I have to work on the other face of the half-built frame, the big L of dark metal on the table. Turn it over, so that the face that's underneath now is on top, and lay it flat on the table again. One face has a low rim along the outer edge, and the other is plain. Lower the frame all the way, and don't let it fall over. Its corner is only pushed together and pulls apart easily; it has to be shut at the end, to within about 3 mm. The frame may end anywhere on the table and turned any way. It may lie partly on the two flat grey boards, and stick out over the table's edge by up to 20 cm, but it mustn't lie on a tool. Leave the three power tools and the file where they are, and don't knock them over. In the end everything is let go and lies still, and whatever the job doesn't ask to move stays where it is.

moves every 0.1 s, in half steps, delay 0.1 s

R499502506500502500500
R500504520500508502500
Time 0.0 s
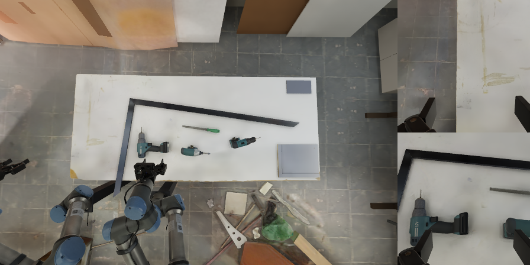C586 R444720233499586551600501500088 L261724231500588548600499501087

R498510547501516506500
R499516571504524509500
R499524596504532511500
R500534612506540513500
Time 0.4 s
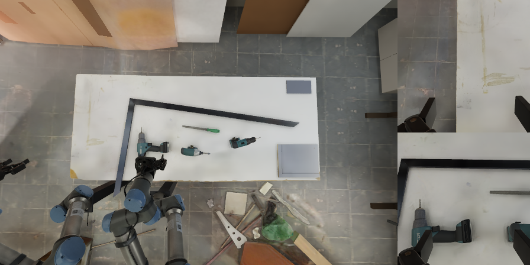C586 R444722242501586552599505490088 L261724231500588548600499501087

R503548628505546515500
R507558639508552519500
R513574648510556521500
R519588649512560522500
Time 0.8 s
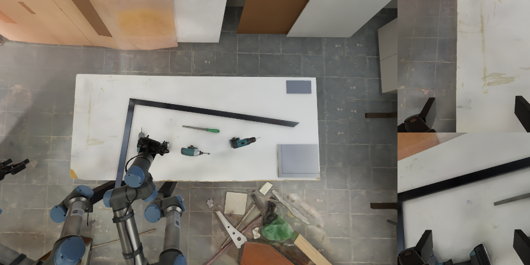C586 R445731265508584554591515462088 L261724231500588548600499501087

R525602648514560522500
R532618643513562524500
R537628636516562523500
R541640625517562525500
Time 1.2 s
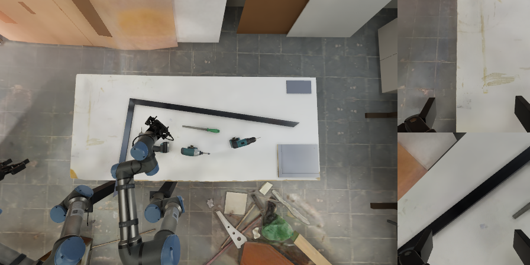C586 R449750291517581556568531433088 L261724231500588548600499501087

R546644609519560525500
R550650595519558525500
R553646580518556523500
R552644564518552521500
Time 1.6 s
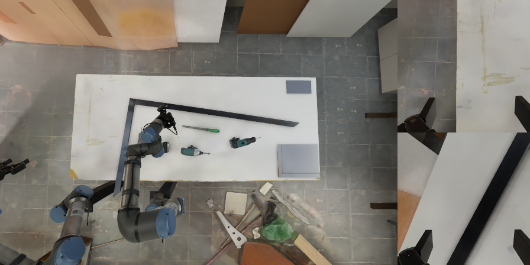C586 R458776311526578557533548419088 L261725231500588548600499501087

R550634550518548519500
R545624536517542517500
R541606525515536514500
R535588516512528512500
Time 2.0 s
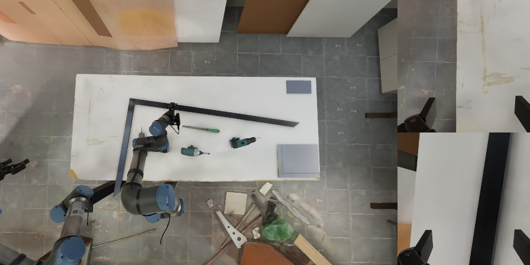C586 R466799319534575556503559419088 L261725231500588548600499501087

R526564509510522508500
R517540505507514505500
R509516502502506502500
R502504502
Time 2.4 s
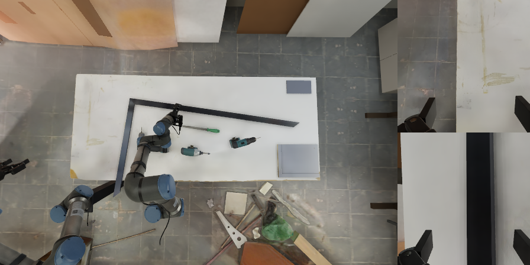C586 R471810321537574556490563423088 L261725231500588548600499501087

hold
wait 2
L501504504
L506518513498502498500
L516538530
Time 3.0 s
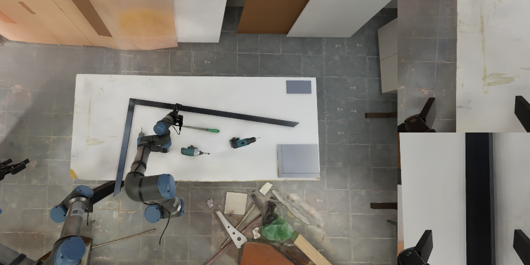C586 R471811321537574556490563423088 L262725231500588548600499501087

L528560544493504497500
L545580557491504498500
L564598563489506498500
L586616568489506498500
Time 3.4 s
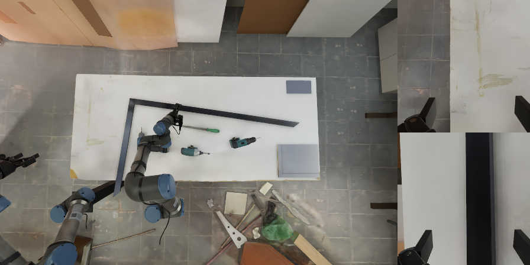C586 R471811321537574556490563423088 L267736239503589545600498498087

L609628563491506498500
L632640553492506499500
L653648537492506501500
L670652516492506503500
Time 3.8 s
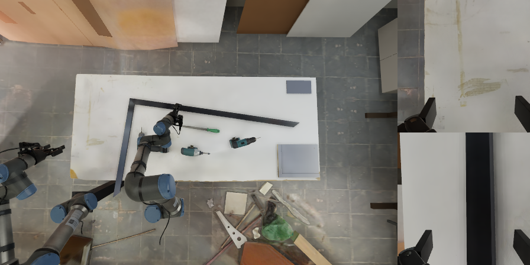C586 R471811321537574556490563423088 L288759250505592540600497495087

L677652490494506503500
L677646466498506502500
L668640443500506502500
L657628424502504502500
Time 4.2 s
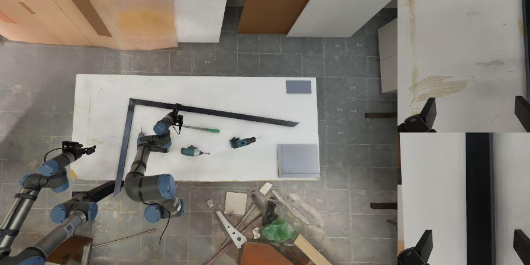C586 R471811321537574556490563423088 L319786248505593537600499491087

L640614409503504504500
L617598405502504502500
L593580410504504501500
L571564420
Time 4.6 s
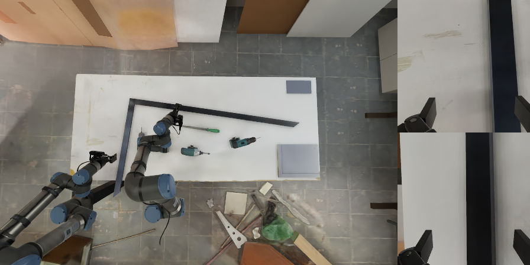C586 R471811321537574556490563423088 L343806232504592539599500488087

L550546438504502499500
L527528460
L511512484
L503502495
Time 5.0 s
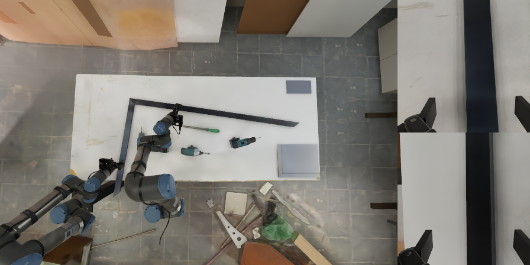C586 R471811321537574556490563423088 L351813222505591540599500487087

hold
hold
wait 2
L505508505500500502480
L510516508500500502480
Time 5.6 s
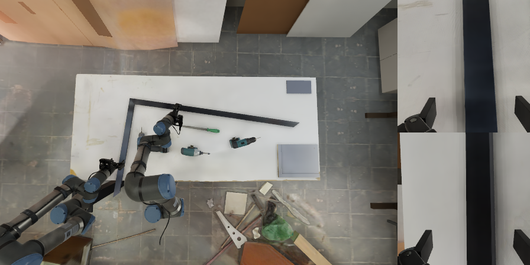C586 R471811321537574556490563423088 L352814222505591540599500487087

L515522514500500500482
L513522514
L511526514
L507528515
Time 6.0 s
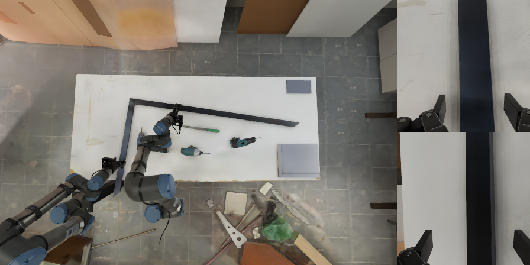C586 R471811321537574556490563423088 L354817224505591540599500487068

L506526513
L504524513
L504524511
L502522512
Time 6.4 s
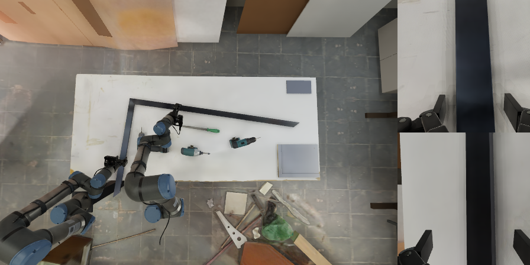C586 R471811321537574556490563423088 L355822226505591540599500487068

L502518510
L499510506500500502460
L500504502500502502460
L500498502500502500460
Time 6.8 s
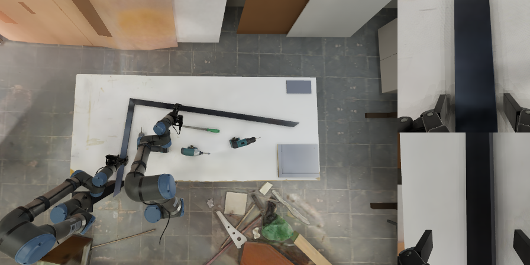C586 R471811321537574556490563423088 L355825227505591540599501487057

L500500500500500500460
L500500500500500500460
L500500500500500500460
L500500500500500500460
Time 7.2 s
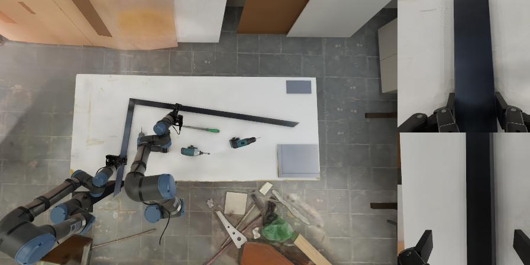C586 R471811321537574556490563423088 L355825227504591540599501487045

hold
hold
hold
hold
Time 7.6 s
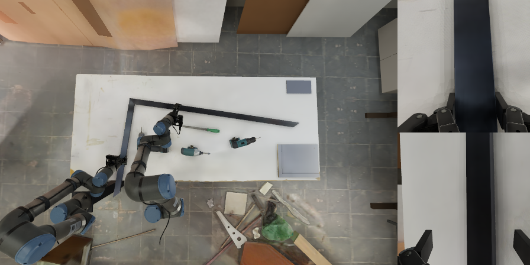C586 R471811321537574556490563423088 L355825227504591540599501487045

L500488502496500501490
L500476502494500501490
L501452504490500500490
L501440504488500500490
L502416510482500501490
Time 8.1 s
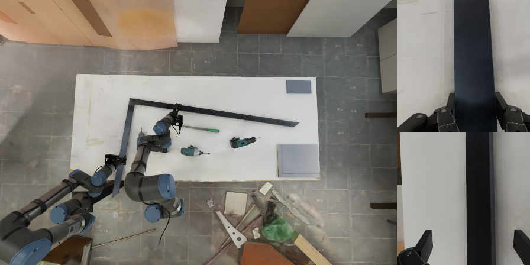C586 R471811321537574556490563423088 L355820227504593536599501487045

L503402514478500504490
L504384522474500503490
L505378526472500503490
L504374534470500503490
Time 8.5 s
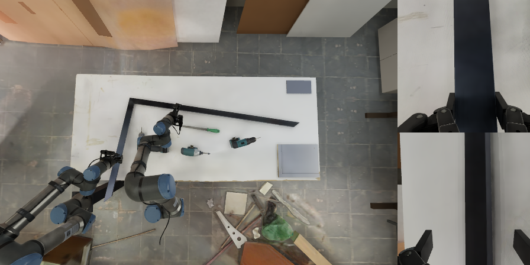C586 R471811321537574556490563423088 L355803230502598522599501487045

L505374538470500503490
L506378544470500503490
L507382548472500503490
L508386555470500503490
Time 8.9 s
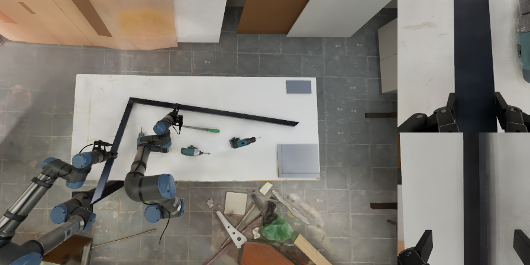C586 R471811321537574556490563423088 L356781236500600503599501487045

L507388560470500503490
L508392568470500503490
L509396570470500503490
L509402572472500503490
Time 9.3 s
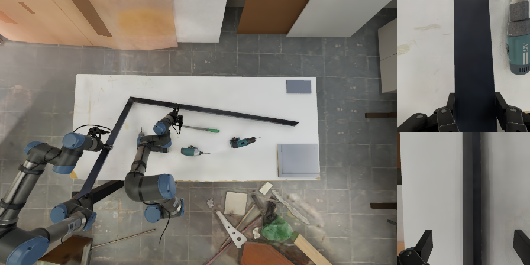C586 R471811321537574556490563423088 L358761247498599484599500487045

L509410570472500503490
L509428561478502504490
L508440557480500504490
L506460542486500503490
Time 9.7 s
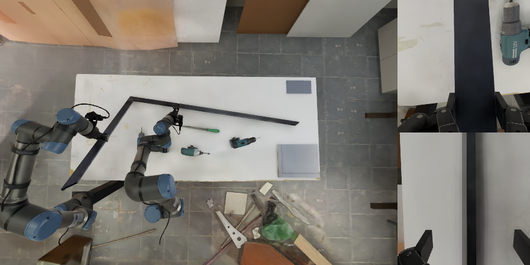C586 R471811321537574556490563423088 L359745259495595468599500486045

L504468534488500500490
L501486516
L501494508
hold
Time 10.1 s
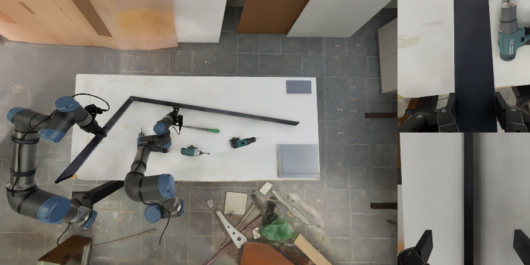C586 R471811321537574556490563423088 L360740265495592462599500486045

hold
hold
hold
R507504507500500500460
R512506512502502500460
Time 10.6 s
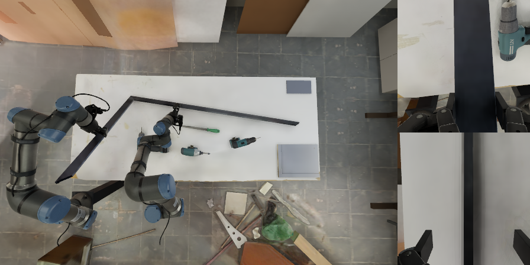C586 R471811321537574556490563423087 L360740265495592462599500486045

R518510519502502500460
R518512519502502500460
R518514519500500500472
R512510512500500500482
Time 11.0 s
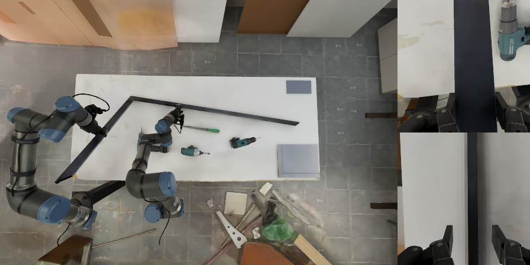C586 R474812324538574556489564424039 L360740264495592462599500486045

R510508510
R508510509
R510512512
R508512511
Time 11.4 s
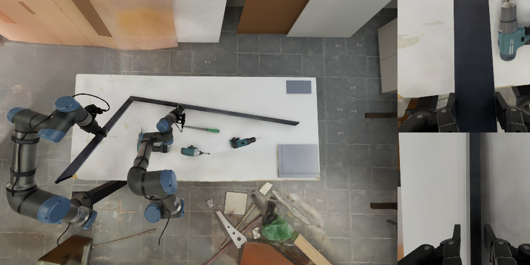C586 R475814326538574556489564424028 L360740264495592462599500486045

R508510511
R508510509
R507508507
R505506505
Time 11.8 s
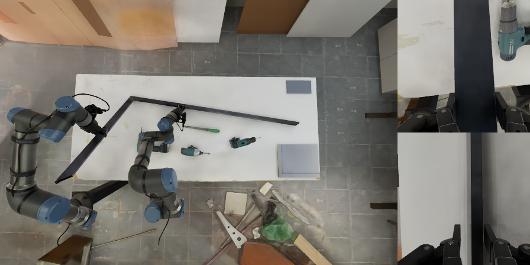C586 R477816327538574556489564424028 L360740264495592462599500486045

R503506506
R505506505
R505506505
R505504505
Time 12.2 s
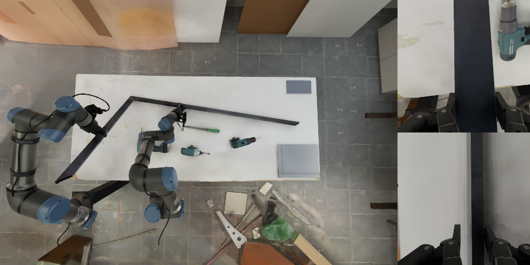C586 R477817328538574556489564424028 L360740264495592462599500486045

R503504506
R505504503
R503504504
R503504504
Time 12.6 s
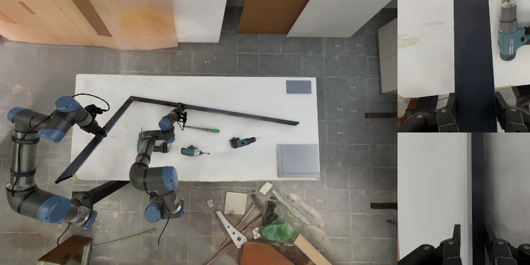C586 R478818329538574556489564424028 L360740264495592462599500486045

R503504504
R505504503
R505504503
R503504504
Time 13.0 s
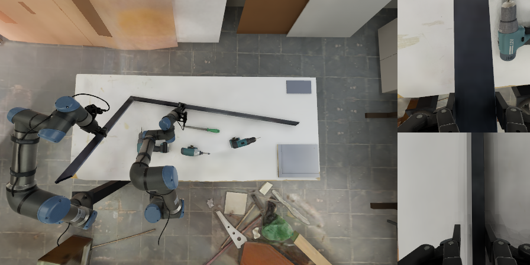C586 R478819329538574556489564424028 L360740264495592462599500486045

R503504504
R503502504
R502502500500500500472
R501500496500500500472
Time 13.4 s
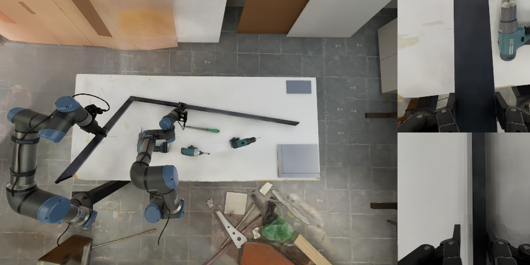C586 R478820330538574556489564424028 L360740264495592462599500486045

R501500496500500500473
R500498498500500500485
R500498500500500500485
R500498500500500500485
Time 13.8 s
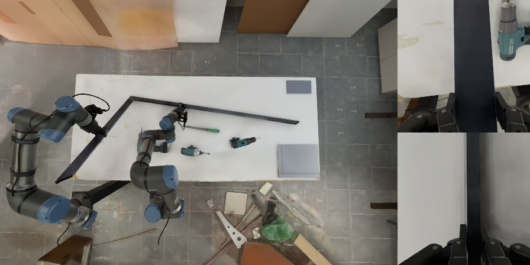C586 R478820329538574556489564423015 L360740264495592462599500486045

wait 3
L500500500500500502529
L500498500500500502529
L499490506502500500529
L502482510504500497521
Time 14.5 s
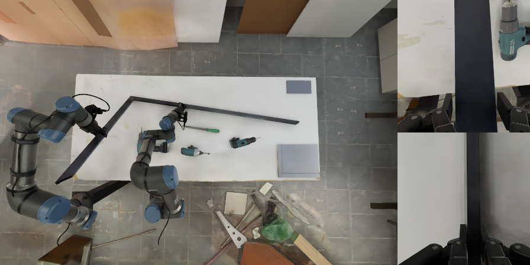C586 R478820329537574556489563423015 L360740264494593463599501486059

L498466521513498494508
L494456525521498492500
L485458529528496485500
L480466526531496482500
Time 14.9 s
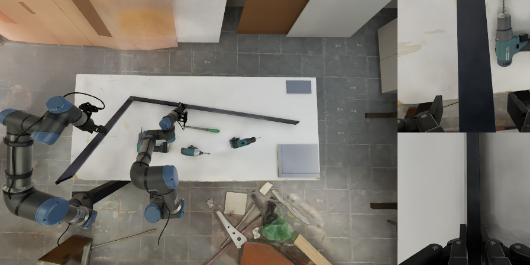C586 R478820329537574556489563423015 L360734268498596471599498487074

L476480523532496476500
L475484519532498476500
L472494515531498472500
L472496511531498472500
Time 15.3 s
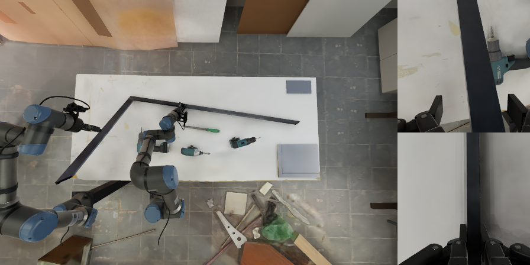C586 R478820329538574556489564423015 L355730272513599490598486487074

L471500509529500470500
L471498507529502470500
L470500505527504469500
L470500501528504466500
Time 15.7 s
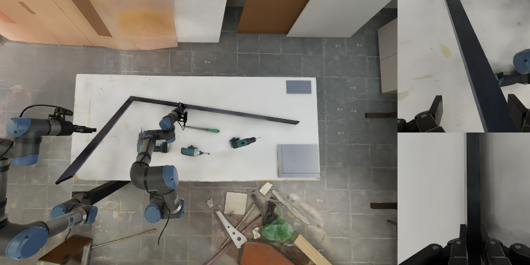C586 R478820329538574556489564424015 L350730274531595508594471483074

L471502499527506469500
L471502497529508468500
L473504495529510470500
L472506493531510472500
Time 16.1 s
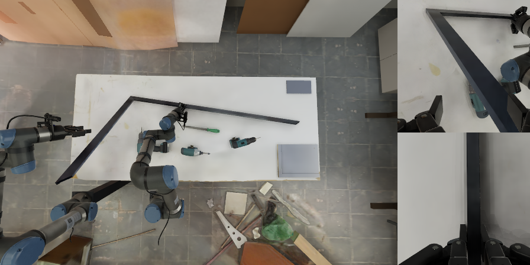C586 R478820329538574556489564424015 L345731273550584522586456473074

L474508489534510475500
L475510488534508477500
L479512484537508481500
L483514483538506483500
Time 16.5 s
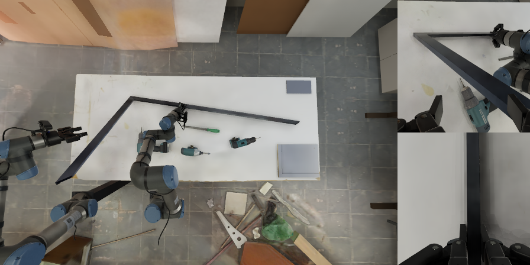C586 R478820329538574556489564424015 L341732271564569535576451458074

L488516480541506488500
L490516479539502491500
L494518479540500497500
L496518478540496497500
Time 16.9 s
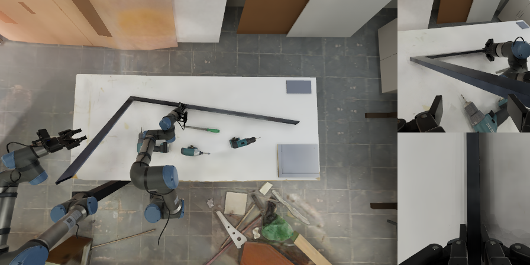C586 R478820329538574556489564424015 L339735268569554548571457444074

L500520480540494499500
L502520477540492499500
L506518479541490501500
L509518480541486501500
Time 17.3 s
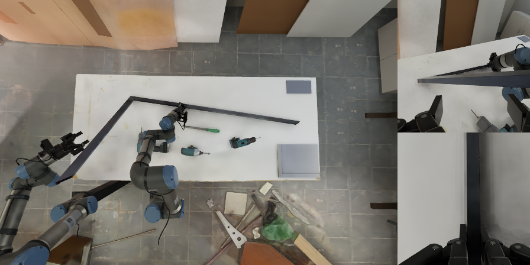C586 R478820329538574556489564424015 L339738264568539563573472438074

L513518483539484501500
L515518483539482501500
L518516485536480499500
L520514486536478497500
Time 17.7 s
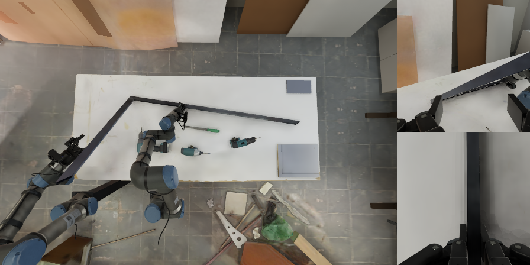C586 R478820329538574556489564424015 L341741261560522577580489441074

L524514487534476498500
L526512489534476498500
L529510491530476497500
L525508493528478495500
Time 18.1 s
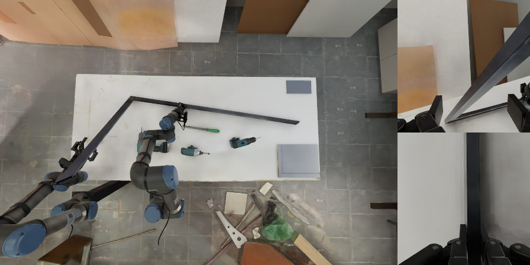C586 R478820329538574556489564424015 L345743259548503588588500452074

L518504497518484497500
L516504499516486497500
L518502499516486497500
L522504498517486495500
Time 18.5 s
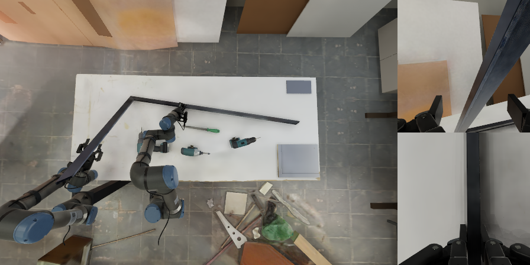C586 R478820329538574556489564424015 L348744258538490592592503462074

L518502499515486495500
L516500499511488496500
L516500499511488496500
L514502499509490496500
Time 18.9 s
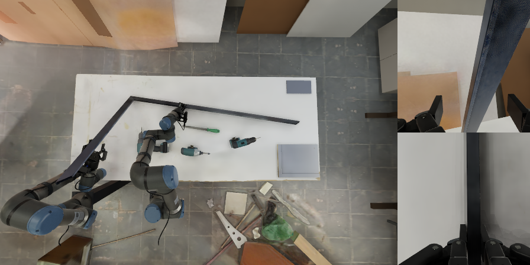C586 R478820329538574556489564424015 L352744258530481594595503470074

L510502500508494499500
L508502501506494499500
L508500501506494497500
L511500502506492497500
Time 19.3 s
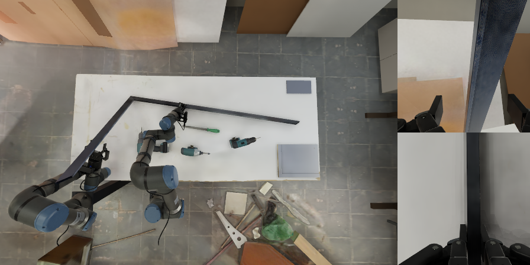C586 R478820329538574556489564424015 L353744258525476594597503475074

L510500500506494497500
L510500500506494499500
L508502501506496497500
L506500501504496497500
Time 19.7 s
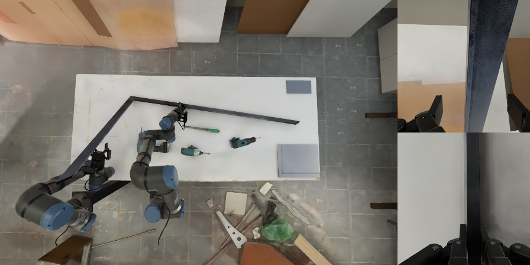C586 R478820329538574556489564424015 L355744258521472594598503479074

L504502501504496497500
L506500499
L506500501504496499500
L506500501
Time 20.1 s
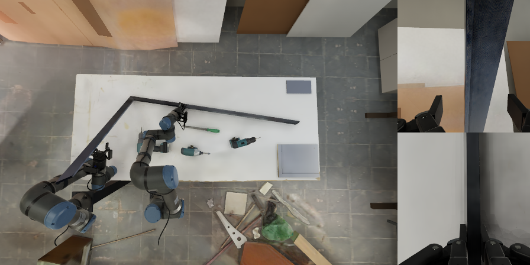C586 R478820329538574556489564424015 L356744258518470594598502482074

L506500501504496497500
L506502501
L506500501504496497500
L504500501
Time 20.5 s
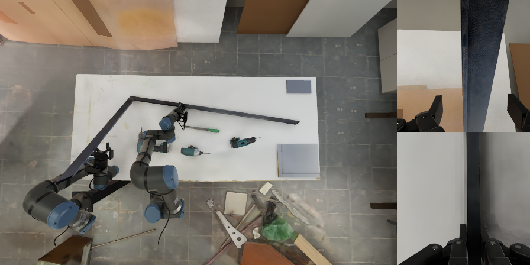C586 R478820329538574556489564424015 L357744258516468593599501484074

L506500499504496499500
L506500499504496499500
L506502501
L502502502
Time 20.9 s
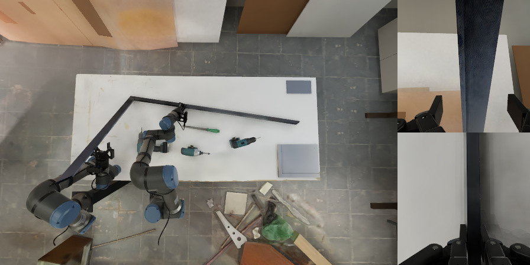C586 R478820329538574556489564424015 L358744258514466593599501486074

hold
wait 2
L506492523
L516474566
L517466584500498498500
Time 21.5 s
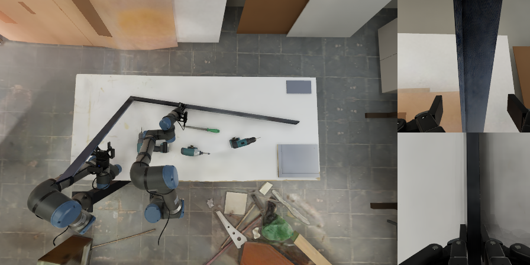C586 R478820329538574556489564424015 L359743260513466593599501486074

L510474557
L503492518
L498500500
hold
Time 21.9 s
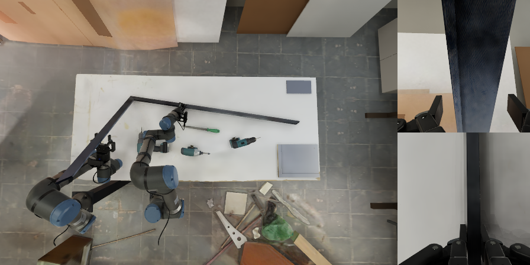C586 R478820329538574556489564424015 L361740269512466593599500487074

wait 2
L500500500500500500460
L500500500500500500460
L500500500500500500460
L500500500500500500460
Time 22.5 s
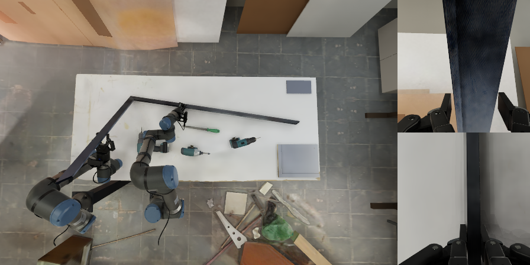C586 R478820329538574556489564424015 L361740269512466593599500487050

L500500500500500500460
L500500500500500500460
L500500500500500500460
hold
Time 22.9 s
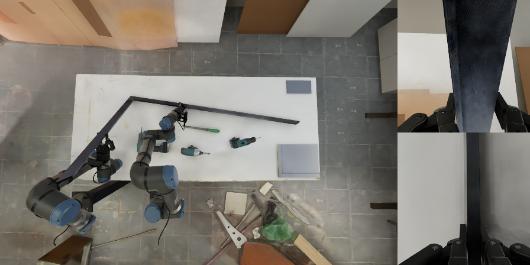C586 R478820329538574556489564424015 L361740269512466593599500487045

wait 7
R500488500 L500488500
R500476500 L500476500
R495454497 L497454496
R493442495 L495442495
R483422487 L485420486
R476414482 L480408479498498500490
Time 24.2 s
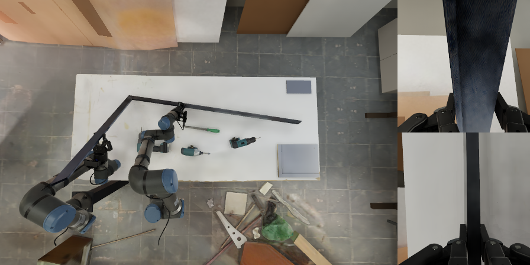C586 R478811329538574556489564424015 L360732268512466593599500487045

R462406470498498500490 L468396467
R457406465496496501490 L463396462496496501490
R451410452494496501490 L457396455496498501490
R448416449494496501490 L457398453494496501490
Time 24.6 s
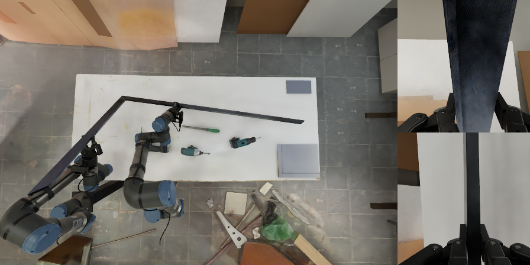C586 R471795324536575556490562422015 L355714263511467594599500488045

R446422439492498501490 L454400451492496501490
R446424437490498500490 L456400449490496500490
R448426428488498500490 L456400449488498500490
R452430425488496500490 L458398449488498500490
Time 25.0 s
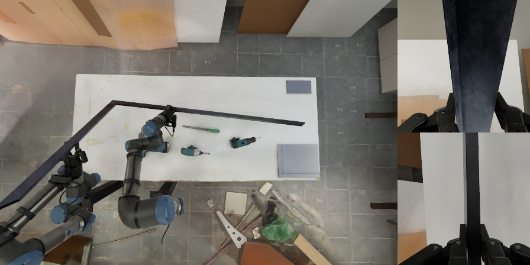C586 R461780313535578552491558419015 L347696254509473596600500491045

R455432419486496503490 L463396452488498502490
R456434417486498501490 L465394454486498501490
R459432412484498501490 L468392457484498501490
R461434408482498501490 L468390459482498501490
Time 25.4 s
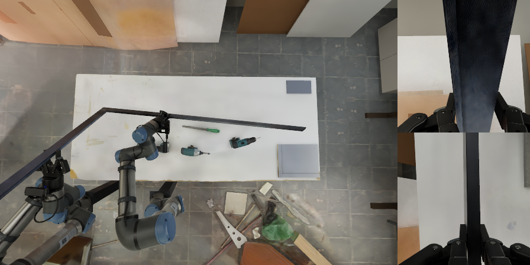C586 R453768299534582546492551414015 L340677246508481598600500492045

R465432407480498502490 L473388464480498502490
R465432407480498502490 L474388468480496502490
R469432408480498502490 L478390478476496500490
R471432406478498502490 L478390482476496502490
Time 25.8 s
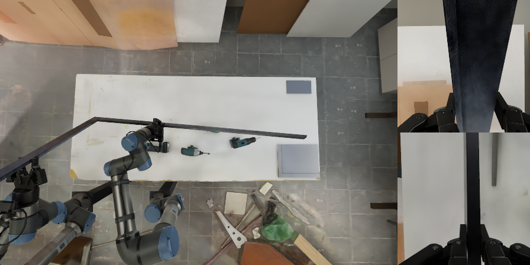C586 R447756282532588536493540409015 L335658240507494600600500493045

R473428405476498502490 L480388493472498501490
R473428407474496501490 L482386499472498501490
R476434415474496501490 L484394515470496501490
R479438420474496501490 L488406523468496502490
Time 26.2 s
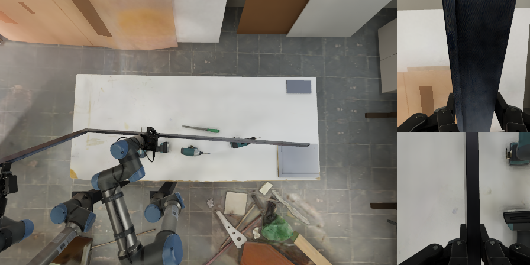C586 R442743265531592522494525403015 L332638239505512599600500495045

R484450436476496502490 L491428530472496501490
R486458446478496502490 L491442530474496501490
R491474461482496501490 L495462529480496500490
R492482467486498499490 L495472527482498501490
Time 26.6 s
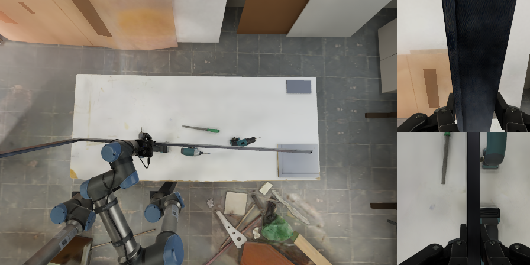C586 R439734253530595509496511401015 L330625243502529596600500497045

R495492483492498499490 L497488517490498500490
R494494481490498500490 L497490517490498500490
R494494479488498500490 L497492519488498500490
R492496469484498499490 L495492527482498501490
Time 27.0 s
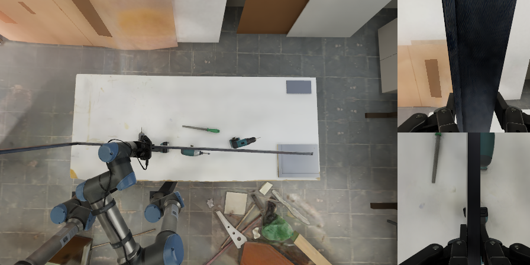C586 R438732249530595503498504400015 L330622247501536593600500499045

R492502469484498499490 L493500530482498501490
R493512471486498501490 L493512528484498499490
R493516475486498501490 L492520524486498499490
R493520475488498500490 L493524520486498501490
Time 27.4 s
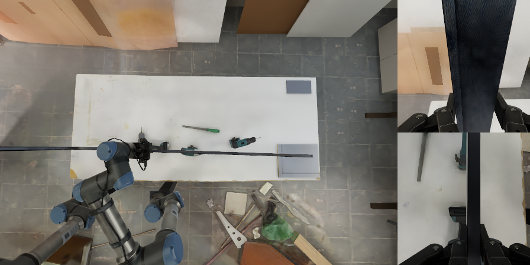C586 R437732243530595495499495400015 L329623252500546589600500500045

R494524477488500500490 L495526515488500500490
R494528479492500499490 L494528511492500499490
R494530481492500499490 L493532507492500499490
R494530481492498499490 L495532507492500501490
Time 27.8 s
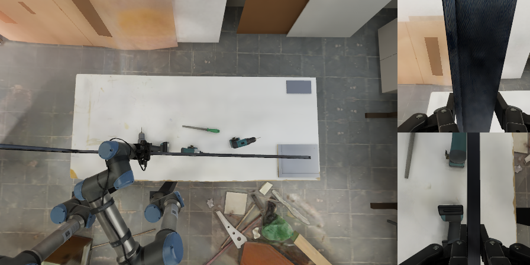C586 R436736239530595489499489401015 L327627255500552585600500500045

R495528483492500499490 L495528507492500501490
R494530481494500499490 L495532507494500501490
R495530483 L494530501494498499490
R495532483496498501490 L494534501
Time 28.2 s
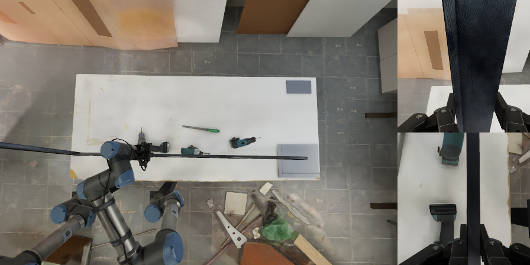C586 R435741236530594485499485401015 L327633256499556583600500500045

R495530485494500501490 L494530499496500499490
R493530483494500499490 L494532501496500501490
R493530483494500499490 L494530501494500501490
R493532483 L494532501
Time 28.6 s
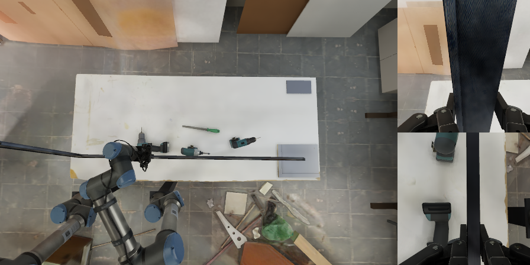C586 R434746233530594483500482402015 L326639256499558581600500501045

R495530485496500501490 L494530499496500499490
R495528483496500501490 L494530499
R495528483 L494530499496500501490
R492530481496500499490 L493530497496500501490
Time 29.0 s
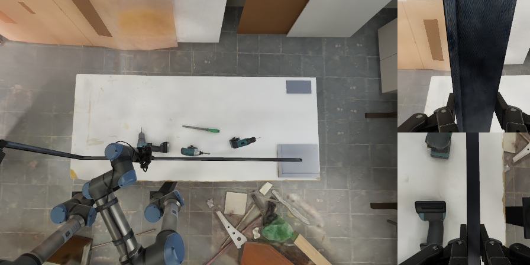C586 R433751230530594481500480402015 L325645256499561580600500501045

R493532483 L493530497
R495530483496500499490 L491532496496500501490
R495530483496500501490 L493532497496500501490
R495530483494500501490 L493530497
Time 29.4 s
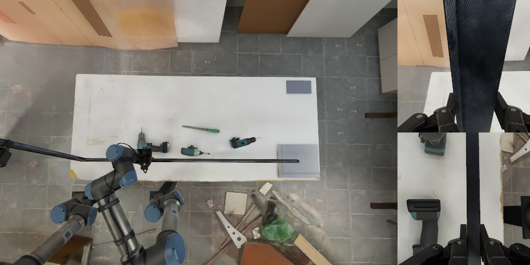C586 R432756227530593479500478402015 L323650256499562578600500501045

R495528483 L493530497496500499490
R495528483496500499490 L493528495
R492528481 L493528495496500499490
R492530481496500499490 L495530495
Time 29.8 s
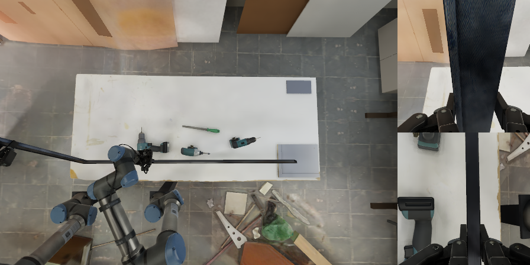C586 R431761224530593477500476403015 L322656255499564577600500501045

R492528481 L493530495496500501490
R492528481496500501490 L493532493
R492530481496500501490 L493530493496502501490
R492530481 L493530493
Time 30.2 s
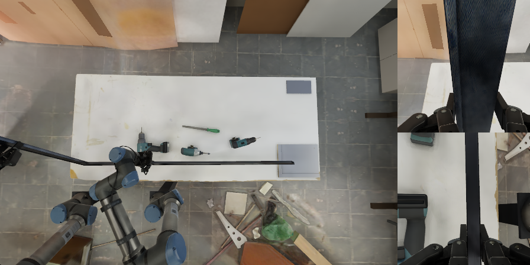C586 R430765221530592475500474403015 L321661254499566575600500501045

R492528481496500499490 L493528495496500501490
R494526481 L493528495
R494526481496500499490 L493528495496500501490
R494530481 L493530493
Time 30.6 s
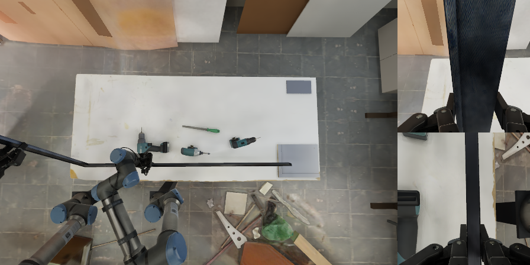C586 R429770218530592473500472404015 L320667253499567574600500501045

R492530481496500501490 L491530494496500501490
R492530479496500501490 L490532492
R492528479494500499490 L491530494496500501490
R494528479 L492532491
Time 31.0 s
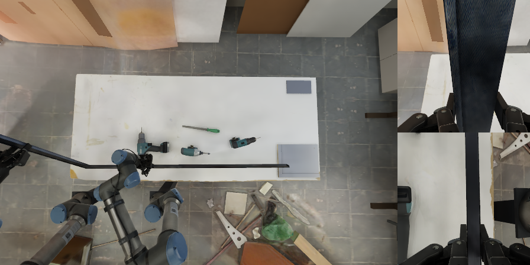C586 R427775214529591471500470405015 L319672252499569572600500501045

R495526483 L493528493496500499490
R495528483498500500490 L493530493
R492528481496500501490 L493528493496500501490
R494530481 L495532493
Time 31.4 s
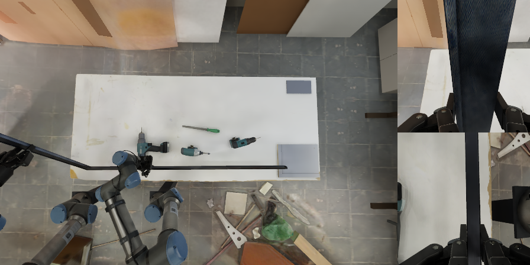C586 R426780211530591470500468405015 L317678251499571571600500501045

R494528481 L492530491496500501490
R494530481496500499490 L493532493
R492528479 L492530491
R492530481 L495532493496500501490
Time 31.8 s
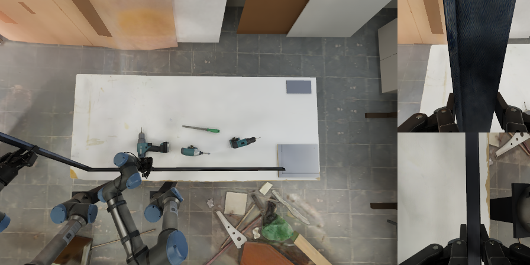C586 R425784208530590468500467406015 L316683249499572569600500501045

R494528481 L493528493
R495528483496500499490 L495530493
R497528482 L492532491
R495530483 L494532491498500500490
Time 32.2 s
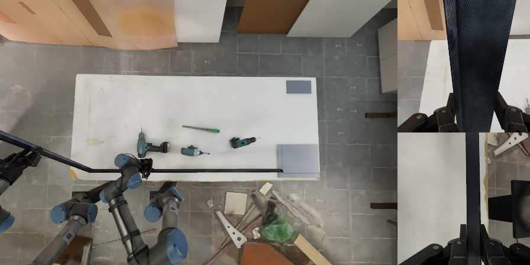C586 R424789205530589467500465406015 L315689248499573568600500501045

R497532482 L493530493
R495530483498500500490 L495532493496500501490
R497530482 L495532493
R494530481496500501490 L494532491
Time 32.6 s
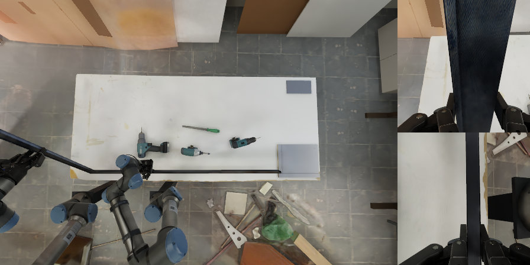C586 R423794202530589466500464407015 L314694247499574567600500501045

R495528483 L495530493498500500490
R495528485 L495528493
R497530486498500498490 L495530493
R497532486 L495532493498500498490
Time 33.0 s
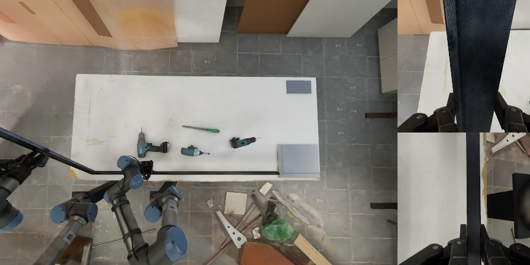C586 R422799200529589465500463407015 L313700245499575566600501501045

R497532484 L497532492
R499532484496500499490 L497530492
R497532484 L496532491
R497530486 L497530492498500500490
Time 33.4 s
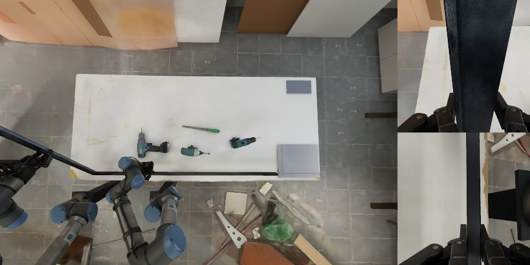C586 R421804197530588464500462407015 L312706244499576565600500501045

R497528486 L497528494
R500520490 L499518496
R501520492 L499518496
R501518492 L499516496
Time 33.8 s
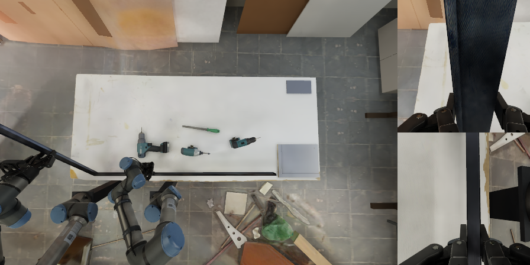C586 R421809195530588463500461408015 L312710243499576565600500501045

R501522492 L499520496
R501520492 L499518496
R501518492 L499516496
R501516492 L497514496
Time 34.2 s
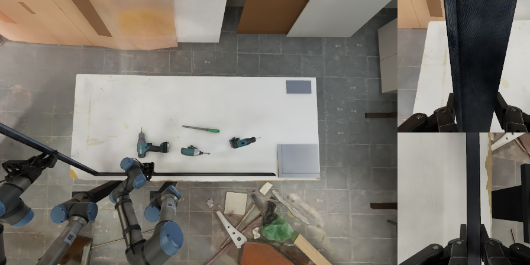C586 R421812195530588463500461408015 L312714242499576565600500501045

R501514494 L497512496
R501514494 L500512498
R501512494 L500510498
R501512494 L500510498
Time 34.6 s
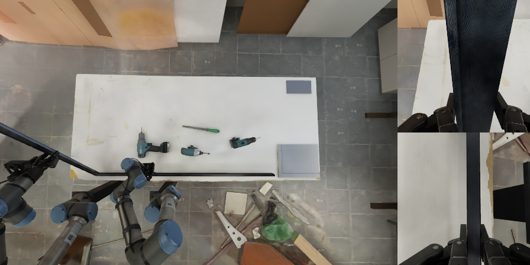C586 R420814194530588463500461408015 L312716242499576565600500501045

R501510496 L500508498
R501510496 L500508498
R501508496 L500506498
R501510496 L500506498
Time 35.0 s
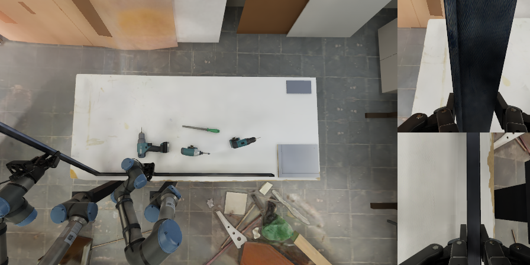C586 R420815193530588463500461408015 L312717241499576565600500501045

R501508496 L500504498
R501508496 L500506498
R503508495 L500506498
R503508495 L500506500
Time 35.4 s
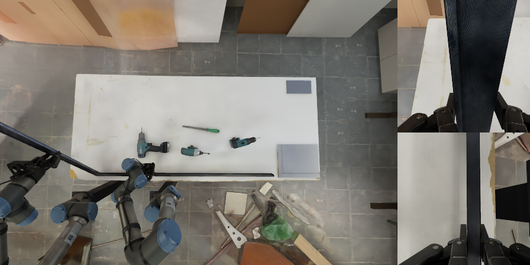C586 R420816193530588463500461408015 L312718241499576565600500501045

R501508496 L500504500
R501506496 L500504500
R501508496 L500506498
R503508495 L500506498
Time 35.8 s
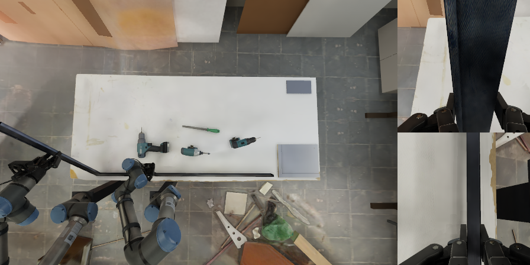C586 R420817193530588463500461408015 L312719241499576565600500501045

R502508498 L500506498
R502506498 L500504500
R502504498
R502502498
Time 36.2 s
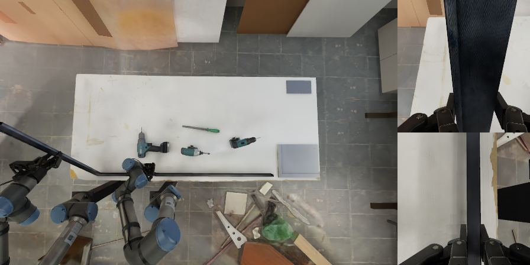C586 R420818193530588463500461408015 L312720241499576565600500501045

R502502498
R502502498
R502502498
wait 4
R502504500 L500504500
R502506500 L500506500
R500506498498500500518 L500506500
R500502498498500500518
R500500498498500500518
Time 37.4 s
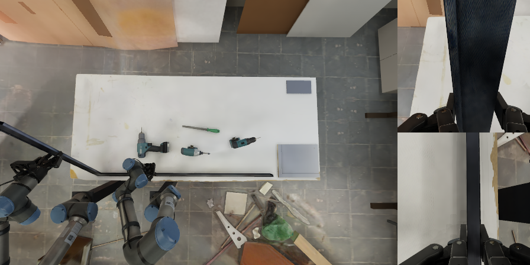C586 R421819192530588462500461408019 L312721241499576565600500501045

R500498500500500500509
R495486505
R492476510
R488470514
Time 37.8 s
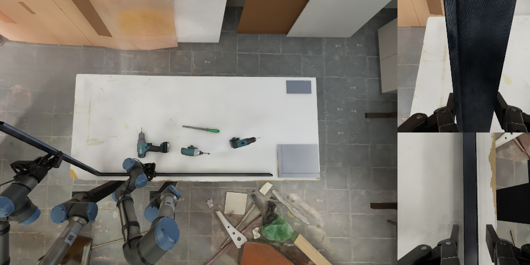C586 R420818192530587462500460408032 L312721241499576565600500501045

R488472512
R488470514
R490470514
R494476511 L499502506496500501490
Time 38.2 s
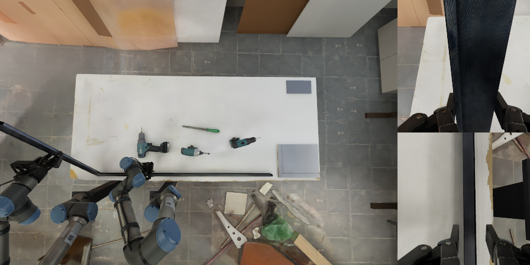C586 R419813194530587462500460408032 L312721241499576565600500501045

R497484507 L501506514
R499486506 L500512522492500499490
R499486506 L499514527492500499490
R499484508 L499516529492500499490
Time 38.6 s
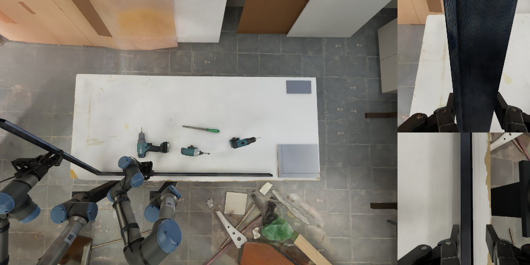C586 R418810196530587462500460408032 L312722243499578562600500501045

R499484506 L497516529492500501490
R499482508 L497518529492500501490
R499484506 L497518529490500502490
R499484508 L499518529492500499490
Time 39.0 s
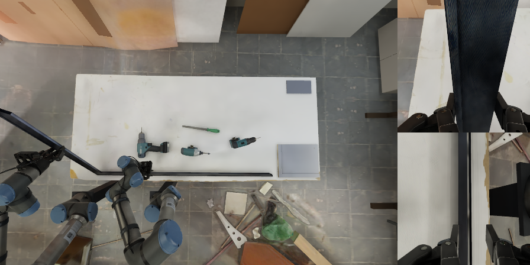C586 R418807197530587462500460408032 L312725249499581558600500501045

R499484506 L499518529492500499490
R499484508 L499516527492500499490
R499484506 L499518527490500502490
R499484508 L497520527490500502490
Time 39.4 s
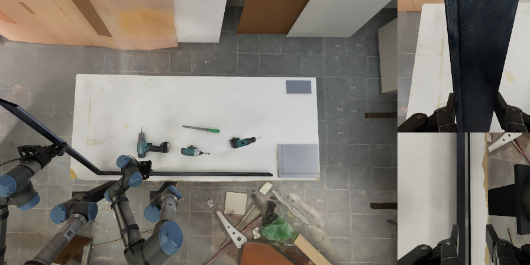C586 R418805198530587462500460408032 L312728254499584554600500501045

R499484506 L497522527492500499490
R499486506 L499520527492500499490
R499486506 L499520527492500499490
R499486506 L499520527490500502490
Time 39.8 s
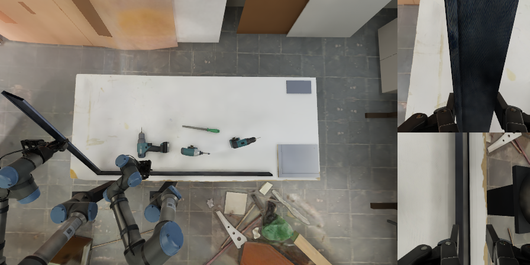C586 R418802199530587462500460408032 L312731258500587550600500501045

R501484506 L498520525492500501490
R501486506 L498520525492500499490
R499486508 L498522525492500499490
R499486506 L498524525490500500490
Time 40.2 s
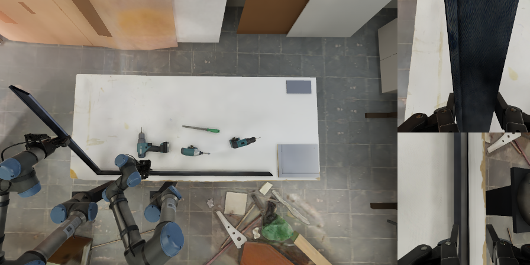C586 R418800200530587462500460408032 L312735263499589546600500501045

R499486506 L498524525490500502490
R501486506 L498524525492500501490
R499486506 L498522525492502499490
R499488506 L498522525492500499490
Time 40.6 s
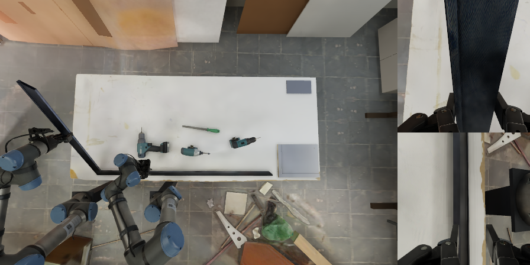C586 R418797201530587462500460408032 L312739267499591541600500501045

R499488506 L498522525492500499490
R499488506 L498524523492500501490
R501488506 L500526522490500500490
R499488506 L498526523490500500490
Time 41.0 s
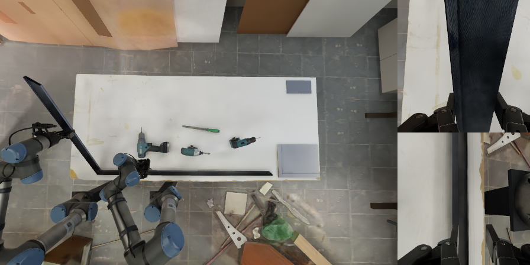C586 R418795201530587462500460408032 L311742272500593537600500501045

R501486506 L498526523490500500490
R499486504 L498524523492500501490
R501488504 L498524523492500501490
R499490504 L498526521492500501490
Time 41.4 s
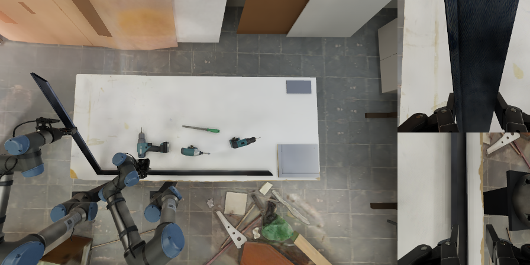C586 R418793202530587462500460408032 L311747276500595532600500501045

R499488506 L500526520492500499490
R499488506 L500528520490500500490
R501488506 L498528521490500500490
R501490504 L498528521490500500490
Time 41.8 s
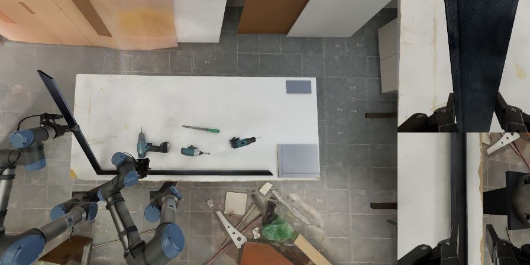C586 R418792203530587462500460408032 L312751280500596527600500501045

R499488504 L498528521492500499490
R499488504 L498526521492500499490
R499490506500500500540 L497528519492500499490
R501490506500500500540 L497528519492500501490
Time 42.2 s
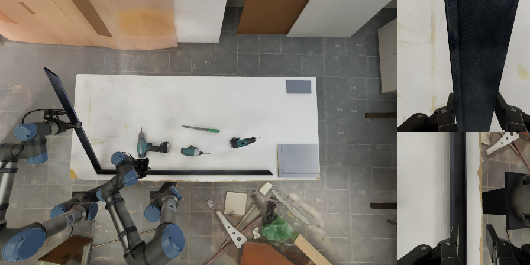C586 R418790203530587462500460408033 L311755284500598522600500501045

R501490506500500500540 L499530518492502501490
R501490504500500502540 L499528518490500502490
R499490504500500502531 L499528516490500500490
R499490504500500500519 L499528516490500500490
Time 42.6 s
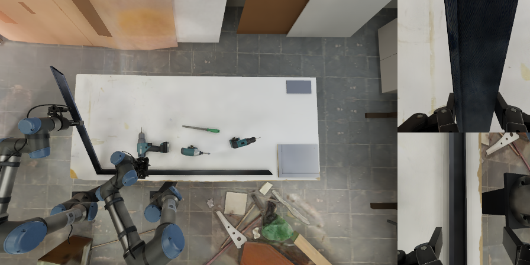C586 R418788204530587462500460408075 L311760287499599517600500501045

R499490504500500500507 L499530516492502499490
R501492504 L497530517492500499490
R501492504 L497530517492500499490
R499490504 L497530517492500499490
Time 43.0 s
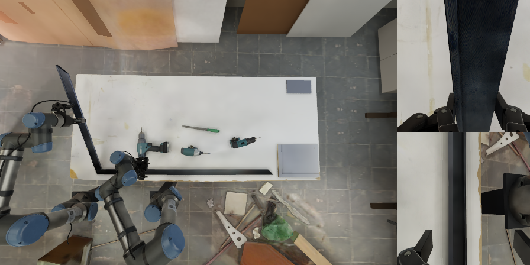C586 R418787205530587462500460408088 L311765290500599512600500501045

R499490504 L499530516492500499490
R499492504 L499532514490500502490
R501492504 L499532514490500502490
R501492504 L499530514490500502490
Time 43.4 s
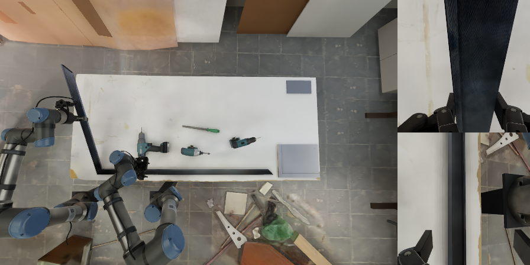C586 R418785205530587462500460408088 L311770293500600507600500501045

R501492504 L499530514492500499490
R498492502 L499530514492500499490
R498492502 L498534513492500499490
R500492502 L498532513490500500490
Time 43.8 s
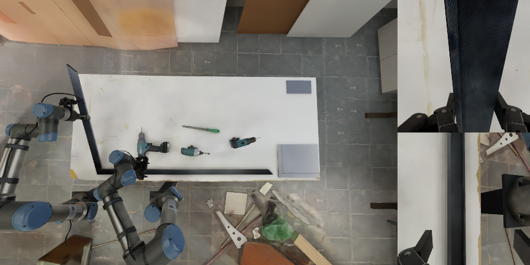C586 R418784206530587462500460408088 L312775296500600502600500501045

R501492504 L498532513490500500490
R501492504 L498532513490500500490
R499494504 L496532511492500499490
R498494502 L496532511492500499490
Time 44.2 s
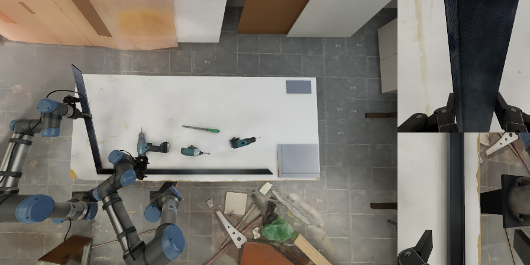C586 R418783206530587462500460408088 L312781298500600497600500501045

R501494504 L498532511492500499490
R501494504 L498534511492500501490
R501494504 L498534511492500501490
R498494502 L498534511490500502490
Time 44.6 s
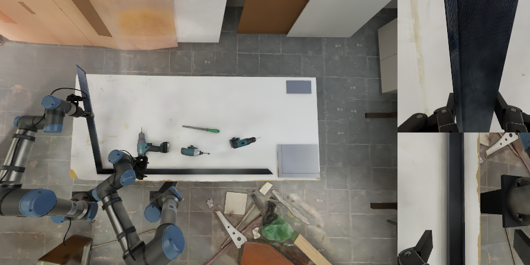C586 R418782207530587462500460408088 L311786300500600492600500501045

R500494502 L500534510490502500490
R500494502 L499532508490502500490
R500496502 L499532506492502499490
R498496502 L497532507492500499490
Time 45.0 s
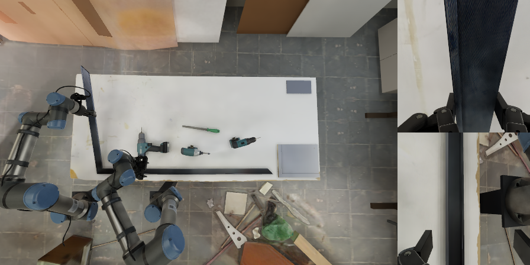C586 R418781207530587462500460408088 L311792302500599487600500500045

R498496502 L499536506492500499490
R501494504 L498536509490500500490
R501494504 L499534508490500500490
R500496502 L499534506490500500490
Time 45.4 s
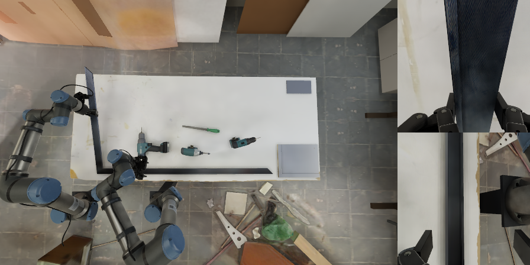C586 R418781207530587462500460408088 L311797304500598482600500501045

R498496502 L499532504492500501490
L499534504492500501490
R500496502 L497534505492500501490
L499536504490500500490
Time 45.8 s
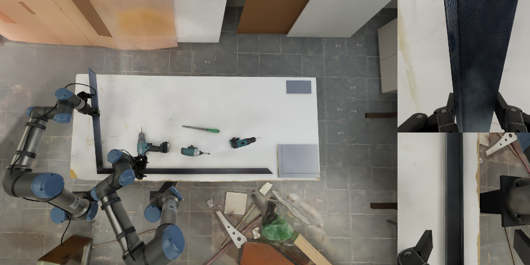C586 R418780207530587462500460408088 L311803305500597477600501501045

R500496502 L499536504490500500490
R498496502 L499534504490500500490
R498496502 L499534504492500499490
R500498502 L498534502492500499490
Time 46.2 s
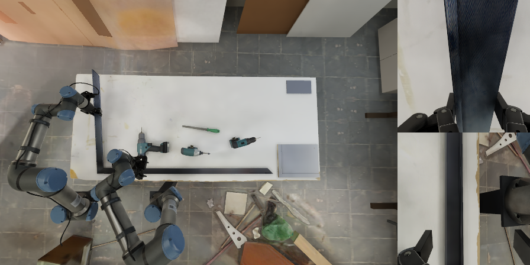C586 R418780207530587462500460408088 L311809306500596472600500501045

L498534502492500499490
R500498502 L498530500492500499490
L498528500492500499490
L498526498494500499490
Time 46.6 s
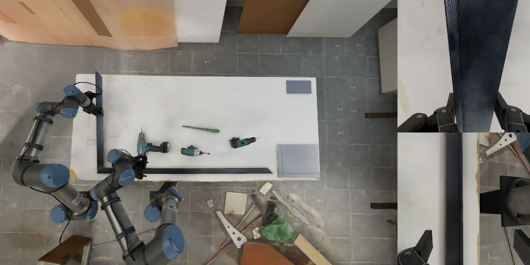C586 R418779208530587462500460408088 L311814307500595468600500501045

L498524500494500501490
L498522500494500501490
L498520500
R500498500 L498518498494502499490
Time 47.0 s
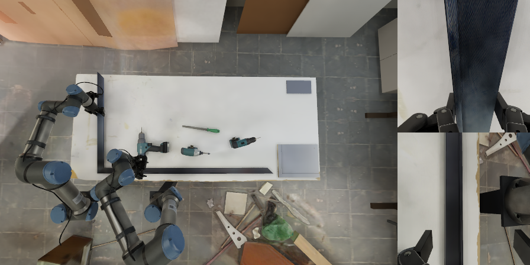C586 R418779208530587462500460408088 L311818307500594465600500501045

L498516498
L498516498
L498514498496500501490
L498514498
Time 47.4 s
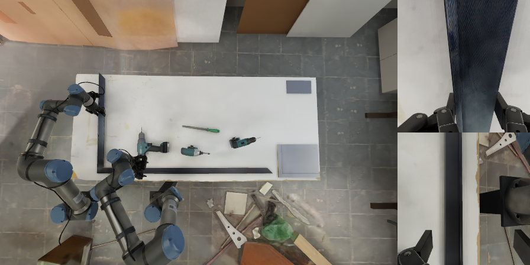C586 R418779208530587462500460408088 L311820307500593463600500500045

L498514498
L500510498
L498510498
L500508498496500501490
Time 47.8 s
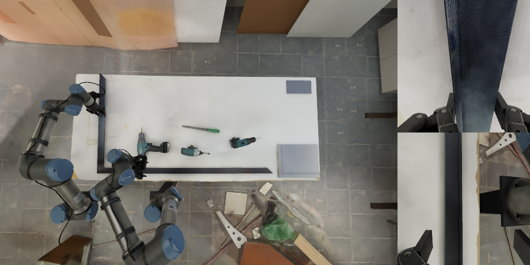C586 R418779208530587462500460408088 L311822307500593462600500500045

L500510498
L500510498
L499508496
L500508498
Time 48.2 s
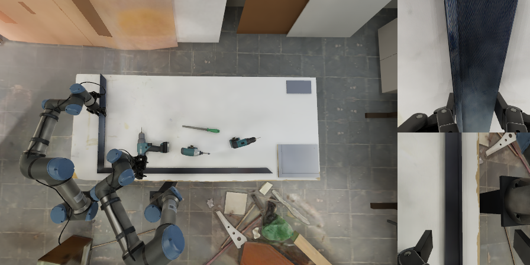C586 R418779208530587462500460408088 L311823307500592461600501500045

L499510496498500498490
L498510498
L498508498496500499490
L498508498
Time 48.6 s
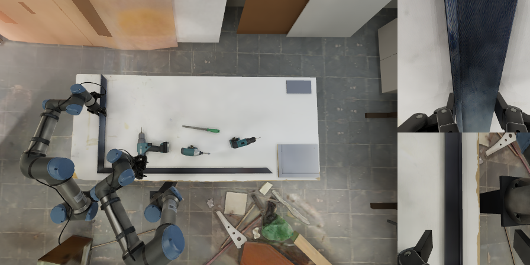C586 R418779208530587462500460408088 L311824307500592460600500500045

L498508498
L498508498
L498508498
L498506498
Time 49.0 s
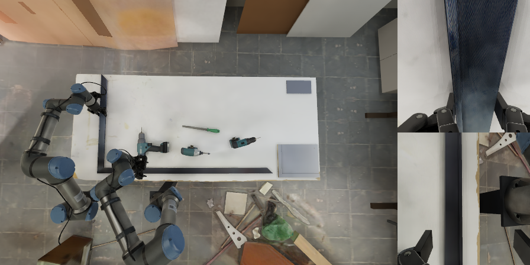C586 R418779208530587462500460408088 L311825307500591460600500501045

L498504498
L498504498
L498504498
L498504498
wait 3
L498502498498500500540
L498502498498500500540
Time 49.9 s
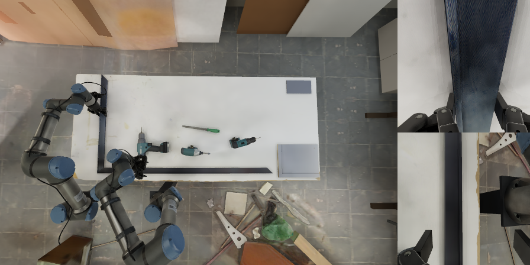C586 R418779208530587462500460408088 L311825307500591459600500501045

L498500498498500500540
L500498500500500500534
L501484506500500500520
L500470510500500500507
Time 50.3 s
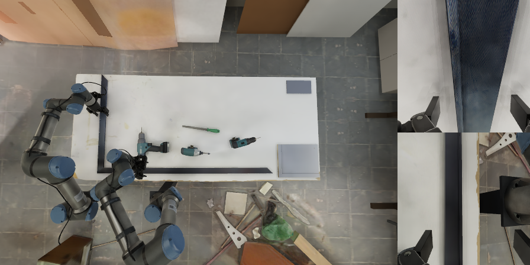C586 R418779208530587462500460408088 L311825307500591459600500501083

L501444516
L501432514
L500420512
L499416506
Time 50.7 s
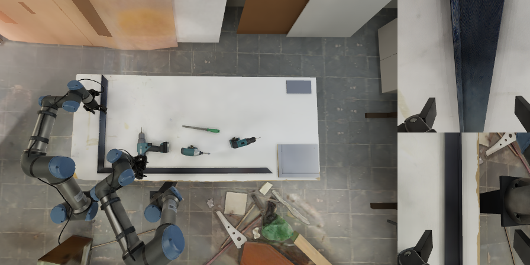C586 R418779208530587462500460408088 L311816310500591459600500501087

L500430502
L500444500
L500470500
L500484500
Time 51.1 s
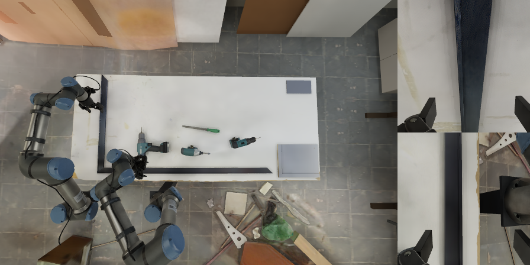C586 R418779208530587462500460408088 L311805310500591459600500500087

L500496500
hold
L500496500
L500496500
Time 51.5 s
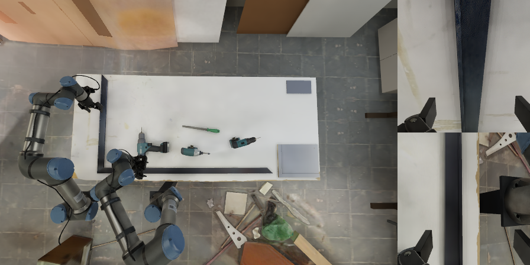C586 R418779208530587462500460408088 L311804310500591459600500500087

hold
hold
hold
hold
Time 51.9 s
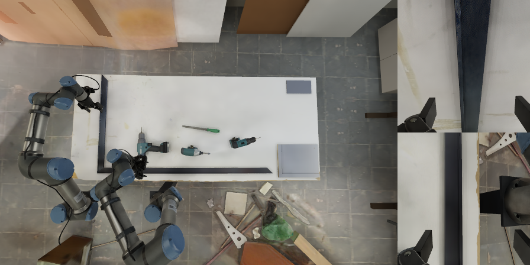C586 R418779208530587462500460408088 L311804310500591459600500500087

hold
hold
hold
hold
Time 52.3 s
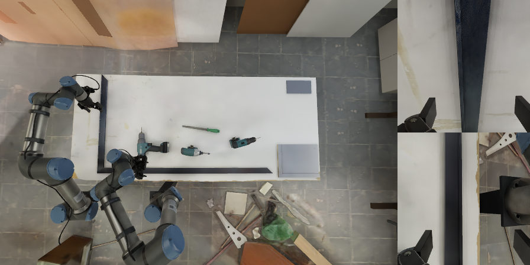C586 R418779208530587462500460408088 L311803310500591459600500500087

done
